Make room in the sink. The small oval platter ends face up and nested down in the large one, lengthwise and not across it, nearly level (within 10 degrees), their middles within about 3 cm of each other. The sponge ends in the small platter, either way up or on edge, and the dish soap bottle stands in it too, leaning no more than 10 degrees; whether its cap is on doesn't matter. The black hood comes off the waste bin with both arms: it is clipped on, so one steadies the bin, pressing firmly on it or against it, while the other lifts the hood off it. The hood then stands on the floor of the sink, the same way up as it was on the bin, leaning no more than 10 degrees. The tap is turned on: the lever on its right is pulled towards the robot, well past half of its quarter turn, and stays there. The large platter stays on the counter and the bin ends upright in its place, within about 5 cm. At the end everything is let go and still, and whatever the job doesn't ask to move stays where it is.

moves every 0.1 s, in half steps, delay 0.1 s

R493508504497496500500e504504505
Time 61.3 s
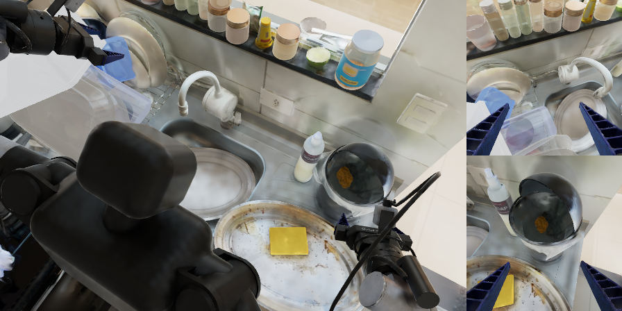C561 R581711319513557581599500484104e533682213 L423654411557560555568503426103e339651354

R469532513490484501500e514514514
R436562523481470503500e528526526
R408582528474456501500e538534541
R393590525468444496500e547538555
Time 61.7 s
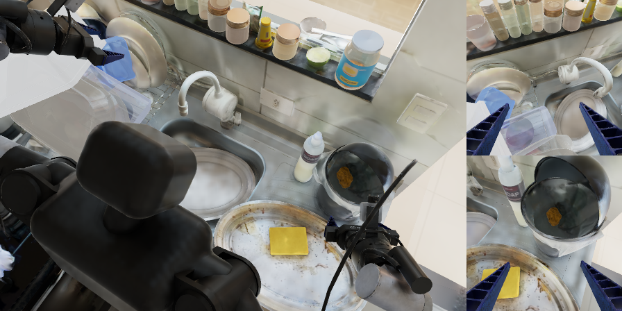C561 R573721321501565576600500499104e537685217 L423654411557560555568503426103e339651354

R391588517462438493500e551536567
R398580503461434488500e554528573
R417568489463436484500e548518572
R439552478463442481500e543510569
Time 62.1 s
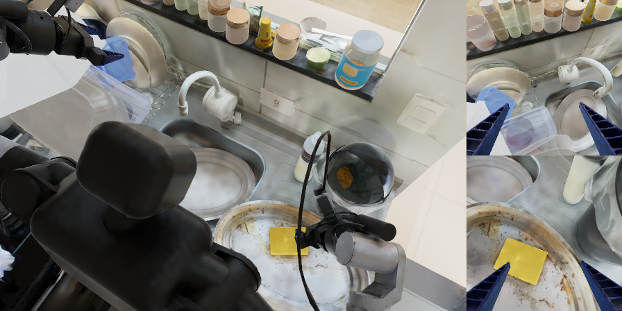C561 R552739322478583551591499542104e546691229 L423654411557560555568503426103e339651354

R462536474468450480500e535504562
R482522479477460483500e526500549
R493512485485476489500e515498530
R498504494493490495500e506498513
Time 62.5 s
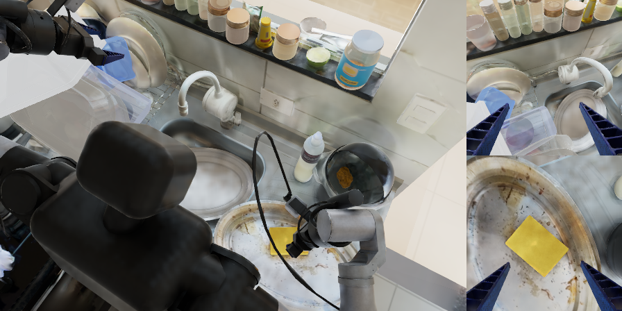C561 R545746318477594525573500569104e553693240 L423654411557560555568503426103e339651354

hold
hold
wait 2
R498500501499496498500e503498503
R491504505499486496500e508494512
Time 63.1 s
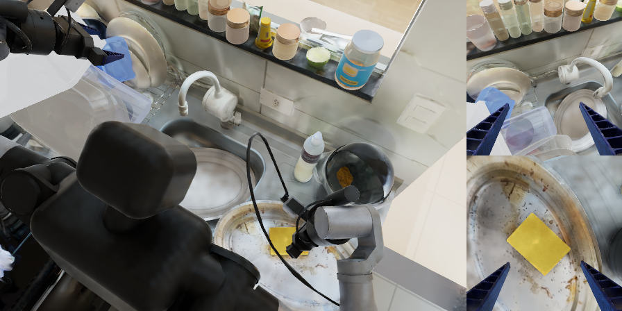C561 R545746317477595522571500571104e554692242 L423654411557560555568503426103e339651354

R482508510498472488500e514490522
R476512512497460484500e518484534
R475512511496452483500e522476542
R478512505492448481500e522472544
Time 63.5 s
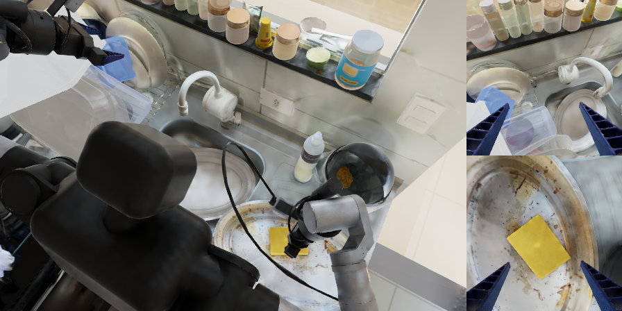C561 R542748319481597516553496585104e556690246 L423654411557560555568503426103e339651354

R483512501492446478500e522468544
R489512496492448478500e518466540
R494510492492452481500e516466534
R499508490491460484500e510470528
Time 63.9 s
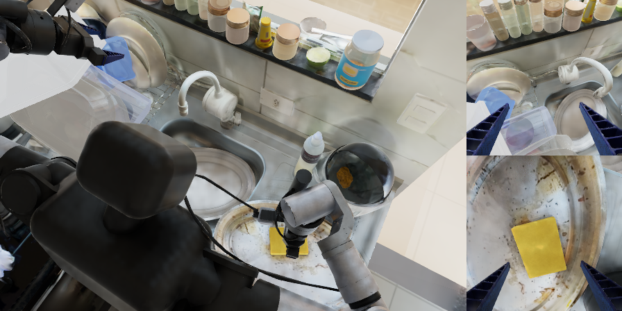C561 R539750319492600505518496598104e560684254 L423654411557560555568503426103e339651354

R502504490492472488500e508476522
R500502494495484491500e504486515
R502500499499492496500e502494506
hold
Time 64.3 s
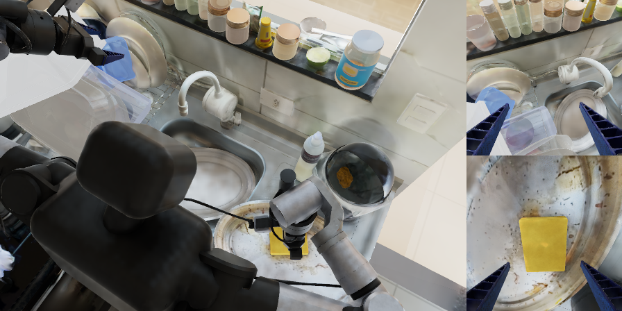C561 R539751317500600500500500600104e561679258 L423654411557560555568503426103e339651354

hold
hold
hold
R497516500
R499530498
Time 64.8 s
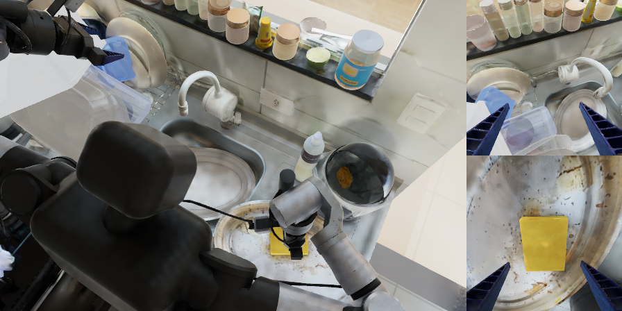C561 R540751317501600500500500600104e561680257 L423654411557560555568503426103e339651354

R497538497
R499536498e501494504
R497536500e502490506
R504534499
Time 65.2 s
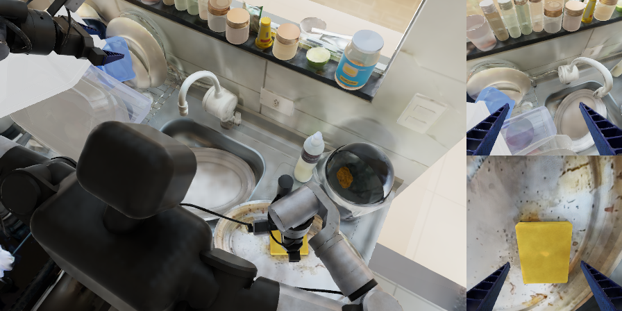C561 R539758317500600500499500600104e561681257 L423654411557560555568503426103e339651354

R502536499
R499536498
R497522497
R499508498e502494506
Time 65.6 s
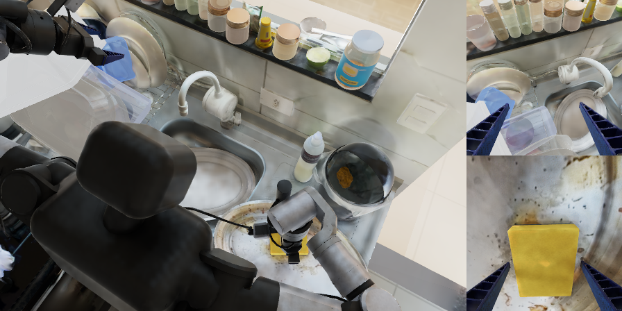C561 R540765317500600500499500600104e561683258 L423654411557560555568503426103e339651354

R498502501498500501466e502492506
R501500502498500501466
R501500502500500500479
R500500500500500500494
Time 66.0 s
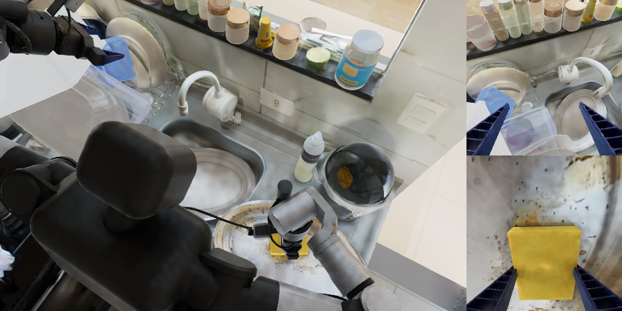C561 R540765317500600500500500600074e561682258 L423654411557560555568503426103e339651354

hold
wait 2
R490456506500500500507
R478410514
R478386524
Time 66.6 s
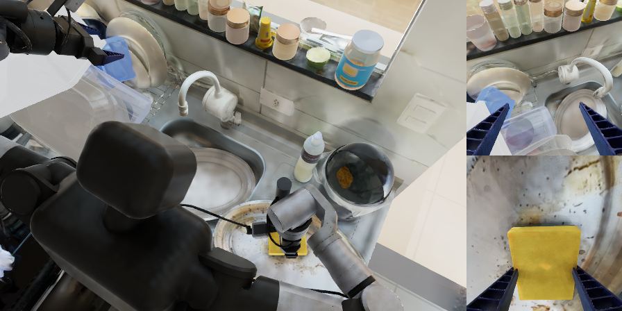C561 R538760317499600498500502600073e562680260 L423654411557560555568503426103e339651354

R480386522
R490432516e504460520
R499478511e501474507
hold
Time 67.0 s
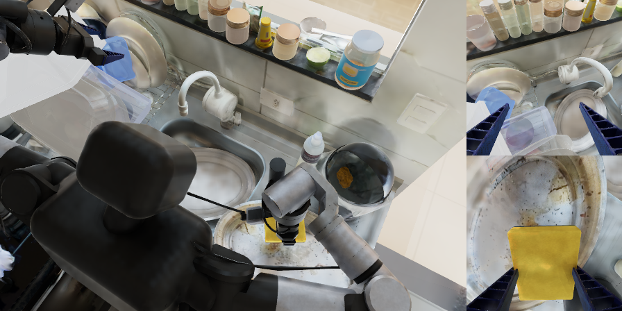C561 R534743321499600500499500600073e563673264 L423654411557560555568503426103e339651354

hold
hold
R496500511501500502500e501504507
R477506541503504510500e500518531
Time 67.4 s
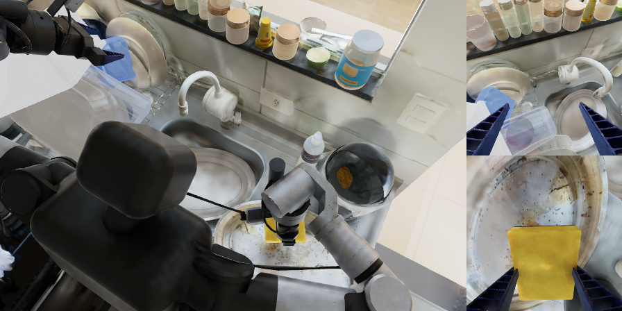C561 R534743321499600500499500600073e563673266 L423654411557560555568503426103e339651354

R453512577506506519500e497532565
R430512606505506525500e491540594
R412512619502504524500e479538617
R402510620500504521500e467528628
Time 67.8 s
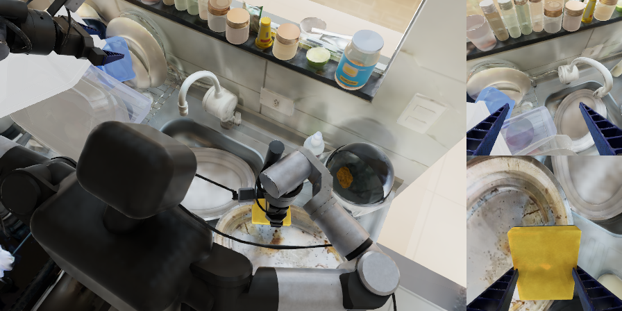C561 R523745337486599503503498600073e561678279 L423654411557560555568503426103e339651354

R400510608497502515500e454516625
R409508590496498508500e450506611
R425506566495498504500e453498587
R454504539e469496553
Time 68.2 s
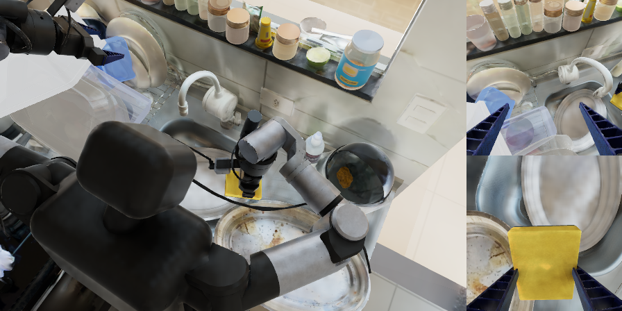C561 R503747357476597501504500600073e553682302 L423654411557560555568503426103e339651354

R483502517e487498519
R497500503
R500500500
hold
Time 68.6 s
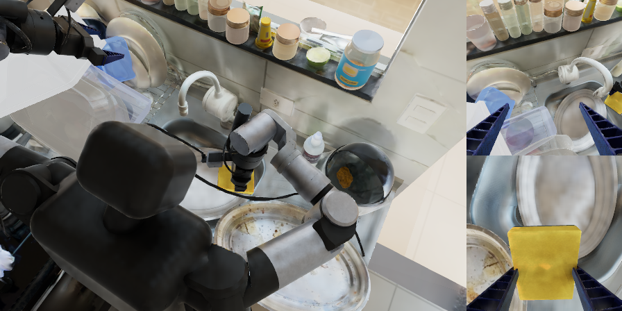C561 R499747361476597500504501600073e549682308 L423654411557560555568503426103e339651354

hold
R489510509500502503500e494504508
R462534530498510504500e475516529
R426568552497522505500e447530555
R401594563494528505500e423538570
R393610562496528501500e405540573
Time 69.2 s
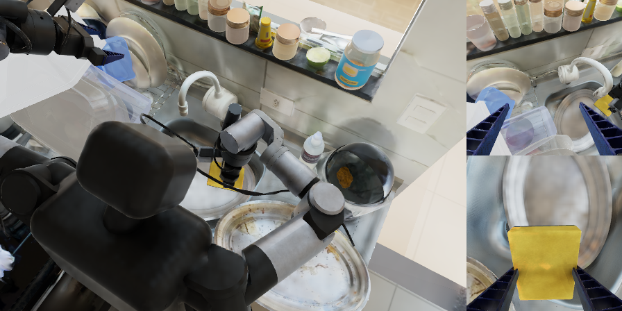C561 R488757369472596502515502599073e542686315 L423654411557560555568503426103e339651354

R397612558499526496500e397536567
R408602546502522493500e398530553
R432580537504516492500e413522537
R460550521503508495500e444512521
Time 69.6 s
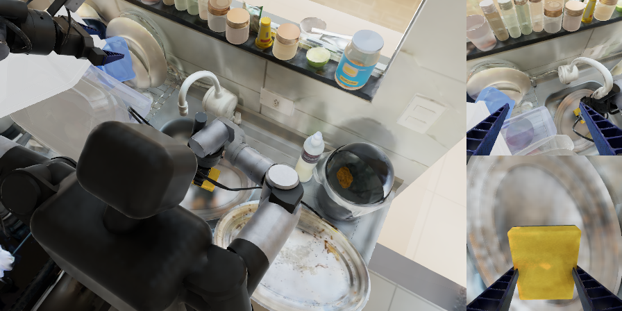C561 R468778379475597507532502595073e524692327 L423654411557560555568503426103e339651354

R488520510e478504508
R501504504
hold
hold
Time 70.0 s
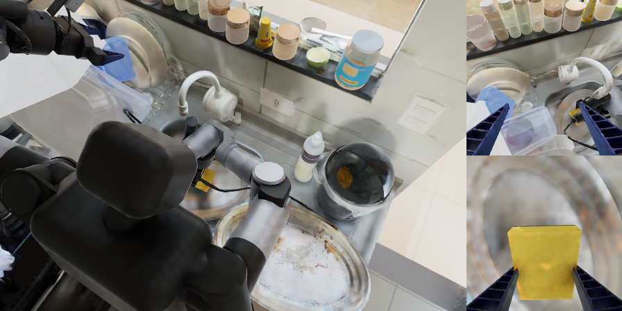C561 R465782381477597508534500594073e518694329 L423654411557560555568503426103e339651354

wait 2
R500510500
R500520500
R500528497
R500528497
R500528497
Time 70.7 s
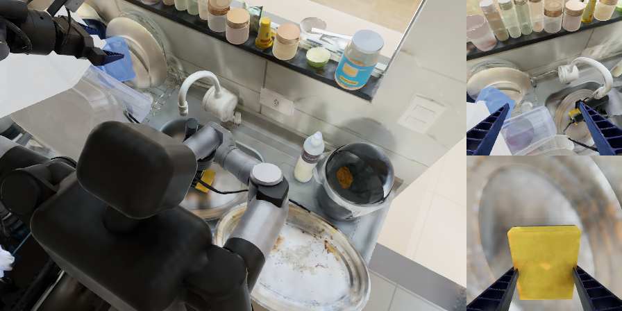C561 R464786382477597509534500594073e517695329 L423654411557560555568503426103e339651354

R500528497
R500518497
R500508497
R500504497499500498530
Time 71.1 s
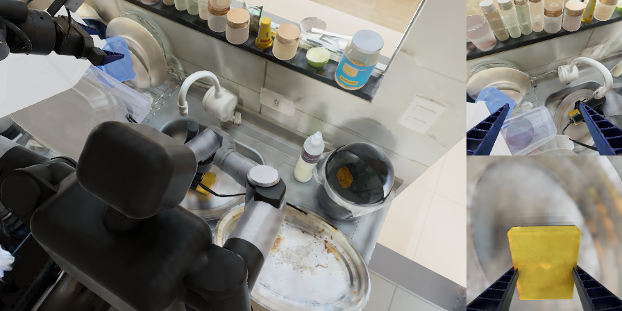C561 R464789382477597509534500594073e515697328 L423654411557560555568503426103e339651354

R500504497499500498530
R500502497500500500519
hold
hold
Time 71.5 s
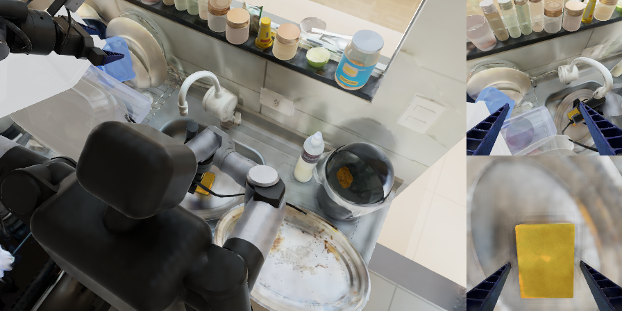C561 R464790381477597508534500594101e515697328 L423654411557560555568503426103e339651354

hold
hold
R500462497
R502424493
R498420491503498500470
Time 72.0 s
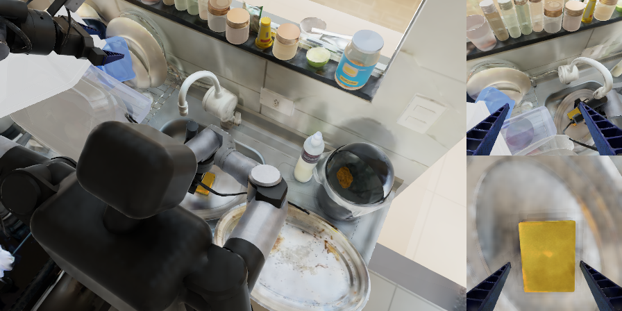C561 R465786380478597508535500594102e517696328 L423654411557560555568503426103e339651354

R497442481500498500470
R499452474500498500460
R502450475501500502470e529464497
R500470484500498500482e517474499
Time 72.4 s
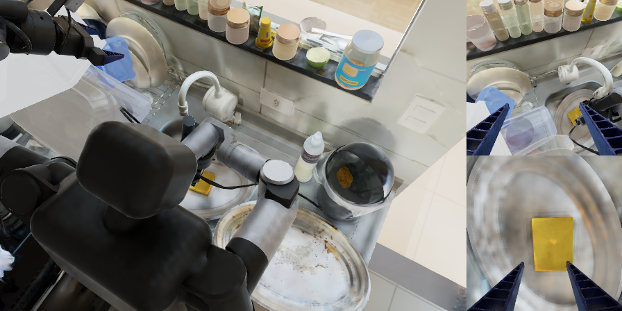C561 R465774376477597508535500594056e523690328 L423654411557560555568503426103e339651354

R500490497
hold
hold
hold
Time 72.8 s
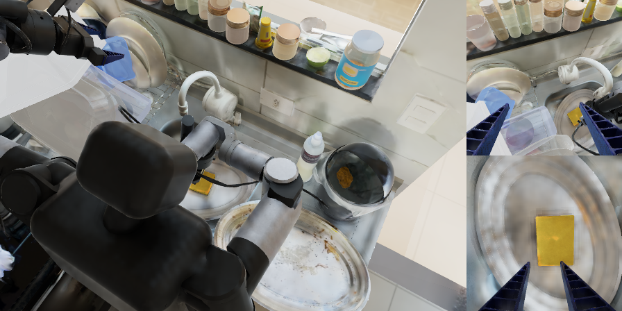C561 R465771375478597508534500594046e525687328 L423654411557560555568503426103e339651354

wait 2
R502502493502498499500e505502496
R510512478505490496500e515508490
R521526456505480493500e529514478
R524534432506472492500e538520470
R522534418509466492500e544524462
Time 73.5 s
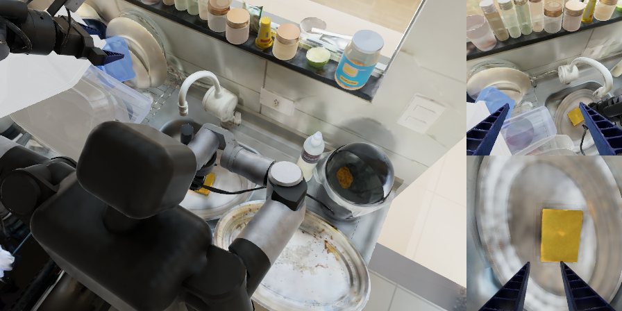C561 R468774370481598510525495597046e528689325 L423654411557560555568503426103e339651354

R513530407509464495500e545526457
R506524405506466498500e542524457
R499514412506470500500e536520459
R496506430507476502500e528514465
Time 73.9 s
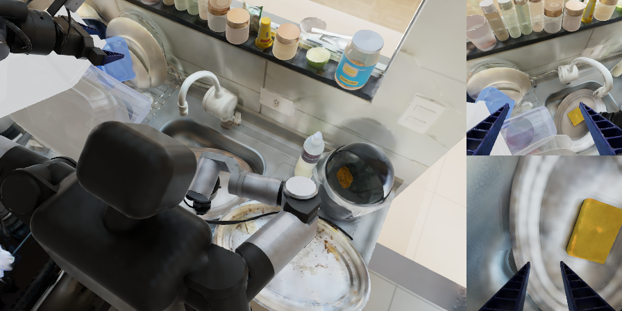C561 R471780353482598512500488599046e536693318 L423654411557560555568503426103e339651354

R494502453503486503500e517510477
R498502479e508504491
R499500496
R500500500
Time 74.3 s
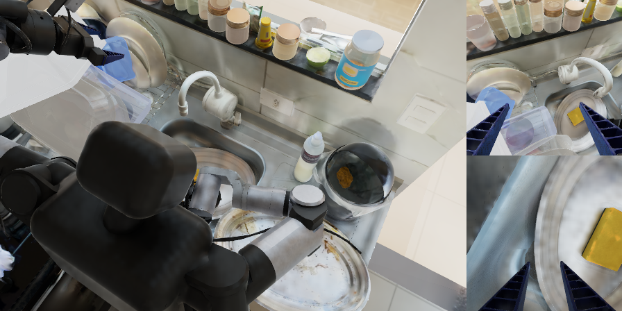C561 R470780345480597512492487599046e540695314 L423654411557560555568503426103e339651354

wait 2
R502518499
R502538499502498499500
R500546494
R497542497
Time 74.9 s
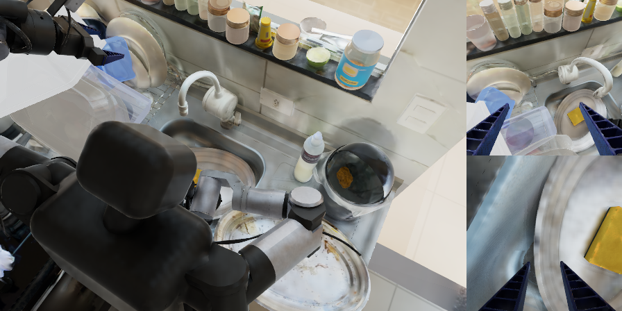C561 R471785345480597512491486599046e539697313 L423654411557560555568503426103e339651354

R497536500
R496530498
R494526500
R494526500
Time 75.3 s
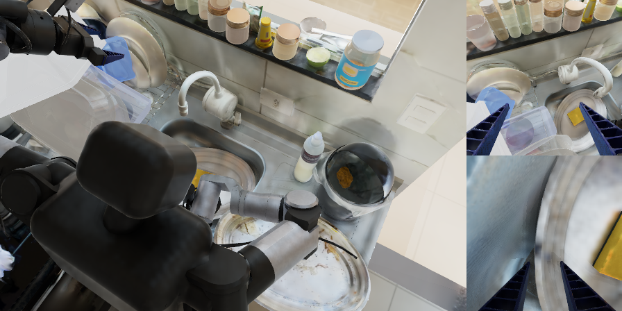C561 R470791345480597512491486599046e538700313 L423654411557560555568503426103e339651354

R497516500
R499506498
R497502500501500502460
R497502500501500502460
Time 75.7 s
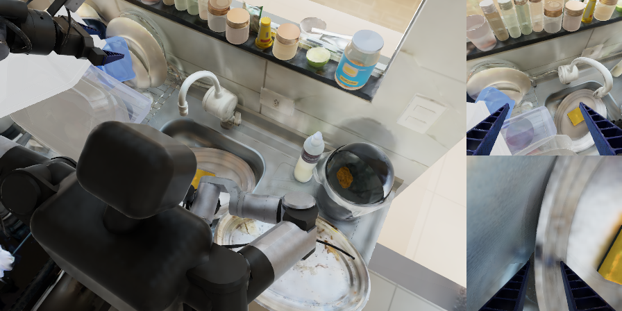C561 R470794346480597513491485598039e537702312 L423654411557560555568503426103e339651354

R499502493497502500468
R499502493497502500468
R499504493497500500468
R500476497508498506490
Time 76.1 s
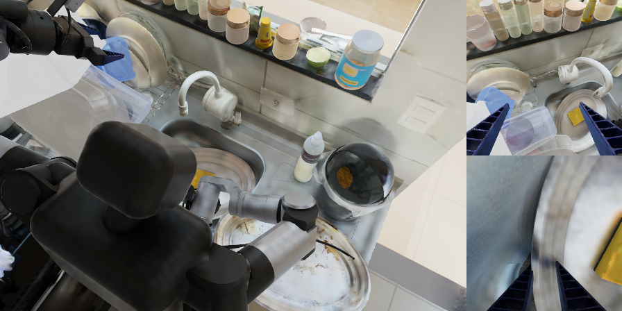C561 R470793347480597513491485598032e537701312 L423654411557560555568503426103e339651354

R500448503519496513490
R500432506522496513472
R499428514522496510477
R499430517525496511481
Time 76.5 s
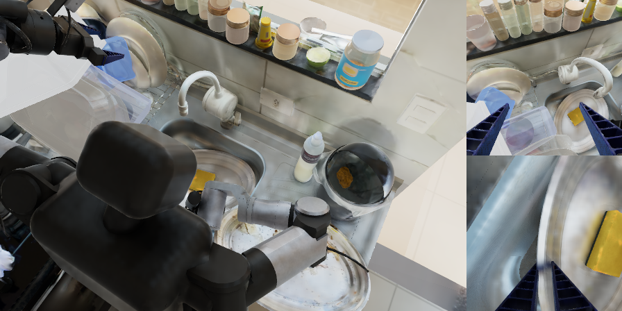C561 R470784346473594523490474596018e544698307 L423654411557560555568503426103e339651354

R500432518526496512484
R500438518529494515487
R501446517531494515490
R503450513531494515493
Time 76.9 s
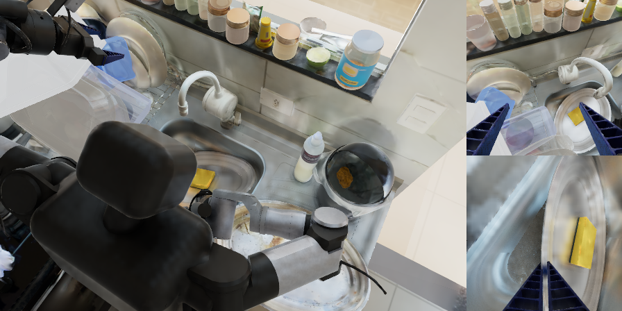C561 R469771348463585538490456589007e551694298 L423654411557560555568503426103e339651354

R503452510531494515495
R503472503519498510507
R498488501505500503508
R495494504501500502506
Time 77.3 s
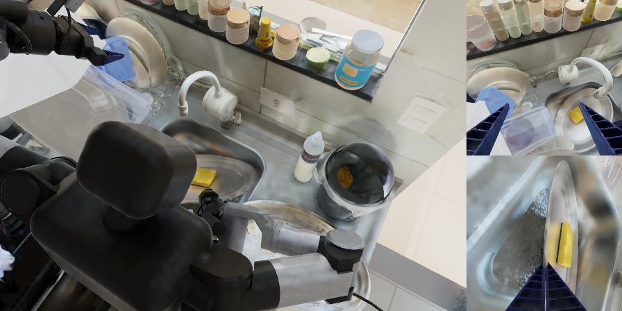C561 R470765350456575550492442581006e556694287 L423654411557560555568503426103e339651354

R498494507
R498494504
R500496506
R500502513
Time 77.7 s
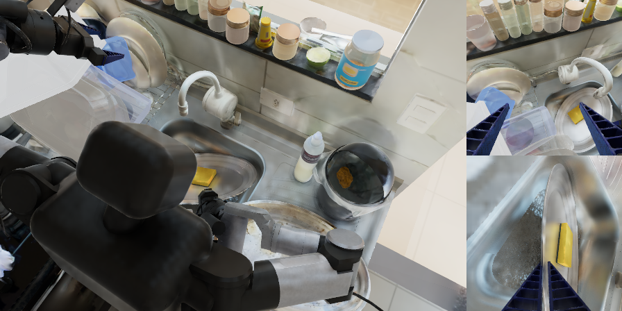C561 R470764350456575550492442581010e556694287 L423654411557560555568503426103e339651354

R501508523
R505512530
R507512533
R507506523
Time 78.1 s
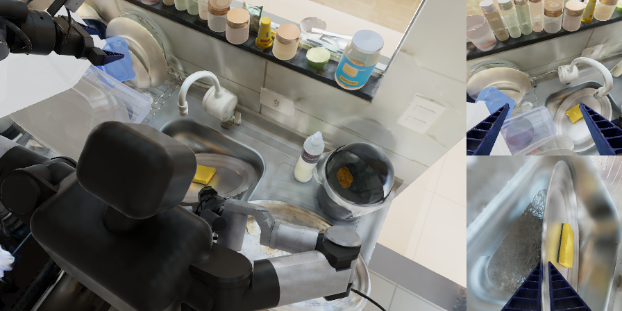C561 R469766353455575549493442581011e555694289 L423654411557560555568503426103e339651354

R506500513
R504498507503500497489
R504498507503500497489
R504498507502500499495
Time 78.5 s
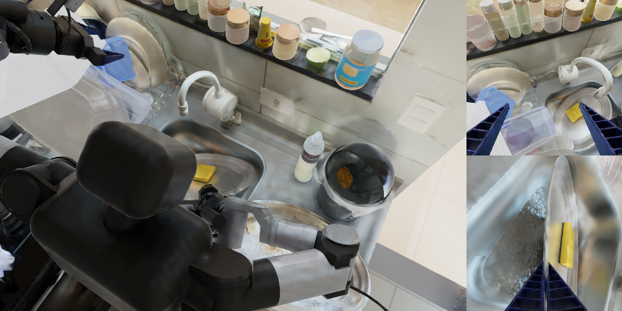C561 R470767354455575549492442581005e555695290 L423654411557560555568503426103e339651354

R504498507
R504498507
R503470500
R502444493
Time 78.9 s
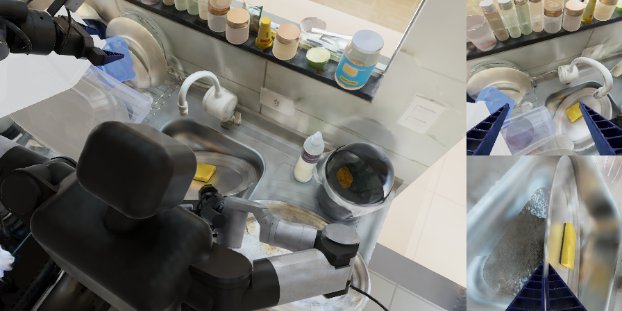C561 R470766354456575549492442581004e555693289 L423654411557560555568503426103e339651354

R502428487508490504496
R504428483512480508497
R508458491510488505497
R500484497504496502497
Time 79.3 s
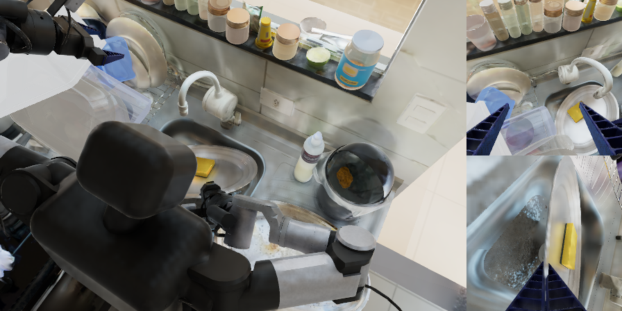C561 R472755352451572550488438578004e559685286 L423654411557560555568503426103e339651354

R495498497
R496496498
R496496498
R496496498
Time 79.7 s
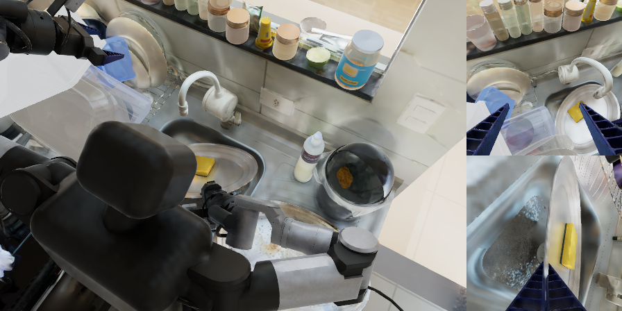C561 R472754352450571550488438577004e560683284 L423654411557560555568503426103e339651354

hold
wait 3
R508496485508488504497
R517494470515474506497
R527500464515472506497
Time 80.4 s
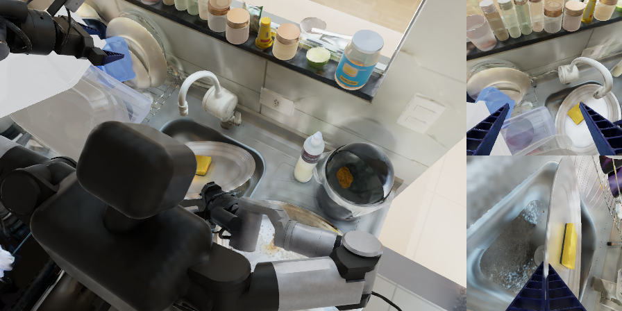C561 R472752350445567549483433573004e561680281 L423654411557560555568503426103e339651354

R530502467514472504497
R540498466518476506497
R550498466524480506497
R557500459524488506497
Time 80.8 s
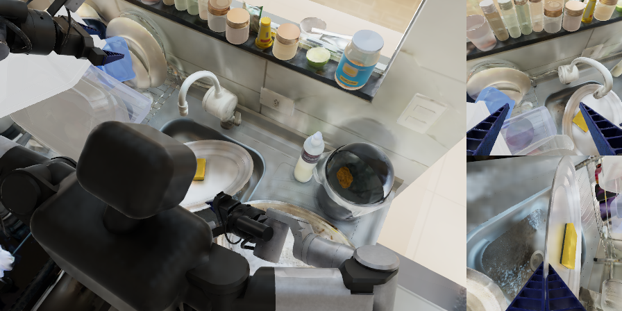C561 R478751342433558546473423557004e563671270 L423654411557560555568503426103e339651354

R558500454522492507497
R538504468512498505497
R531504463508508504497e490508432
R531494450512512505497e482506411
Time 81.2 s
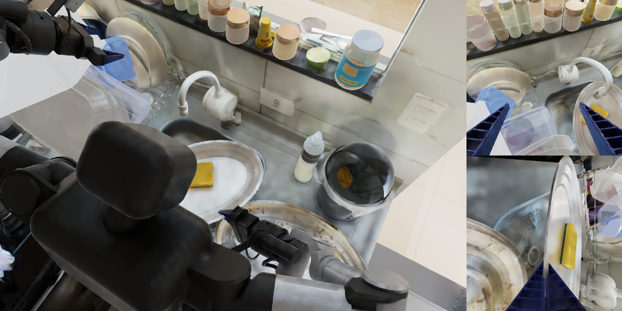C561 R487750335428549550472415544004e562667258 L423654411557560555568503426103e339651354

R533496440511514507497
R532496442507520505497
R532498436503526503497
R532496433501528502497e440490383
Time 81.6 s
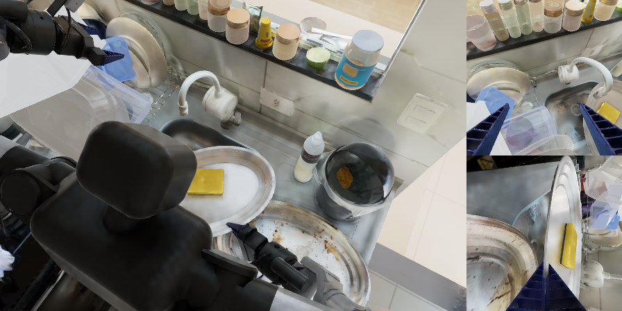C561 R493750325432543559478411540004e558667243 L423654411557560555568503426103e339651354

R541496418500534503497e421480370
R552496404498540501497e401470361
R560498397497540500497e392458366
R574500390495542497497e385444377
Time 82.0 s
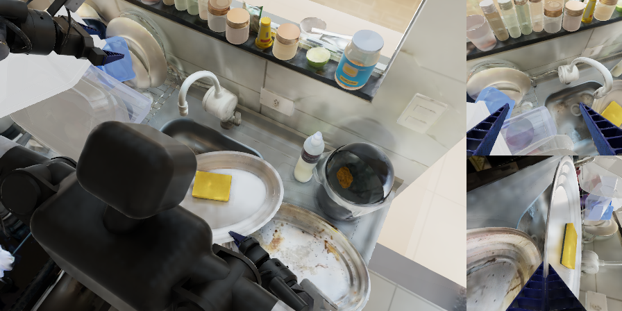C561 R495748318438539568485409539003e549668228 L423654411557560555568503426103e339651354

R582502386490544495497e385434395
R578506394488540495497e395438419
R567504409490532498497e410452443
R554500431493528501497
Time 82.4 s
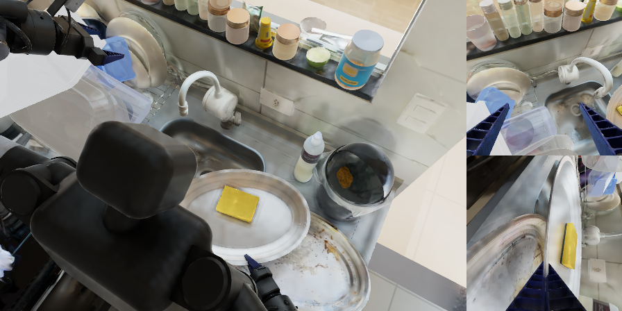C561 R507748301456543579494411545003e532660212 L423654411557560555568503426103e339651354

R544498447496524501497
R548500449494524502497
R554500449494524502497e441490477
R554504452493524504497e437496475
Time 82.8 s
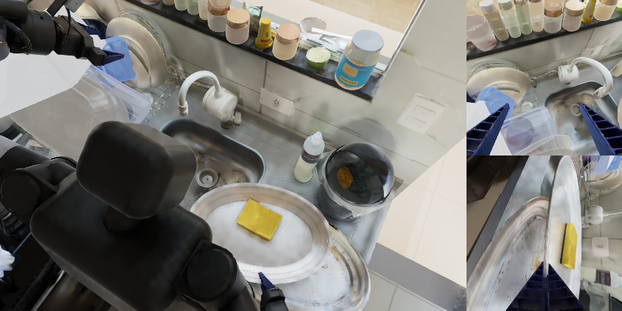C561 R517748290469546583502413549003e522655207 L423654411557560555568503426103e339651354

R555504453493526501497
R556506452493526501497
R548506457493522504497
R535522473491512505497e486512493
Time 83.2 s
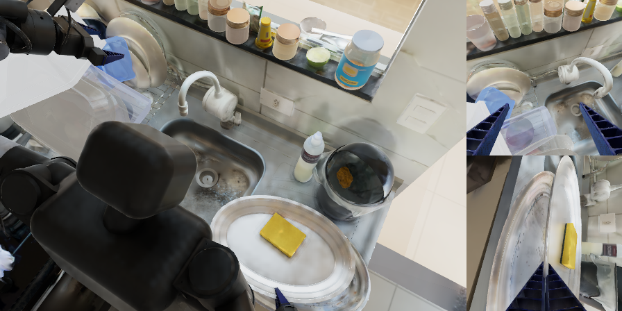C561 R527750280482550585511415552003e513655203 L423654411557560555568503426103e339651354

R525540484488506505497e503524495
R520536493493504501497
R507526499
R503512500
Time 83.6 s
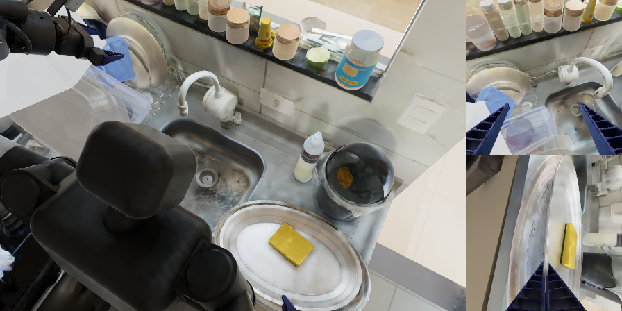C561 R531756277484554582514419556003e513657203 L423654411557560555568503426103e339651354

R502506499
R502500499487502509514
R501498502472502516513
R504496486479500510510
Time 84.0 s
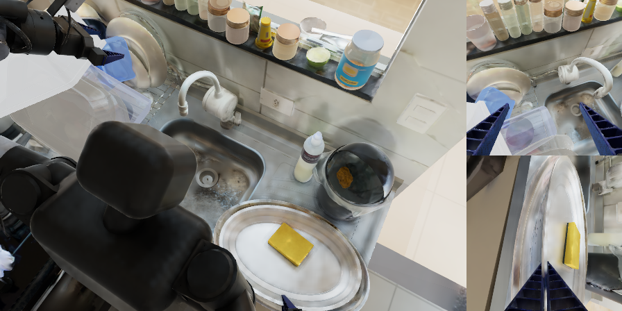C561 R532757278482559579518423561010e516656204 L423654411557560555568503426103e339651354

R507496471494500502500
R512498458
R515498459
R513498457
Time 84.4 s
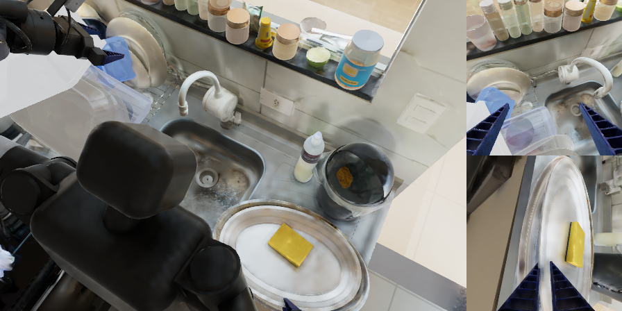C561 R532755273479562576519426565015e518650207 L423654411557560555568503426103e339651354

R513498457
R513486460497504500506
R513476463497504500506
R509460471497504500520
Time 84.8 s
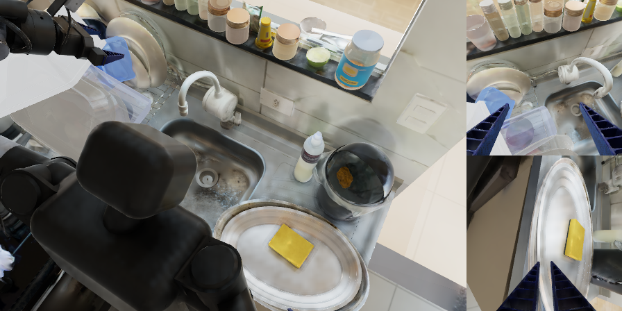C561 R534753267479562576519426565019e517648207 L423654411557560555568503426103e339651354

R507448478497504500517
R504446486498504501538
R504450489498504501530
R505450490497502500540
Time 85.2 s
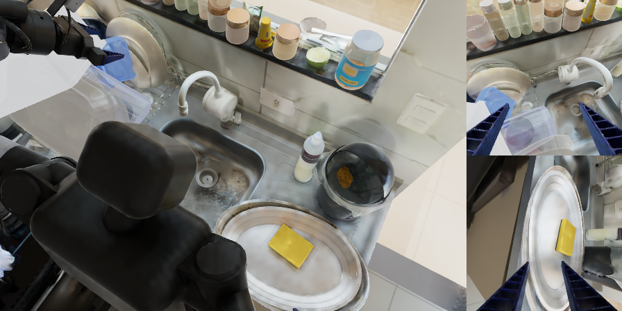C561 R535742264479562576519427565056e513640209 L423654411557560555568503426103e339651354

R505450490497502500531
R505472493497504500519
R506492495497504500505
R505500496
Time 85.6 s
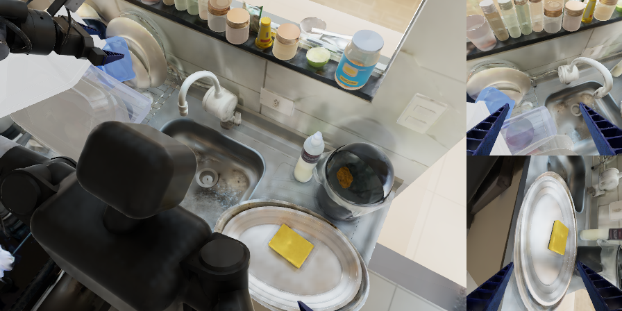C561 R535734263479562575519427566094e509634211 L423654411557560555568503426103e339651354

R505502496e492504496
R503502495e492504494
R506502498
R505502496
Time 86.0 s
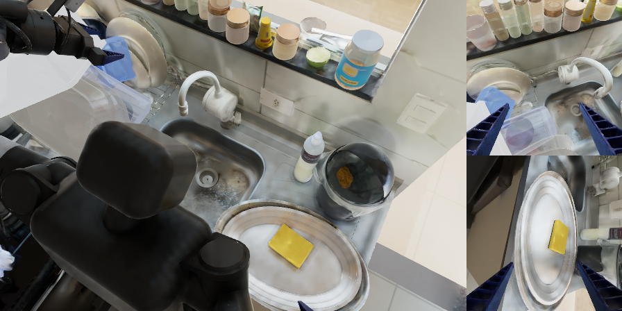C561 R535734263480563575519427566094e509635210 L423654411557560555568503426103e339651354

R502502496
hold
hold
hold
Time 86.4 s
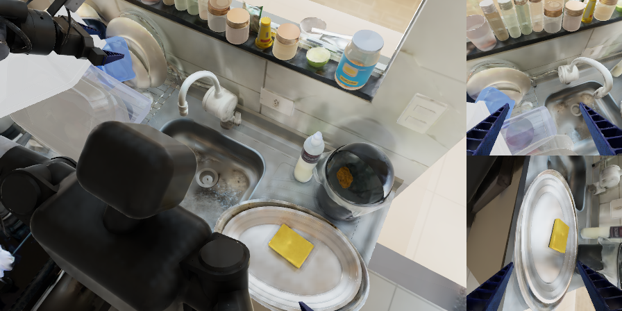C561 R535735262480563575520428566094e509635210 L423654411557560555568503426103e339651354

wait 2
R502500506501498502500e506506498
R508502519505496506500e522518495
R519502541510490512500e545536494
R529500562513484518500e566550497
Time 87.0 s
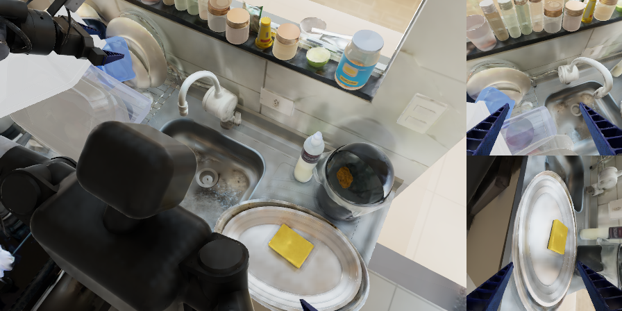C561 R536735265477560576521427565094e512638210 L423654411557560555568503426103e339651354

R539494580511478519500e580560505
R549484598511474519500e592562519
R555472614509472516500e600558538
R555458624503470513500e602546555
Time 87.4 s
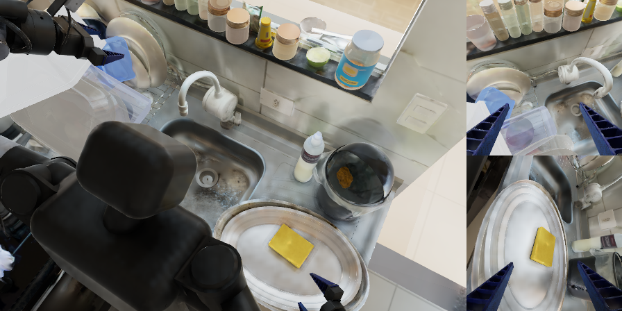C561 R544733282457550575524426563094e528649213 L423654411557560555568503426103e339651354

R552440629499468508500e596534570
R547422630498470504500e585518582
R541408625496474498500e571500587
R532402615494478492500e554484585
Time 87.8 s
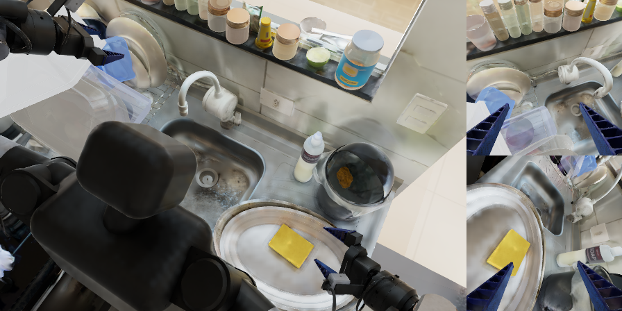C561 R554720308439547563516429569094e546654227 L423654411557560555568503426103e339651354

R523400601494482490500e540476579
R513410581495488491500e526474565
R508428559498492491500e513476546
R503456534498494494500e508486528
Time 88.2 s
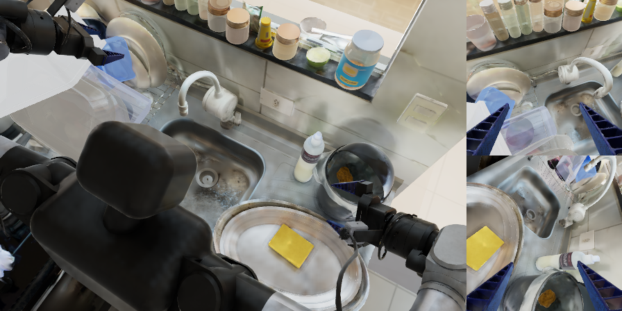C561 R558702326435553554505432573094e554650241 L423654411557560555568503426103e339651354

R500484513e503494510
R500496503
hold
hold
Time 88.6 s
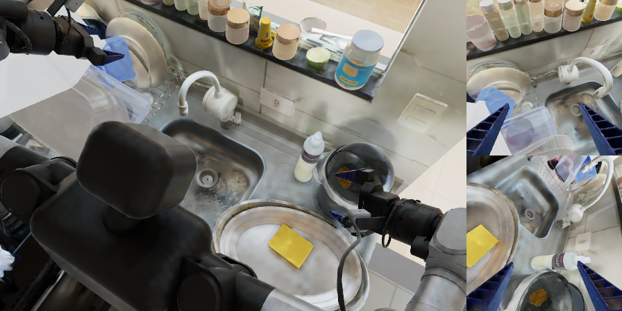C561 R558698329435555552502432574094e555648244 L423654411557560555568503426103e339651354

hold
R498502504498502501500e500500500
R494504515491504505500e503494513
R492510531482508510500e506488532
R491514545475514514500e509480548
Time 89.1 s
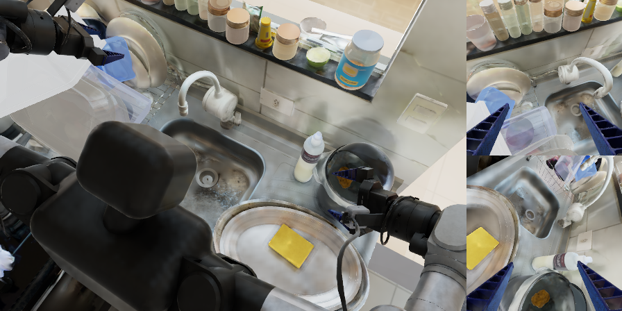C561 R557699331435556551506436577094e555647247 L423654411557560555568503426103e339651354

R489520552468518514500e506474560
R488522560463522515500e503468571
R491526563459526514500e498466581
R496528564455532509500e490462584
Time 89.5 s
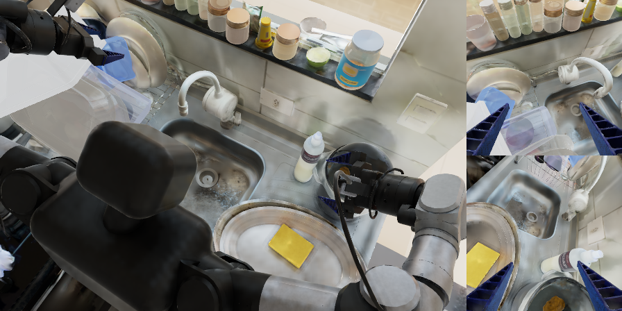C561 R555703342435560547525459588094e556642260 L423654411557560555568503426103e339651354

R499526564454536505500e480460588
R503524563456538501500e473458589
R511520559459540495500e465460585
R518514555464542491500e458462580
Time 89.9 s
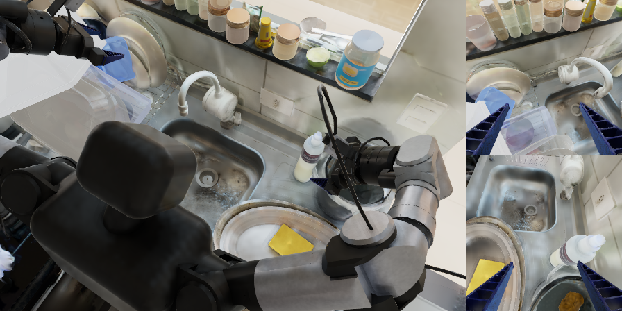C561 R555708356445572541550489586094e552634277 L423654411557560555568503426103e339651354

R521508550470542489500e453464571
R525502545476540487500e454470563
R525494539481536487500e455474552
R523490533487530488500e460480542
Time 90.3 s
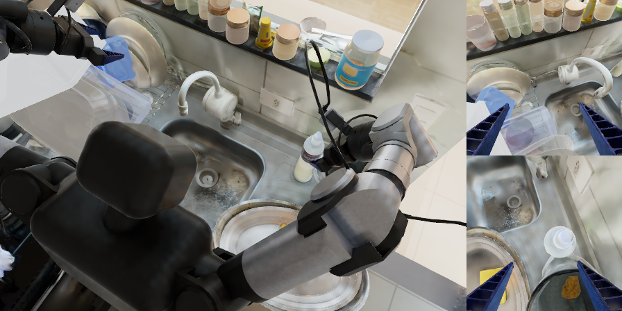C561 R559709366463584539574501568094e543627291 L423654411557560555568503426103e339651354

R518492524491522489500e471486530
R510494515496512493500e483492517
R505496506e492498506
hold
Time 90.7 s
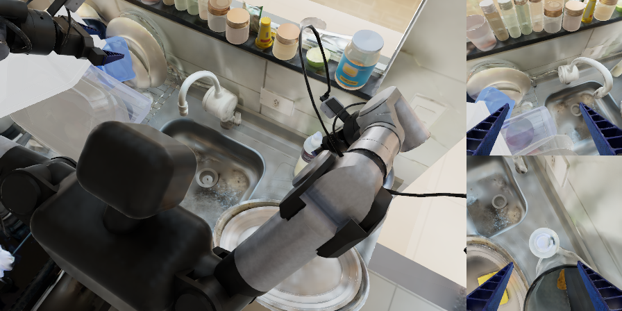C561 R562707370473588539582500557094e538625297 L423654411557560555568503426103e339651354

hold
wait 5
R492522509
R487544519
R483556520
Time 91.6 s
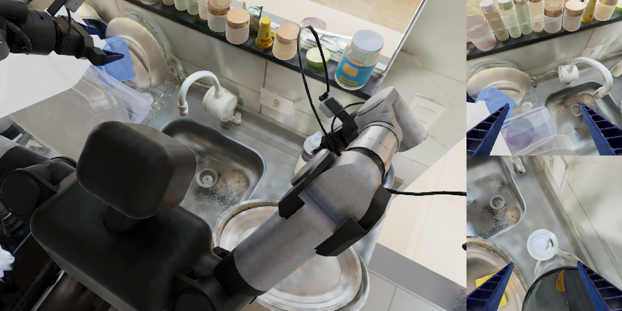C561 R561710372474588539582499557094e537625298 L423654411557560555568503426103e339651354

R483556520
R481554521
R481554518e516530515
R489534512e515522506
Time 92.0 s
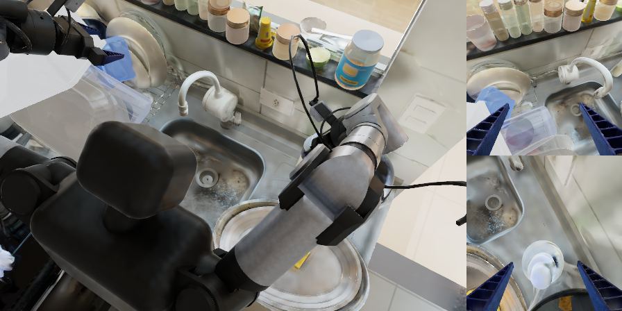C561 R558721376474588539582499557094e538629302 L423654411557560555568503426103e339651354

R495512504
R501500502500500503460
R502500499498500501460
R502502499500500500460
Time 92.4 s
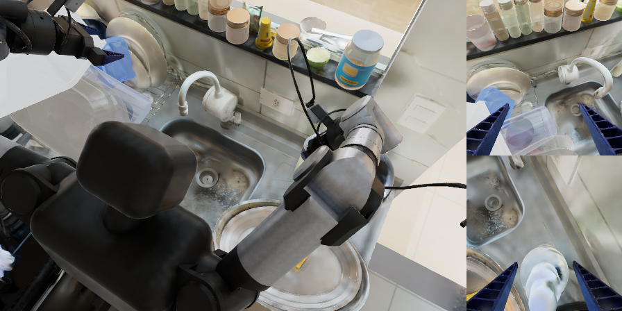C561 R557723377473588538582500557072e540631303 L423654411557560555568503426103e339651354

R502502499500500500478
R502500499500500500481
R502500499500500500481
R502500499500500500481
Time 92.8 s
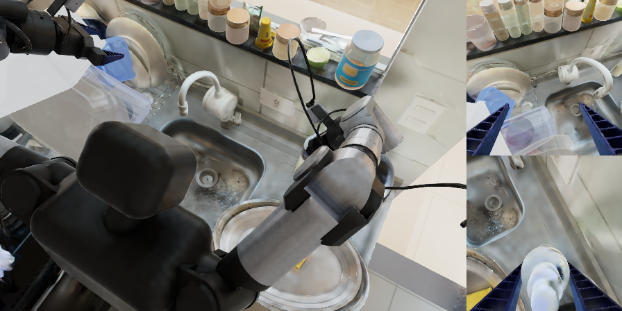C561 R557723377473588538582500557059e539631303 L423654411557560555568503426103e339651354

R500482500
R497464500
R494444500
R492438496
R486428486
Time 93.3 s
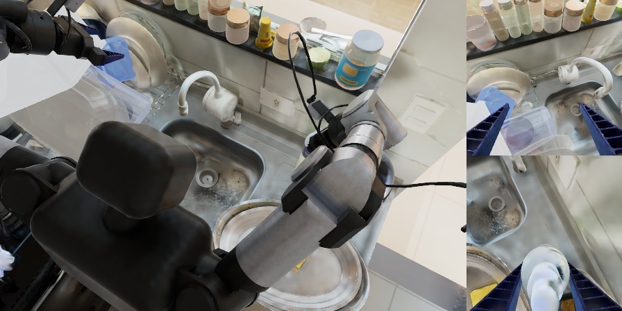C561 R556717376473588538582501557059e538628301 L423654411557560555568503426103e339651354

R480418480
R485446489e497476469
R494480500e506496485
R495496504
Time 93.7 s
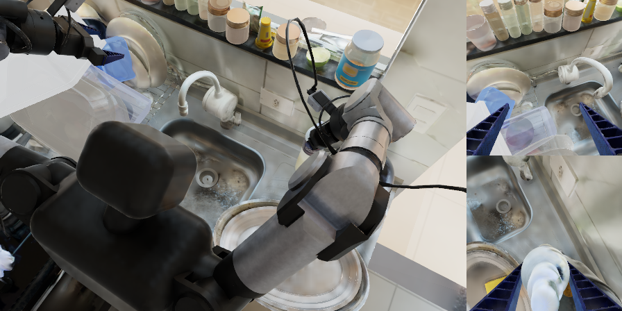C561 R554705373473589538582500557059e536622296 L423654411557560555568503426103e339651354

R497496503
R497496503
R497496503
R498496504
R500496503
hold
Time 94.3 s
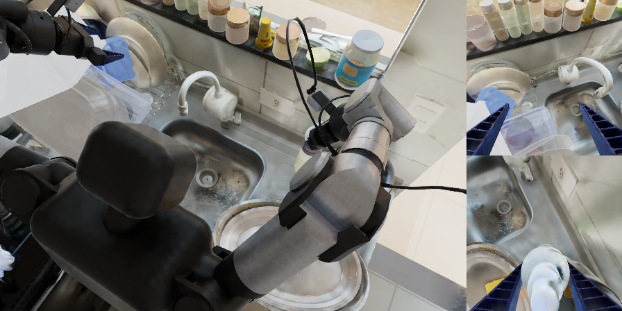C561 R553705373473588538582500557059e536622294 L423654411557560555568503426103e339651354

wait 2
R490500472500506500490
R481500443500510500490
R475502427498510501490
R482502455
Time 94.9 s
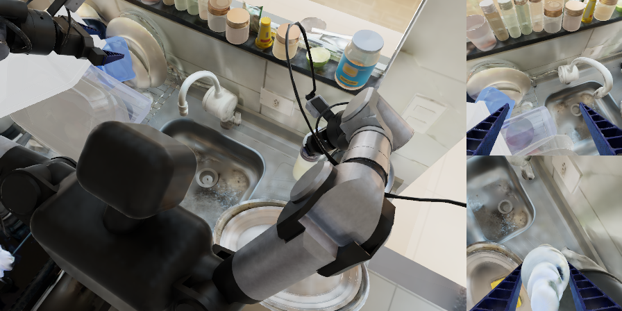C561 R551705366475588540585500553059e535618288 L423654411557560555568503426103e339651354

R487502456500506500490
R489502441500508500490
R483504425498510501490
R490502454500506500490
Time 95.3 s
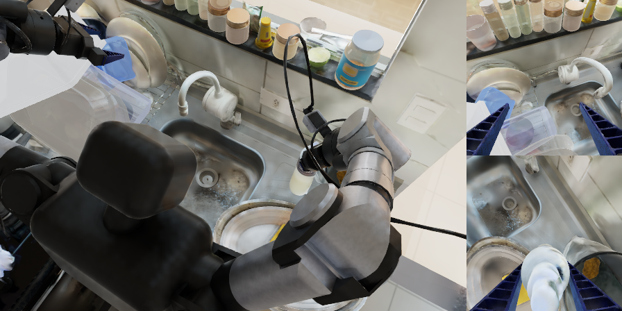C561 R548705355476588541587501549059e533614277 L423654411557560555568503426103e339651354

R498502454500508500490
R506504440500512500490
R506506424498514501490
R504502455500508500490
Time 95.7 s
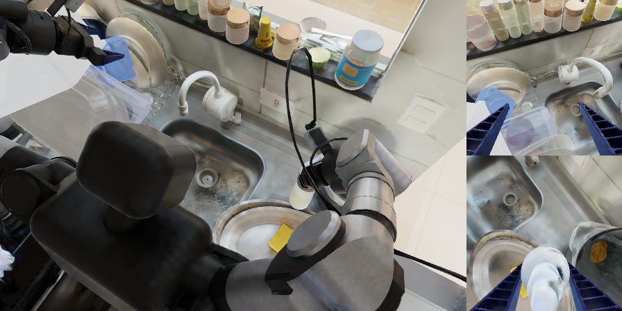C561 R548705344479588542591501542059e531611266 L423654411557560555568503426103e339651354

R509502458500508500490
R517504443499512498490
R522506427499516498490
R514504454500510500490
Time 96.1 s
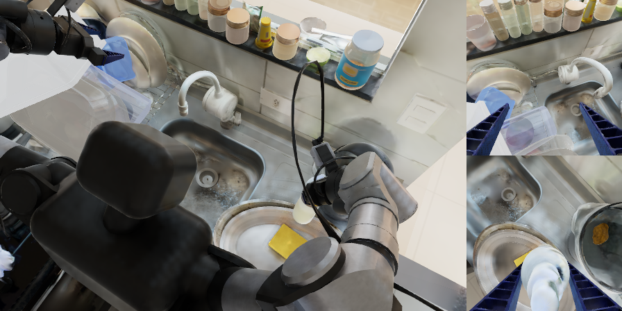C561 R550706333483588544594501535059e528610258 L423654411557560555568503426103e339651354

R515504456500508500490
R519504442500512500490
R523504428500514500490
R512502456500508500490
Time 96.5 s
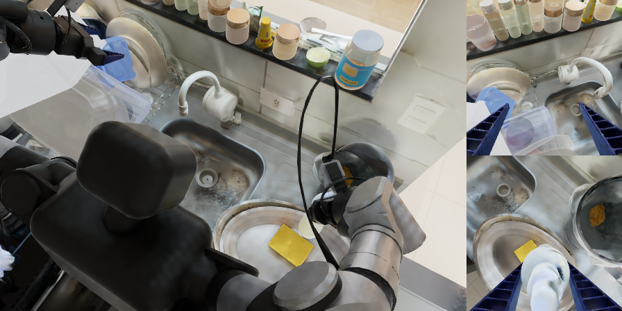C561 R554706322486588545596501528059e524610250 L423654411557560555568503426103e339651354

R512508456499510498490
R518514440499512498490
R521516432500514500490
R522524437500508500490
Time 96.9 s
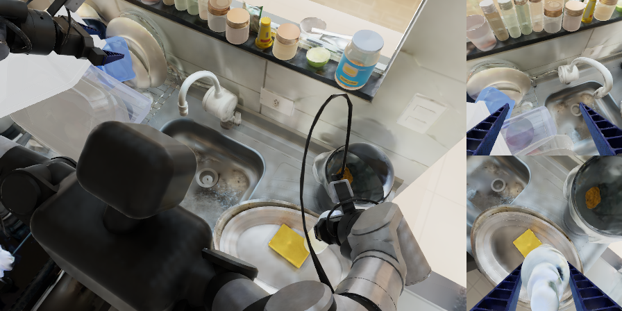C561 R557708312490588546598501520059e520610245 L423654411557560555568503426103e339651354

R521534438
R512528458
R510532463
R513544457
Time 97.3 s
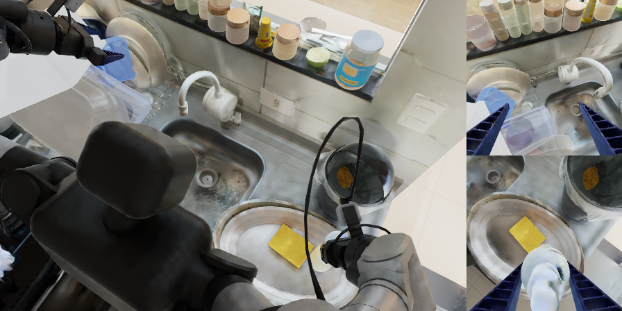C561 R561713301491588547598500518059e520612240 L423654411557560555568503426103e339651354

R508542467
R504528486
R499522496
R497522497
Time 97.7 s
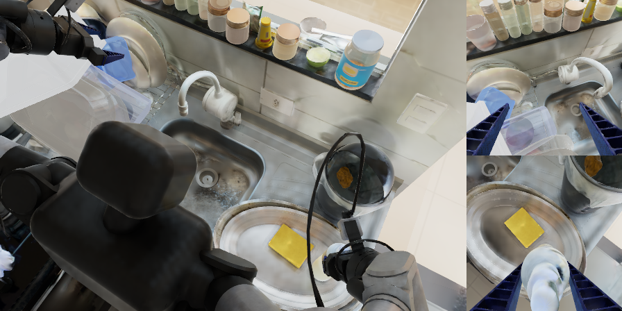C561 R562720297491588547598500518059e523615239 L423654411557560555568503426103e339651354

R497516497
R499508496
R499504496498500501531
R499504496498500501531
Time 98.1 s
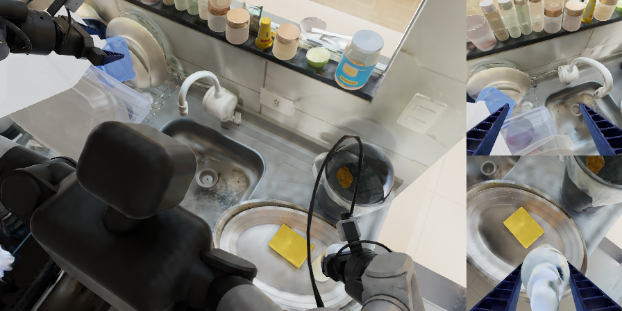C561 R562722297491588547598500518062e525615239 L423654411557560555568503426103e339651354

R499504496498500501524
R499502496497500500505
hold
hold
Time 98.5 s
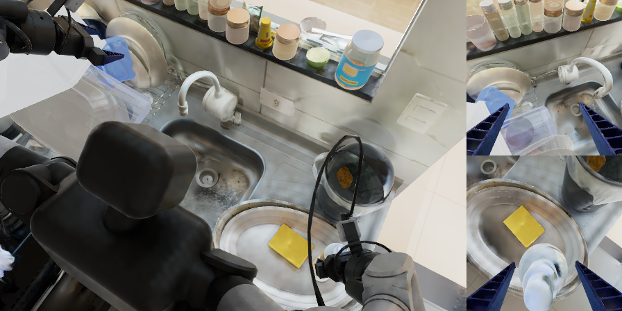C561 R562722297491588546598501518089e525615239 L423654411557560555568503426103e339651354

hold
R503470485
R505440472
R511418473
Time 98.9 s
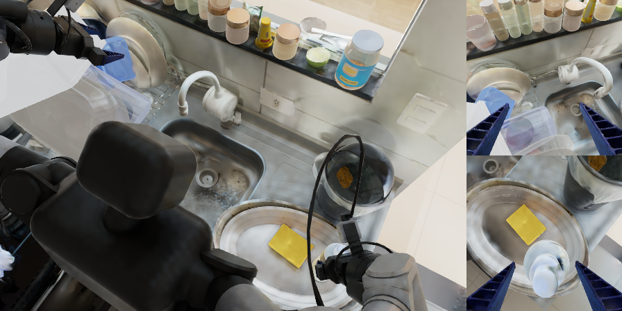C561 R562719294490589545598502518089e522614239 L423654411557560555568503426103e339651354

R509412477
R508404491502500499481
R505400503502500499481
R503412510502500499460
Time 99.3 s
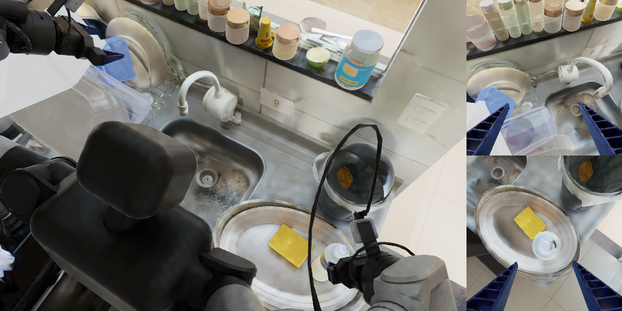C561 R562701290490588546598502518076e513610238 L423654411557560555568503426103e339651354

R502428514500500497468
R501462510500500497481
R501488504e498502494
R500498500
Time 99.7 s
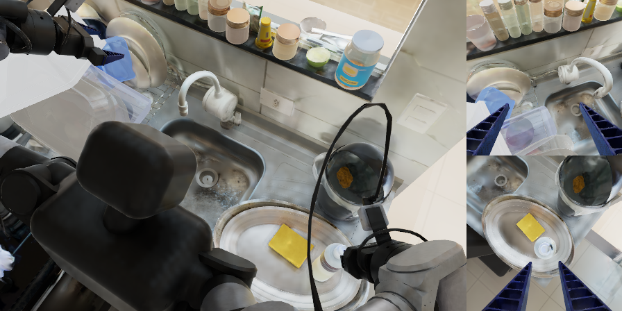C561 R563689292491588546598501518040e509609239 L423654411557560555568503426103e339651354

hold
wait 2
Le500500500
L503500500e501502502
L508498501500502497500e500504503
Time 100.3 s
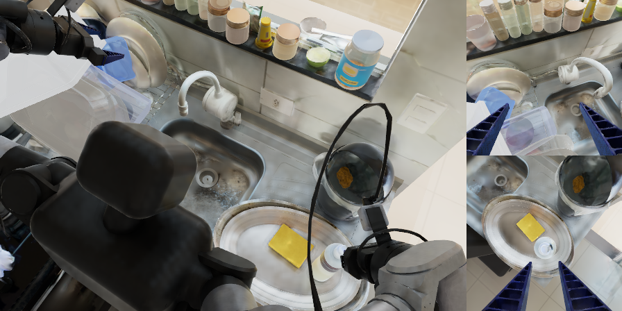C561 R563689292491588546598500518040e509609239 L423654411558560555568503427103e339651354

L513496500500504494500e501508504
L517496499501506492500e500510506
L521496498501506492500e501512507
L526494496501508492500e501512510
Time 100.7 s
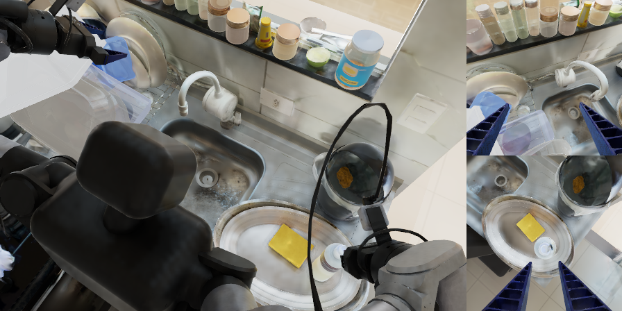C561 R563689292491588546598501518040e509609239 L426653411561558554566500425103e339652355

L530492495502508490500e503514513
L535492494502510487500e504516515
L538490492501512486500e504516515
L541488489501512486500e507514518
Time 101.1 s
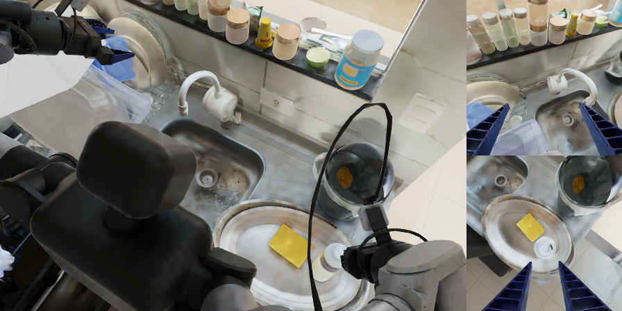C561 R563689292491588546598501518040e509609239 L432652410569552550561496421103e340655358

L546486487501514486500e510514521
L550486484501516486500e512514524
L554484480501516486500e514512525
L557482475502518487500e516510525
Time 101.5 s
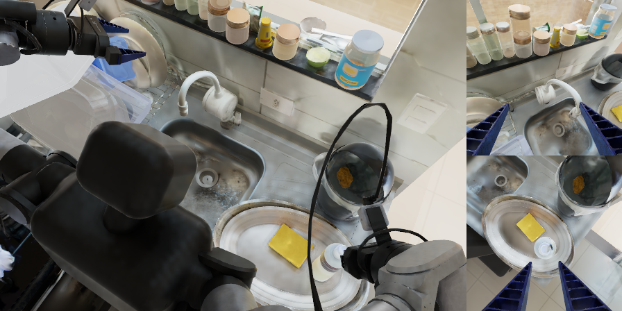C561 R563689292491588546598500518040e509609239 L442649407579545543552491415103e342658362

L559482471504518486500e518510527
L561480467504520486500e518508527
L563480463502520487500e522504529
L564478458502522487500e525500529
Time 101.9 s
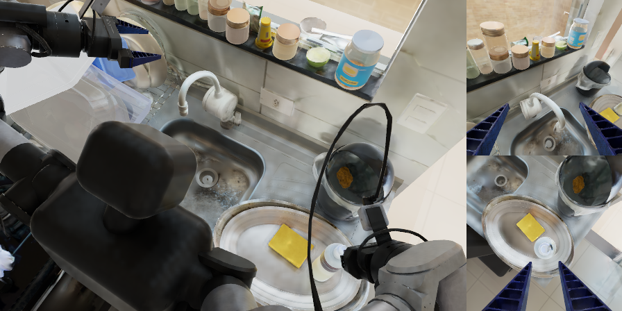C561 R563689292491588546598500518040e509609239 L454645401587536533539489409103e345660367

L565478453504522489500e526498528
L564480448505522490500e528494526
L561480443505522490500e529490525
L560482441506522492500e529488525
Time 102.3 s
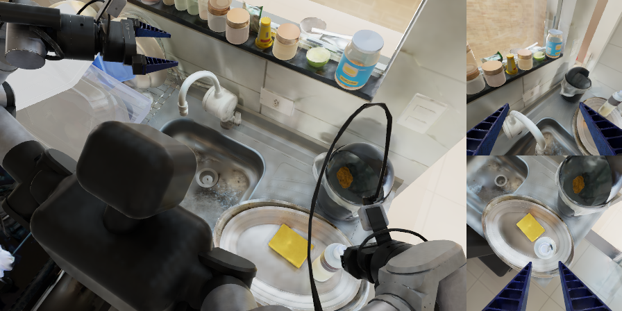C561 R563689292491588546598500518040e509609239 L467641392594528520524489404103e351659372

L558482438506522495500e531482524
L555484438506520495500e530478519
L551486436506520495500e529478515
L548490436507518496500e527476514
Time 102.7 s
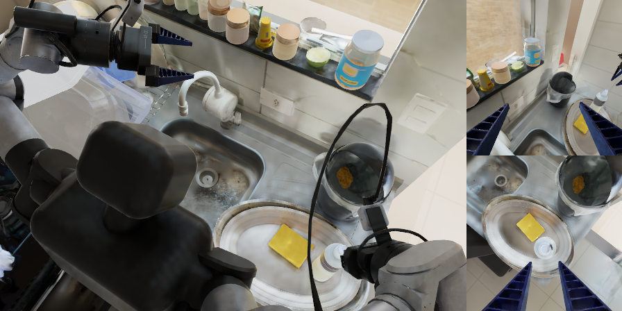C561 R563689292491588546598500518040e509609239 L478637380597523507509492401103e357655377

L544492437509518498500e527472511
L540494439509516498500e525472508
L536496443509516498500e522470505
L532498444509514498500e520470502
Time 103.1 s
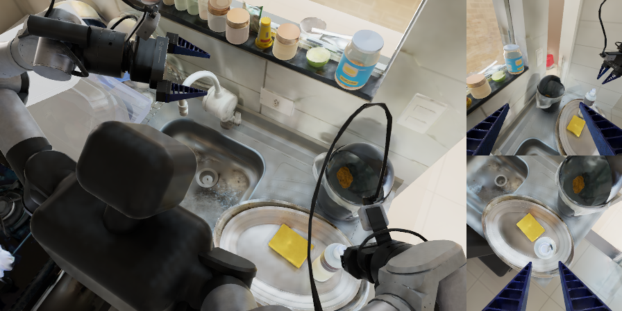C561 R563689292491588546598500518040e509609239 L487636368598521497497498400103e362650379

L528500450507512499500e520470499
L525500452508510501500e519470497
L522502458508510501500e517470496
L519502460508508501500e513474494
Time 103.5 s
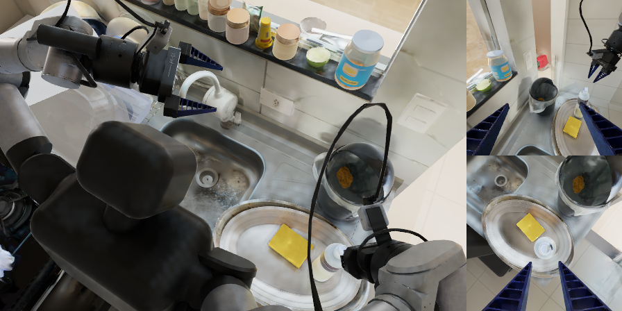C561 R563689292491588546598500518040e509609239 L493635358597521490489503401103e365644378

L516504466506506500500e510476494
L514502470507506499500e509478492
L512504477507506499500e506480492
L509502479506504500500e506482492
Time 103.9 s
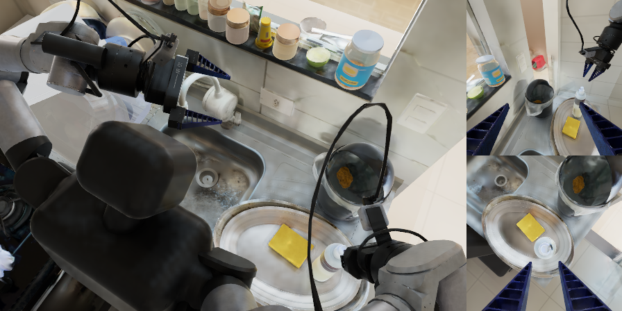C561 R563689292491588546598500518040e509609239 L496636352597521487485508402103e367639377

L507502484504502502500e505486493
L504500486e503488495
L504502492503502500500e502492496
L503502495e500496497
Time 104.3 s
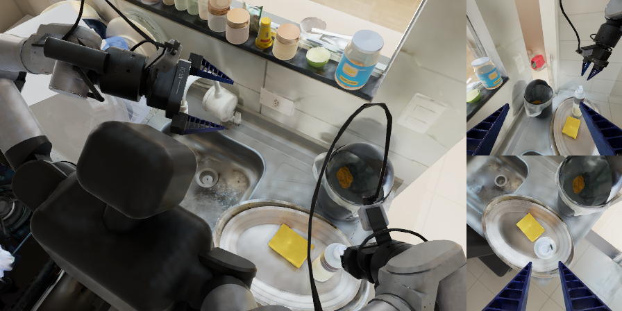C561 R563689292491588546598500518040e509609239 L497636349596522486483511402103e368636376

Le499498498
hold
hold
hold
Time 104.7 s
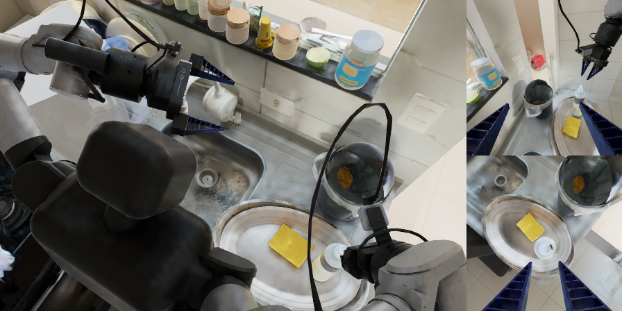C561 R563689292491588546598500518040e509609239 L497636349596522486483511402103e369636376

hold
L506502495497504500500e504500502
L521506488493508498500e519500510
L543514482486514499500e541500520
L563526478479518500500e561502529
L582534483473518499500e581506534
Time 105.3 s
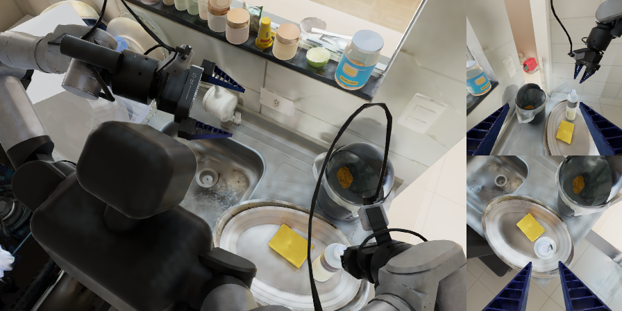C561 R563689292491588546598500518040e509609239 L503638345595520476474505403103e375636378

L597548488470516499500e598512535
L611566498467510499500e609522533
L621590510469502497500e619530525
L626616522474492501500e625540517
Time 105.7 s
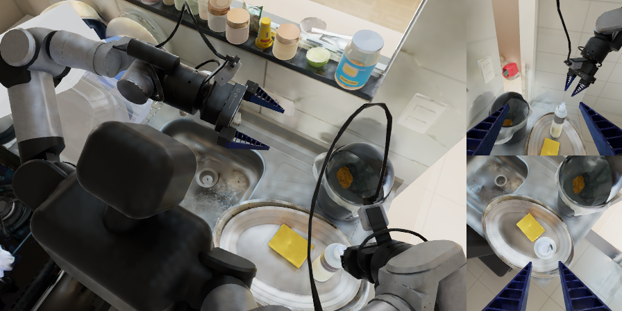C561 R563689292491588546598500518040e509609239 L524648341592511463464486408103e395639385

L622646530481484503500e624546505
L612670536491478505500e622556496
L595690538501476510500e616564485
L575692536511474509500e606564476
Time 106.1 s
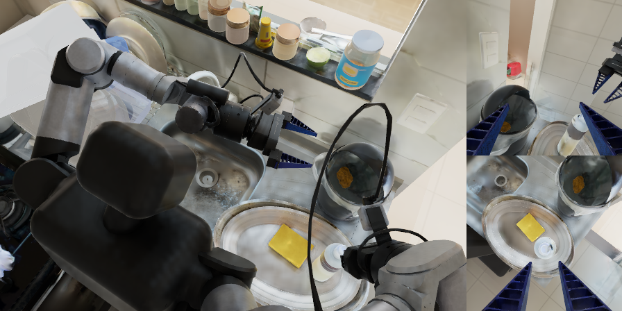C561 R563689292491588546598500518040e509609239 L548678346596508472475476406103e420649385

L554686533519474510500e595564469
L533674527523476512500e581560465
L519646523523480509500e567554464
L509614516522486507500e551544467
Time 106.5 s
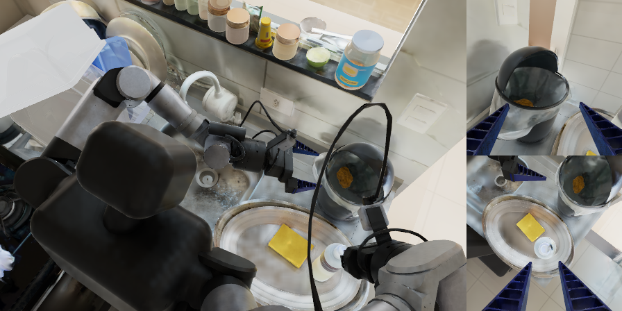C561 R563689292491588546598500518040e509609239 L558714352598517491493489401103e439661379

L503582513521490506500e535532476
L501546510513494502500e520520486
L500520506e508510494
L501504504
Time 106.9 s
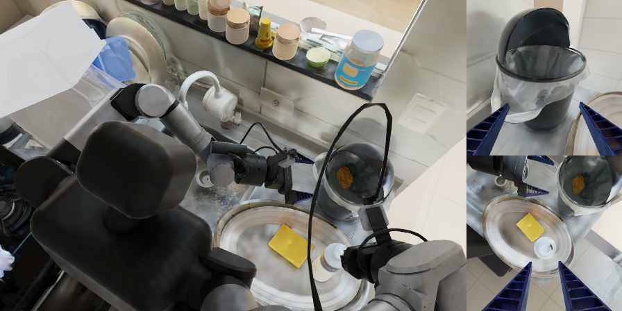C561 R563689292491588546598500518040e509609239 L559728354598521499499500400103e446667375

hold
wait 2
R501500504503500500500e502500499
R502498521509498498500e503502497
R508496543515496496500e508504494
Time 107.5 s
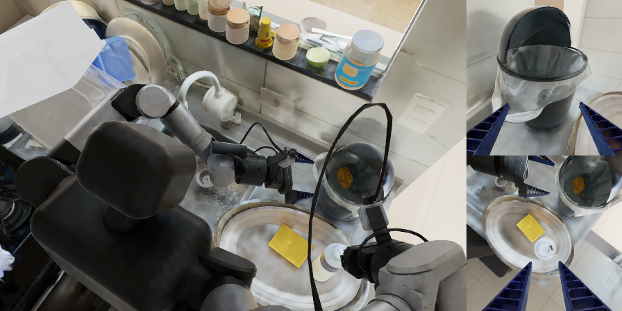C561 R563689293491588547598500518040e509609238 L559728354598521499499500400103e446667374

R509492563523494493500e512508492
R510484580531494490500e514510488
R512478592535496489500e515512487
R513470602538498489500e521514488
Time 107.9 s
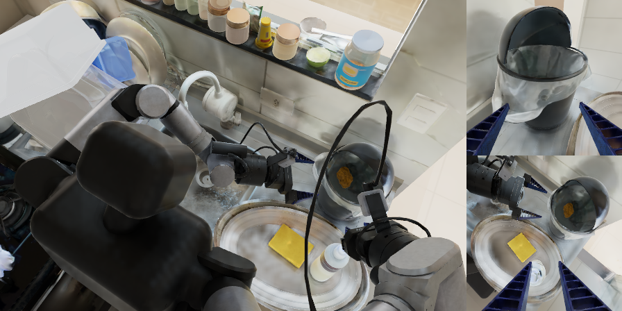C561 R566686308495578563597490521040e512611236 L559728354598521499499500400103e446667374

R516464605541500489500e525516486
R518456605542502488500e528518487
R520454598541508489500e528520487
R523454588538512492500e528520487
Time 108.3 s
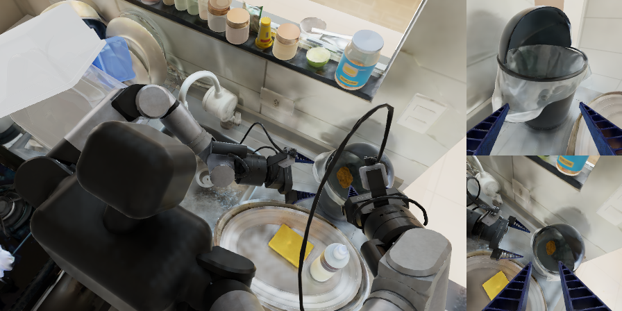C561 R570677329502556583596476514040e517614234 L559728354598521499499500400103e446667374

R523460577533516493500e529522488
R525468563527520495500e529524488
R521482550520522499500e531524490
R520498538514522501500e532524494
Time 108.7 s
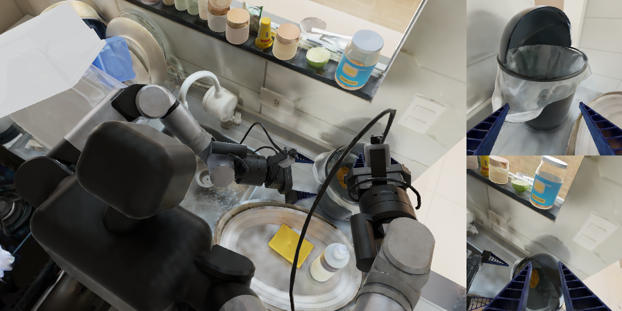C561 R576670344516535592595470495040e523619231 L559728354598521499499500400103e446667374

R512516529507522505500e533524496
R504536517496520508500e531524497
R492548509489518509500e528524499
R483558501485514510500e528524499
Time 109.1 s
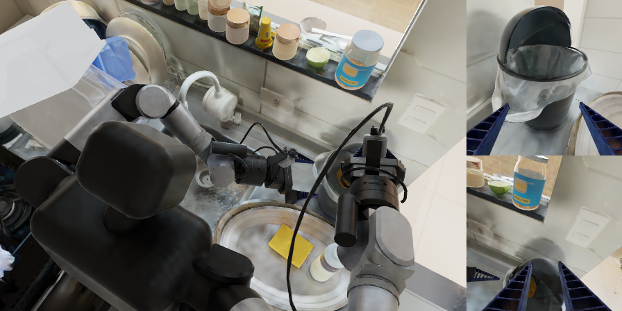C561 R579674349530534589594474478040e529624231 L559728354598521499499500400103e446667374

R468570496480510514500e528524499
R463572487476506512500e525522502
R453570482475502511500e521518503
R451566479475500511500e520516504
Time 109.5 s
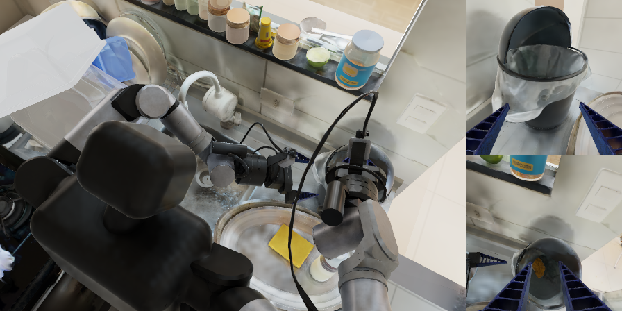C561 R574688347533550580594478475040e535628231 L559728354598521499499500400103e446667374

R449562477475498508500e518514506
R452552478478496508500e515512506
R459540480481494506500e511510504
R471528485485496504500e508508504
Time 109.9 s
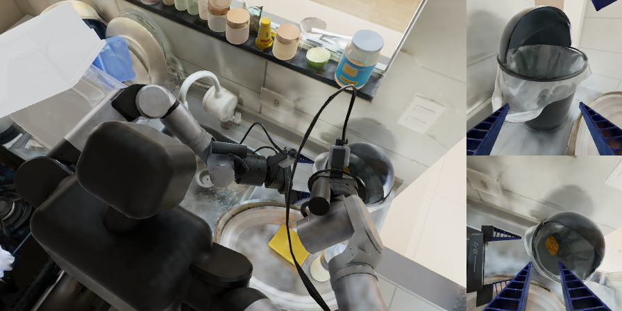C561 R564700342528565571596480480040e538631232 L559728354598521499499500400103e446667374

R481516490493498504500e504504502
R492506496e500502500
R497504497
hold
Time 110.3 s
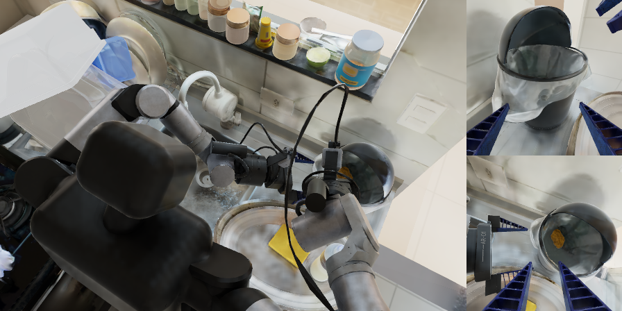C561 R561703341526568568597481482040e539632232 L559728354598521499499500400103e446667374

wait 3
R507502502497500500500e507504505
R522502510494500500500e524516516
R537504521488500502500e546534532
R543508529484500506500e561548548
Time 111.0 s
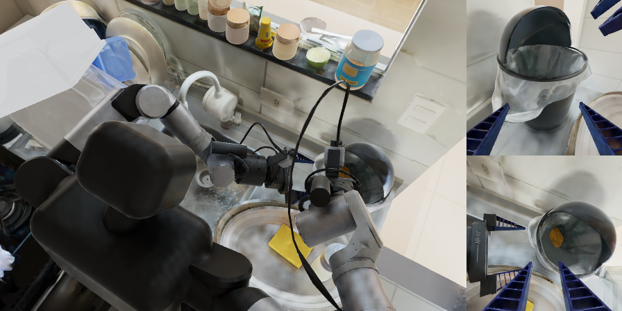C561 R564704342526571565597480483040e543635235 L559728354598521499499500400103e446667374

R535514536482498510500e567560561
R518524534480496517500e563568568
R497528531478492524500e552568571
R484528524479488525500e541564567
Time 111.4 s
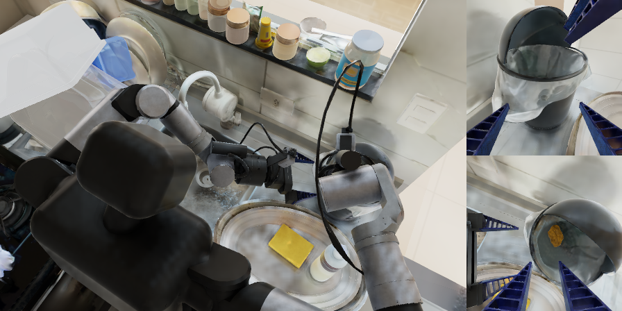C561 R569709348517582555599487489040e555646247 L559728354598521499499500400103e446667374

R477524517485488523500e528552552
R482516510492492515500e514532532
R493506504496498508500e506514513
hold
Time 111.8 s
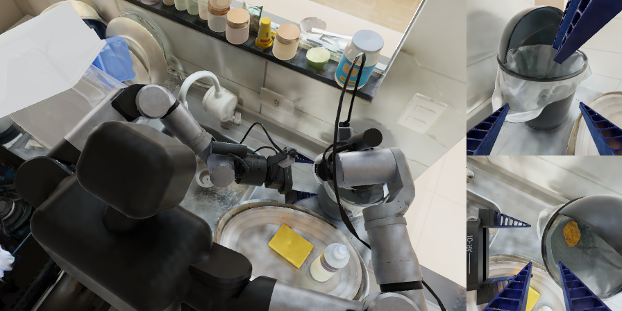C561 R565713350502588547600499496040e560655256 L559728354598521499499500400103e446667374

hold
hold
hold
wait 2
R499516508500500500482 L506500500500500497500
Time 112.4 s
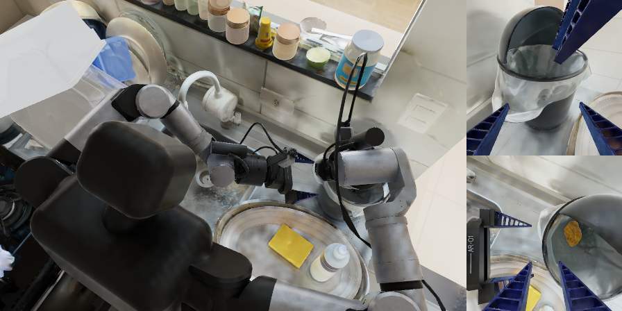C561 R565713350502588547600500496040e561656257 L559728354598521499499500400103e446667374

R499532514502500499482 L514500501500500494500
R499544517500500500489 L520498502499502493500
R497544515 L521496503499502490500e485554513
R499530511 L520498504501502492500e480562514
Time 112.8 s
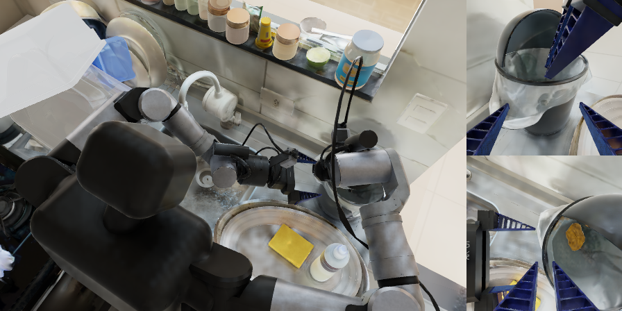C561 R565719353502588547600500497022e561659259 L562728354599516498498501400103e446671374

R501518507 L519500507496500493500
R502512506 L519494507498500491500
R501512507 L520498502499500493500
R501506504 L513500502e492534499
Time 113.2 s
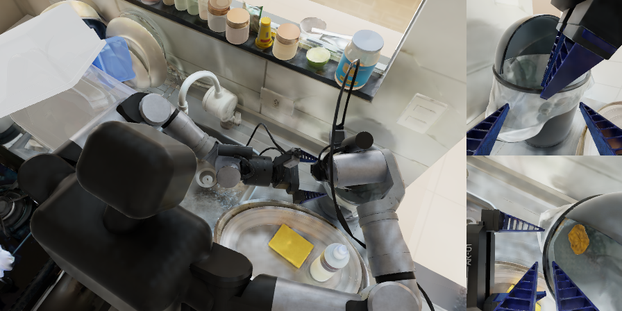C561 R565723355502588547600500497022e562661260 L566728354599510497497501400103e444680375

L504498502e490524503
R503500500502500499478 L498498504
R503500500502500499478
R502500499500500500490
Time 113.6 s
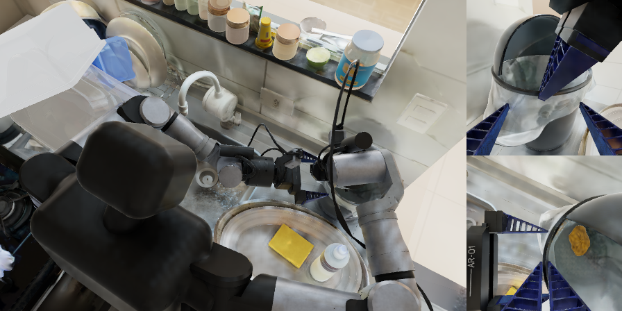C561 R565723355501588547600500497009e562661261 L567728354599510497497501400103e443684375

R502500499500500500493
R502500499500500500493
R500500500500500500493
R497500500 L506500500
L511500501
R494500500 L514500498
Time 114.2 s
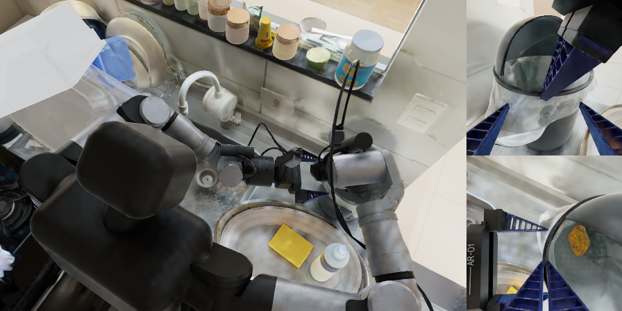C561 R565723355502588547600500497008e562661261 L568728355600510497497500400103e444684375

R493500501 L515500496
R491500502 L515500496e504516492
R488500502 L514500498e502516493
R487494503 L509500498
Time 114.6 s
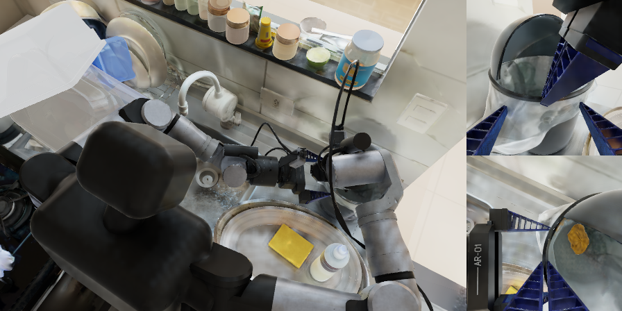C561 R566723355503588547600499495008e562661260 L570728354599510497497501400104e445686373

R483488504 L504500499
R481484506
R480482507
R481482508
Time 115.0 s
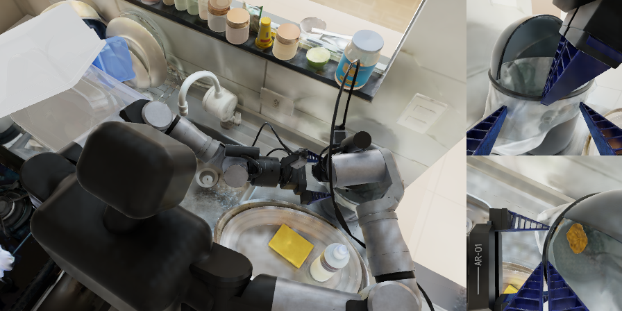C561 R566723354504589546600498495008e562661261 L571728354600509497497500400104e445686373

R479480510 L501504504
R479478510 L500504506
R478476511503496503493 L500506506
R478480511504496505493 L499508508
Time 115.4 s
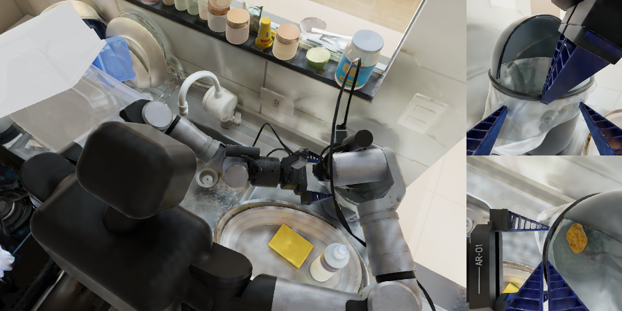C561 R567721354504589545600498494007e562660261 L571727353600509496496500400104e445686373

R478484514505496503493 L498510510
R476486512505496503493 L498512510
R476486512504496505493 L498512510
R478490511504496505493 L500506506
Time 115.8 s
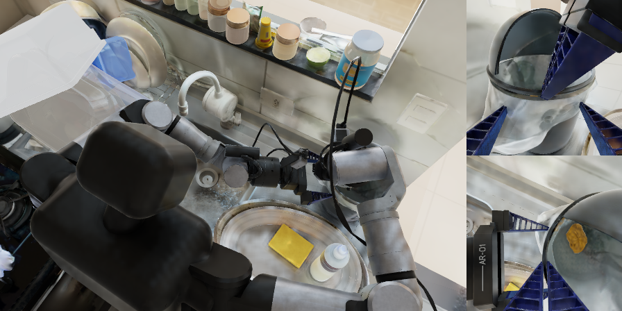C561 R566720354505589546600498494007e562660261 L571727353600509496496500400104e445686373

R479490512504496505493 L500504506
R479490512504496505493 L500504506
R479490512504496505493 L500504506
R479490510504496505493 L501504504
R479490510503496503493 L501504504
R482490510503496503493 L495504504
R485492510504496505493 L493504504
R491492511504496505493 L490504503
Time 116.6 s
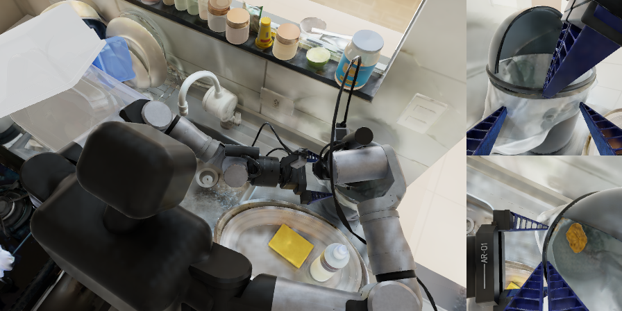C561 R566720354504589546600498495007e562660261 L571727354600509497497500400104e445686373

R495492510 L490502501
R498482507 L494502500
R498472507
R499466508
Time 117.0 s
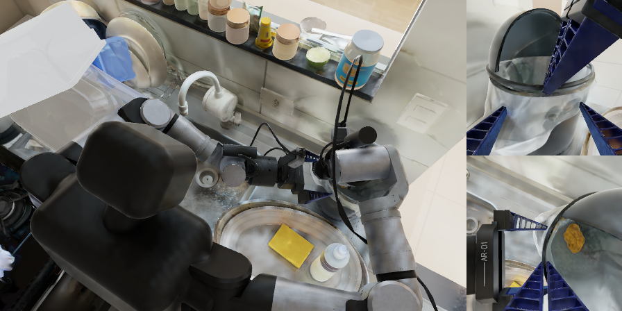C561 R565719354502589546600500496007e562660261 L569728354599510497497500400104e444686374

R498468507
R497464505 L492500499
R498464504 L484500500
R498466504 L483502501
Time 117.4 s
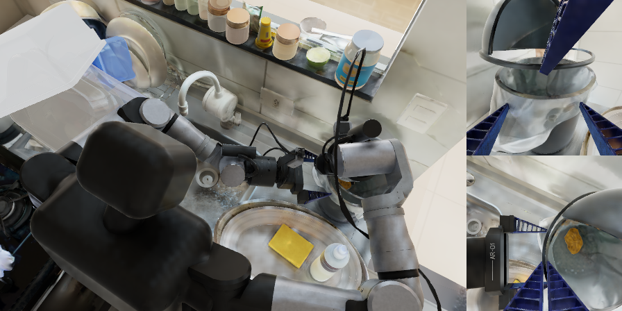C561 R565712355502589546600500496007e562659262 L568727354600509497497500400104e443686375

R497478505 L490504501
R498482504 L493504501
R498482504 L492504499
R498480504 L490504501
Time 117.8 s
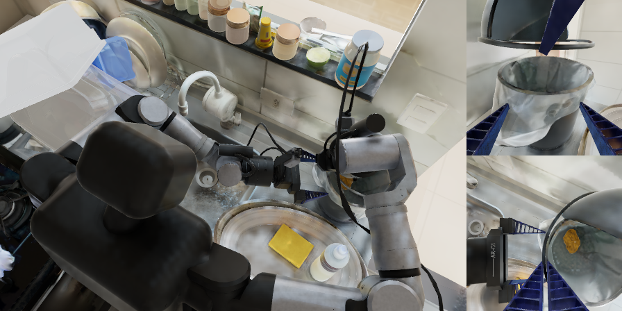C561 R565708355502589546600500496007e562658263 L566727354600509497497500400104e442685376

R497484505 L493504501
R498486504 L494504502
R497486503 L493504501
R497486503 L493504501
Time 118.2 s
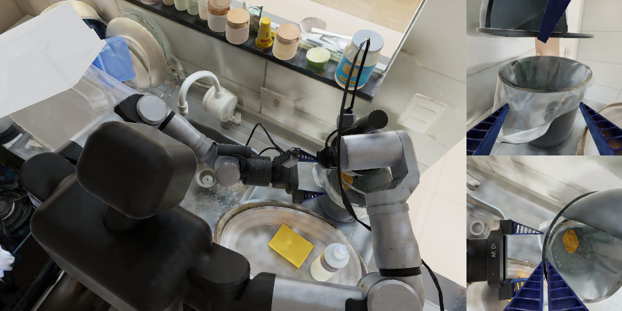C561 R565706355502589547600500496007e562657263 L565727354600509497497501400104e441685377

R498486504 L493504501
R498490504 L496504501
R497494503 L497504500
R497498503 L498504501
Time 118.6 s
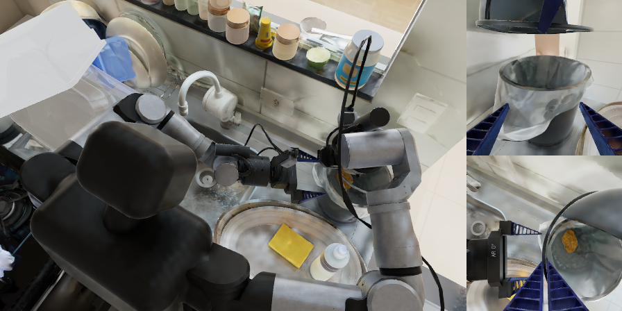C561 R565704355502588547600500496007e562657264 L564727354600509497497501400104e441685377

R497498503 L498504501
R497498503
R498498504
hold
hold
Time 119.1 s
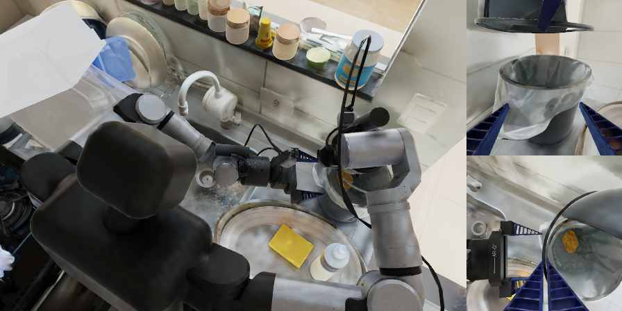C561 R565704355501588547600500496007e562657264 L564728354600509497497500400104e441684377

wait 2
L499498496500504503500e498492504
L493488482501510510500e498464510
L483472467501518520500e497424515
L467460449501526528500e492388515
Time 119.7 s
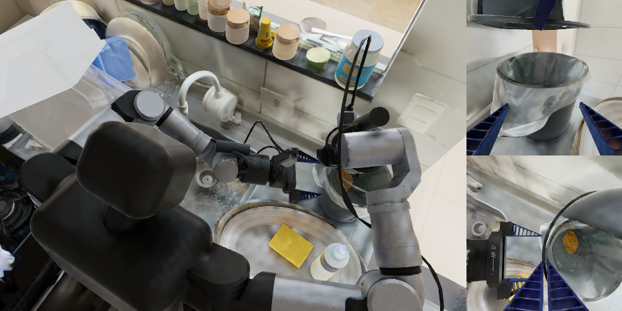C561 R565704355501588547600500496007e562657264 L563727353598516492492499400104e440679378

L447454440500530534500e485368507
L427450433499530535500e476362497
L415450431499526535500e468368487
L410456434499522533500e465384480
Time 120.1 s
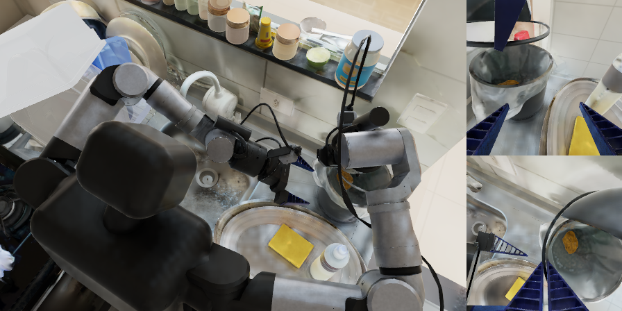C561 R565704355501588547600500496007e562657264 L551719341588539474475493404104e436655379

L422462443498518525500e468410477
L449478465500512516500e479446484
L479490484500506506500e492480494
L495498497
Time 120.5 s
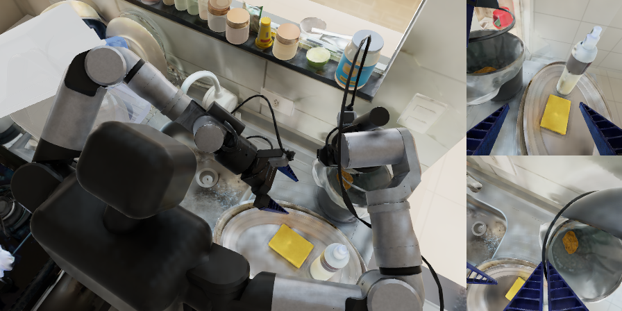C561 R565704355501588547600500496007e562657264 L538713332578551464466487407104e431639376

hold
hold
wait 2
L518462509496494493500e494492500
L558362537485482473500e473484505
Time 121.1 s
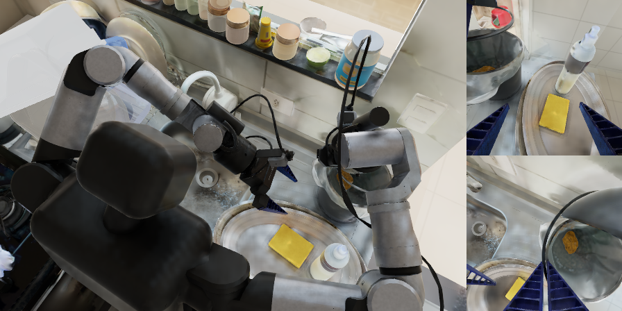C561 R565704355501588547600500496007e562657264 L538712332578551464466486407104e430639377

L587232578474470448500e446476514
L559300560483480462500e461484510
L534264574478478456500e452484509
L506190600466474445500e437482512
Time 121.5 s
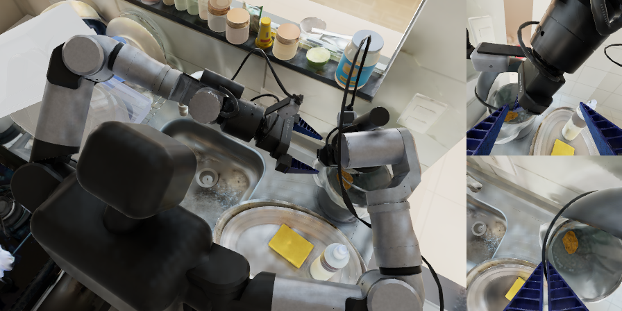C561 R565704355501588547600500496007e562657264 L550672344593523472477480405104e422635379

L499258585478478456500e451484507
L474318559482488466500e463490503
L469354544484492472500e470494505
L477394538493492480500e477494501
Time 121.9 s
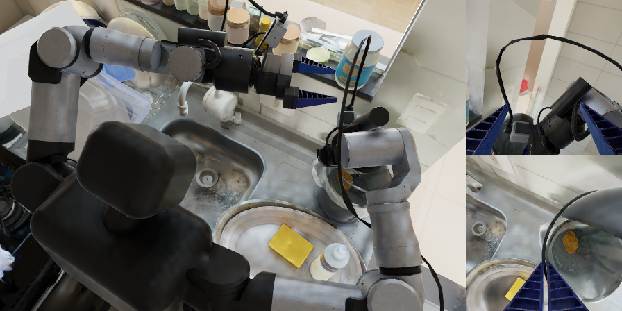C561 R565704355501588547600500496007e562657264 L548625360598491484482470406104e413633380

L496484501
L500500494
L502500496
L502500496
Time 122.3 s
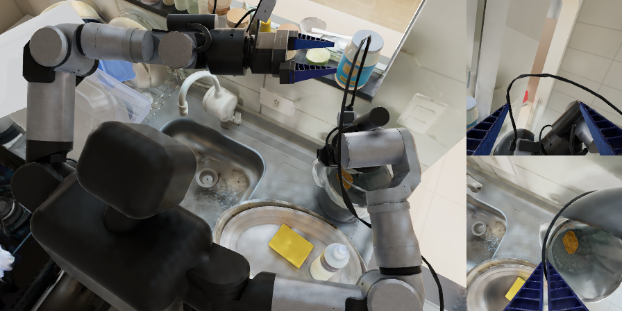C561 R565704355501588547600500496007e562657264 L546618363598485486482469407104e411632380

L502500496
L502500496
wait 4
R482506507499494498493e501504507
R430524528497476497493e503514531
R359546547496454493493e503526563
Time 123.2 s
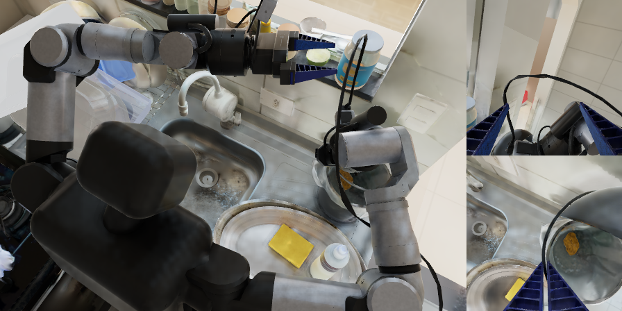C561 R562705357500588547600499500007e562658267 L546618363598485486482469407104e411632380

R297558551497436490493e500532592
R257558538500422487493e488532613
R242554509503414485493e474526621
R254546475504414483493e463516618
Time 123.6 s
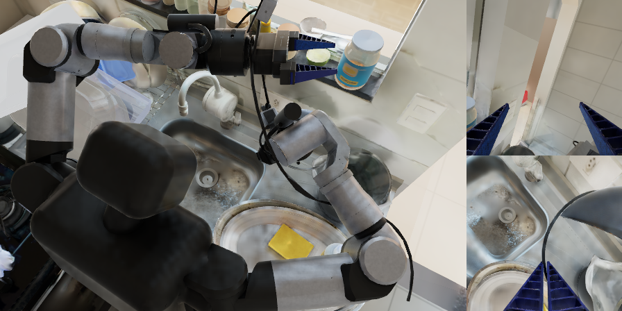C561 R520716366486589543589492546007e560664285 L546618363598485486482469407104e411632380

R289538449504422483493e456508606
R343530442507438486493e459504582
R410520456504460492493e474502546
R466508479500484497493e489500518
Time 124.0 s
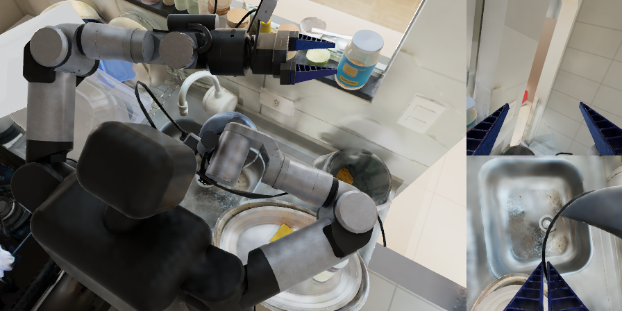C561 R482723358475589537555482581007e553666304 L546618363598485486482469407104e411632380

R493502495
hold
hold
hold
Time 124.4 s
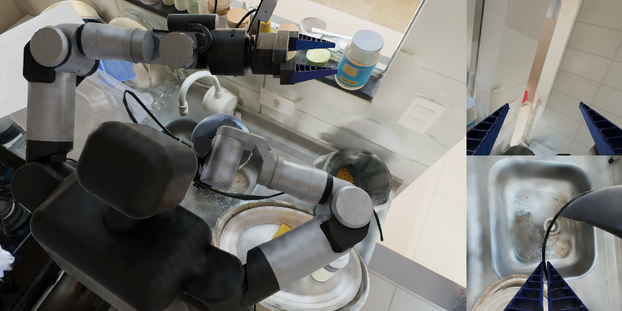C561 R479723357474590536552481584007e552666306 L546618363598485486482469407104e411632380

R498510504498504501493e498504504
R490532519497512505493e492520515
R477562538495524512493e482540528
R469598547490534516493e473560536
R466628547487540516493e464572538
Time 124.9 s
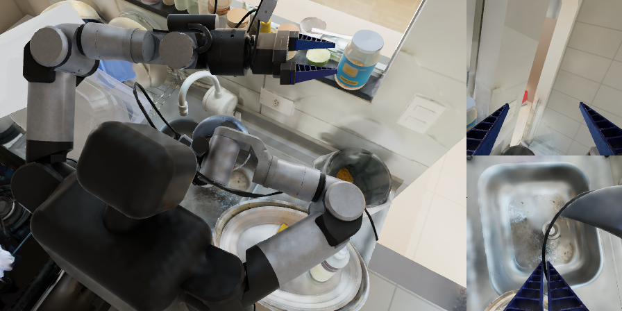C561 R476731363473588538563486576007e549672310 L546618363598485486482469407104e411632380

R463650540486540514493e456582538
R461662525488536510493e449586533
R458662509492532506493e445584525
R458650494494524505493e445576518
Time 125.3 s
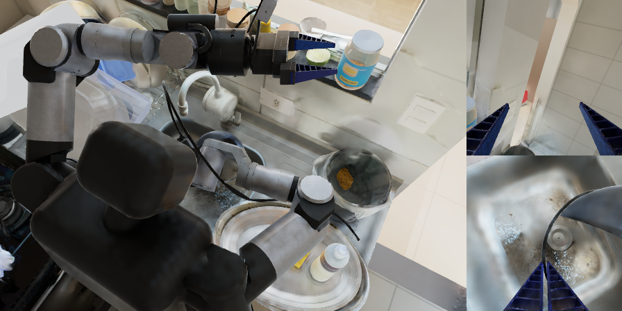C561 R467760372476588540582497556007e540687317 L546618363598485486482469407104e411632380

R459628482495516504493e451564510
R467596483498512501493e460548505
R479558484e476528502
R494524492e492512499
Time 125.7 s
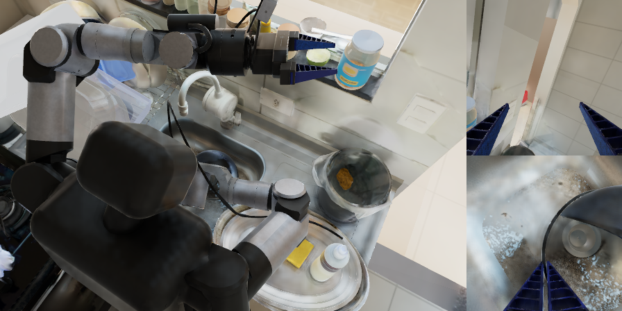C561 R459783370478588542588500547007e531699319 L546618363598485486482469407104e411632380

R502508499
hold
hold
hold
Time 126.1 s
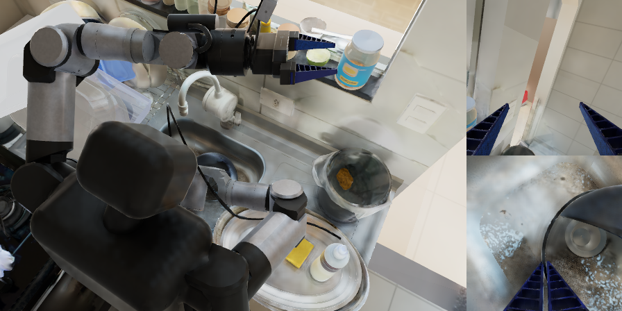C561 R459785369478588542588500547007e530700319 L546618363598485486482469407104e411632380

R499524498
R497546497
R502544493
R502526496
R502516499
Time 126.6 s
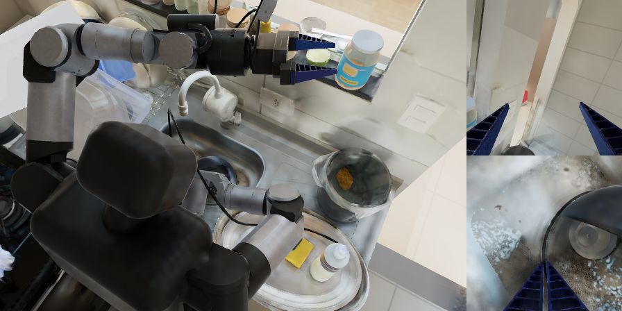C561 R459791369478588542588500547007e528703318 L546618363598485486482469407104e411632380

R500516497
R500512497
R502506499
R502502499500500503516
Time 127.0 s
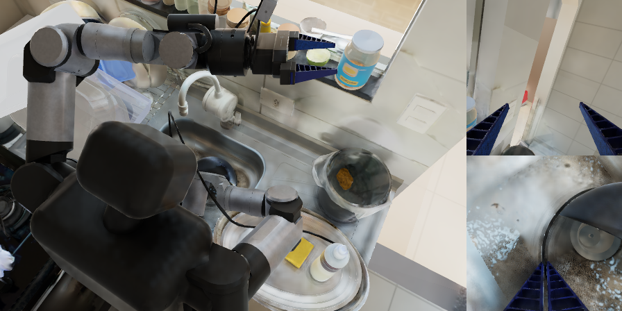C561 R459793369478588542588500547007e528705318 L546618363598485486482469407104e411632380

R502502499498500501516
R503502497500500500512
hold
hold
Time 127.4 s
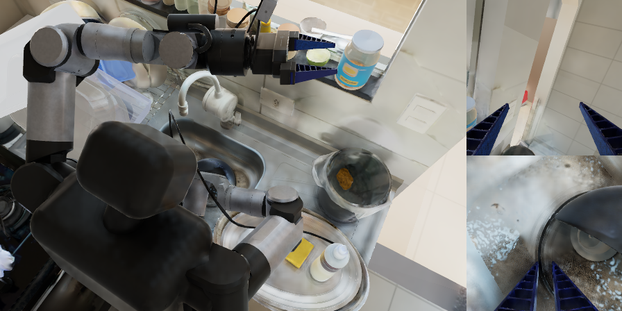C561 R459793369477588542588500547021e528705318 L546618363598485486482469407104e411632380

hold
hold
R502478499
R500454500
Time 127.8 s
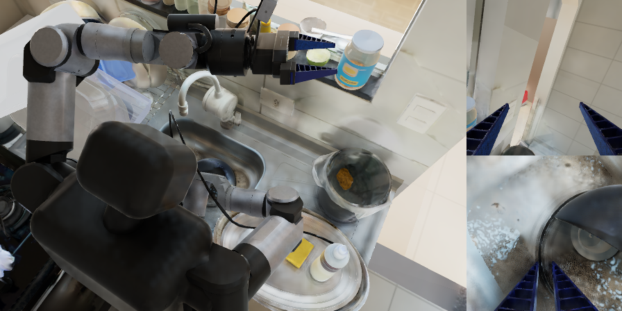C561 R459793368477588541588501547021e529704318 L546618363598485486482469407104e411632380

R503430510502500499495
R509422513500500500495
R514414520503500500489
R518410521503500500492
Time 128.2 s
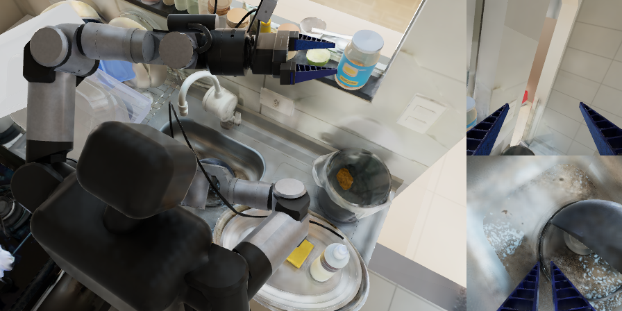C561 R461780369478589541589501546015e532697320 L546618363598485486482469407104e411632380

R517408520503498500487
R518408521503498500491
R510444515
R503480510
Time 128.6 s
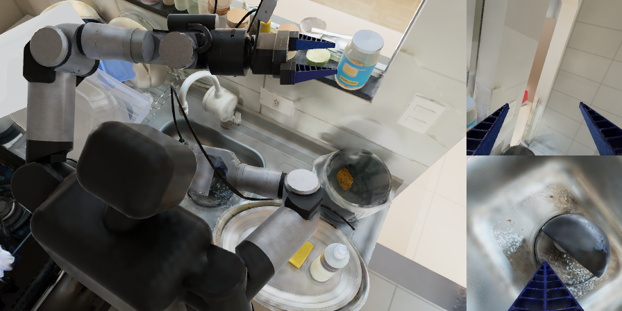C561 R464764372477588541588501547000e536687321 L546618363598485486482469407104e411632380

hold
hold
R519490526504506499500e504492499
R574466587513522500500e519472492
R640430656524540501500e533448483
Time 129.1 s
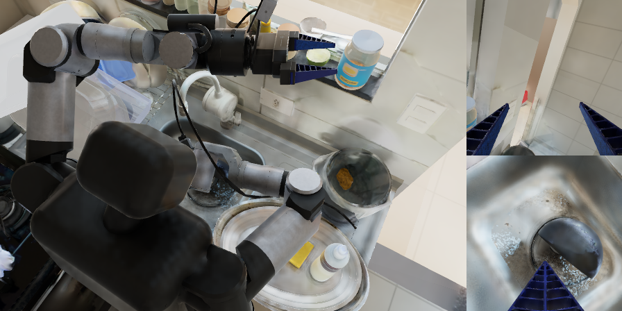C561 R467761377479587544590500544000e538684320 L546618363598485486482469407104e411632380

R685394684531548503500e537436476
R684380661531544503500e533440474
R632406606524530501500e521458482
R555456543511512501500e509482492
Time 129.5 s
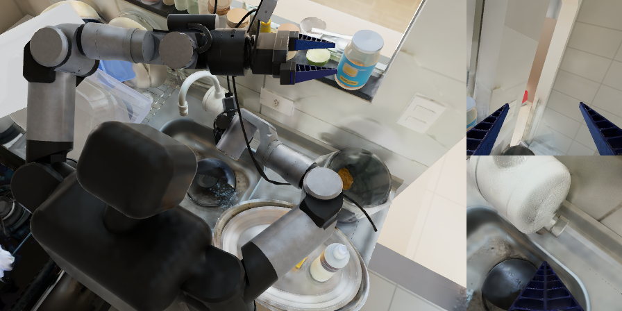C561 R501742408493577564599496515000e544674316 L546618363598485486482469407104e411632380

R509490508
hold
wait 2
R503498516501502502500e494506505
R514496548505508506500e485516516
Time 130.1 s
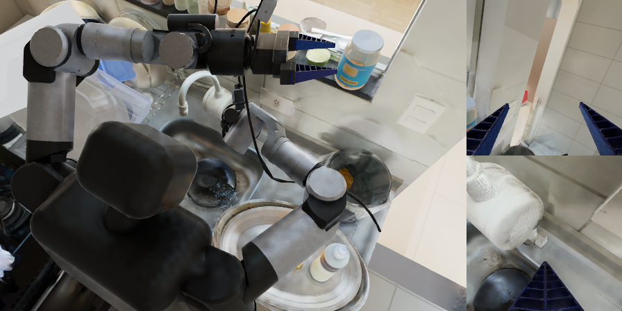C561 R505739412495575566599496512000e544672315 L546618363598485486482469407104e411632380

R523496570508514509500e475524524
R522500557505512506500e477522519
R512502527503506503500e488510510
R504502507
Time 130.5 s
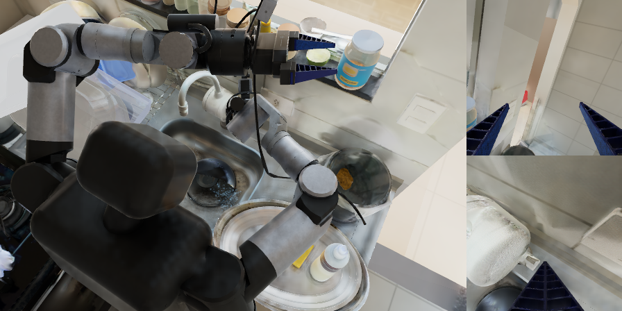C561 R508738422496572569600500505000e541675319 L546618363598485486482469407104e411632380

hold
hold
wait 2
R499514514
R496530529
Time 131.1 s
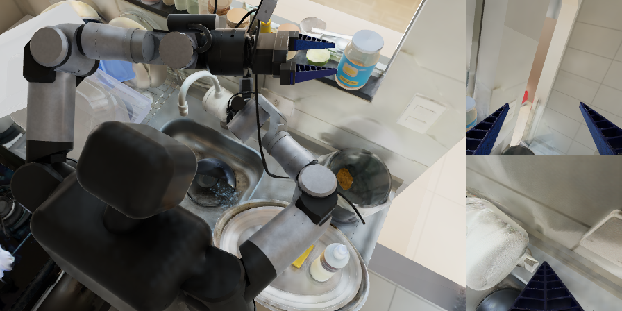C561 R508739423496572570600500505000e540676319 L546618363598485486482469407104e411632380

R493538529
R494538521
R489520499
R485508479
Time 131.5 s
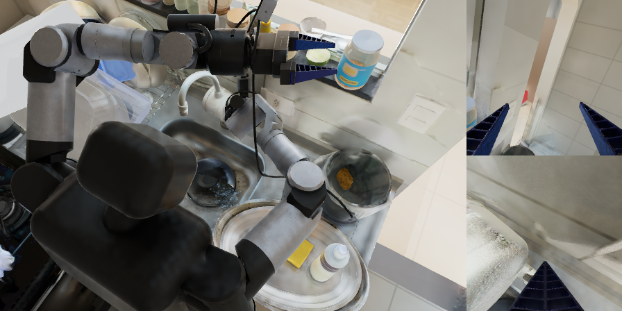C561 R507745428497572570600500505000e536679322 L546618363598485486482469407104e411632380

R481506469
R480508467
R480510467
R481512469
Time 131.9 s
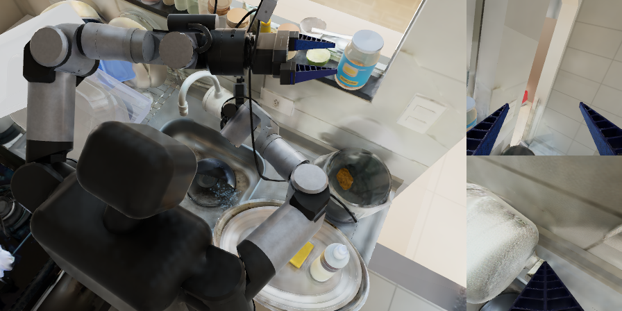C561 R503745423497571570600500504000e538680321 L546618363598485486482469407104e411632380

R483516470
R483518470
R484522472
R486526475
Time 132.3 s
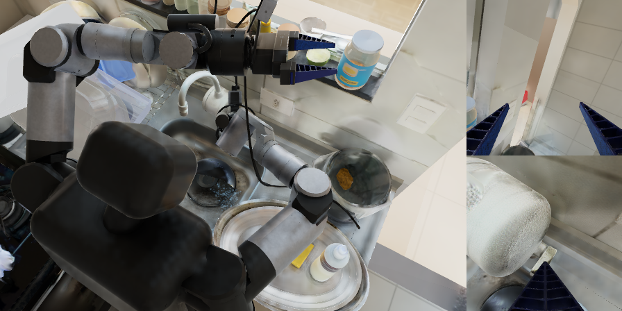C561 R500748418497571570600500505000e540681319 L546618363598485486482469407104e411632380

R493518482
R498510491
R506480485
R511456473
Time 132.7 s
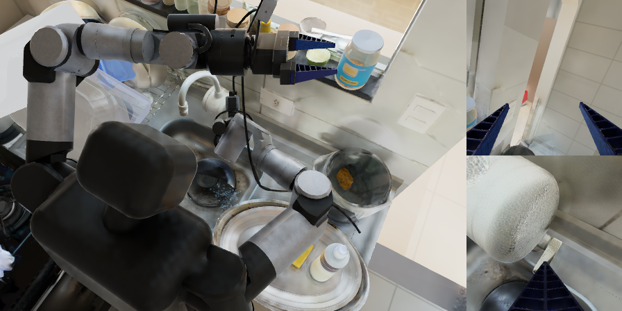C561 R499750414496572569600500505000e541682318 L546618363598485486482469407104e411632380

R514428464502498499516
R513418460502498499516
R515410456500500500534
R514408451500500500523
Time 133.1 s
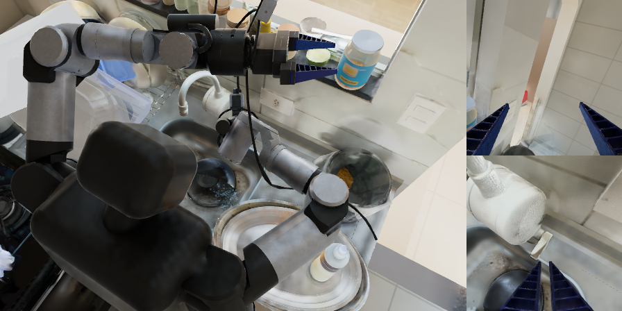C561 R502737406497572569600500505019e547674312 L546618363598485486482469407104e411632380

R517404452502498499535
R517404452502498499524
R509440474503500500513
R500478494
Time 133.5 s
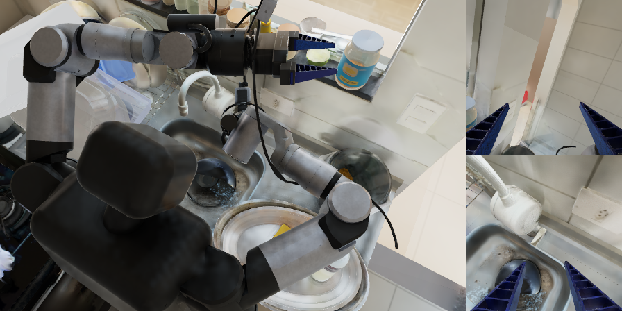C561 R505719397496573569600500505059e552664305 L546618363598485486482469407104e411632380

hold
hold
hold
hold
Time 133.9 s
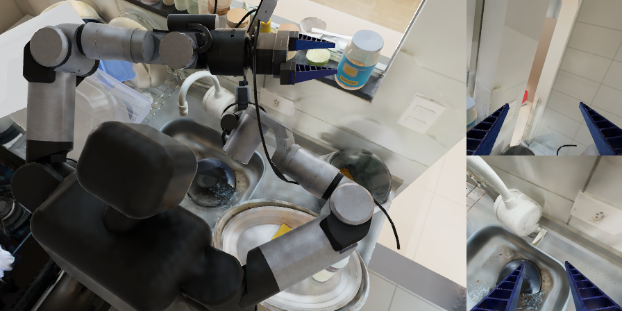C561 R505718397496572569600500505059e553663304 L546618363598485486482469407104e411632380

hold
hold
hold
hold
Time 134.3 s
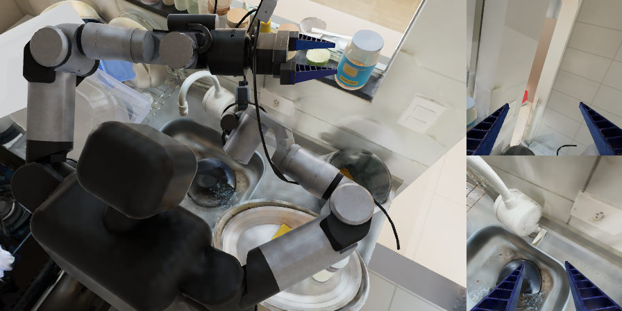C561 R505718397496572569600500505059e553663304 L546618363598485486482469407104e411632380

hold
hold
hold
hold
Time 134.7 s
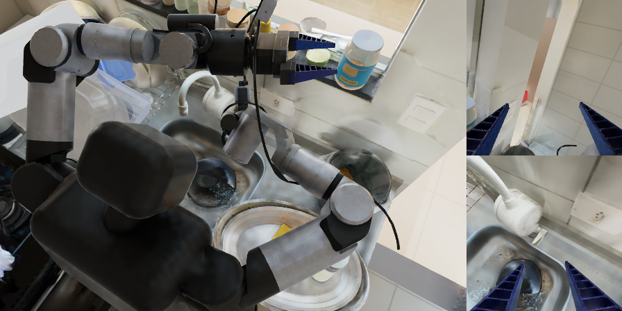C561 R505718397496572569600500505059e553663304 L546618363598485486482469407104e411632380

done
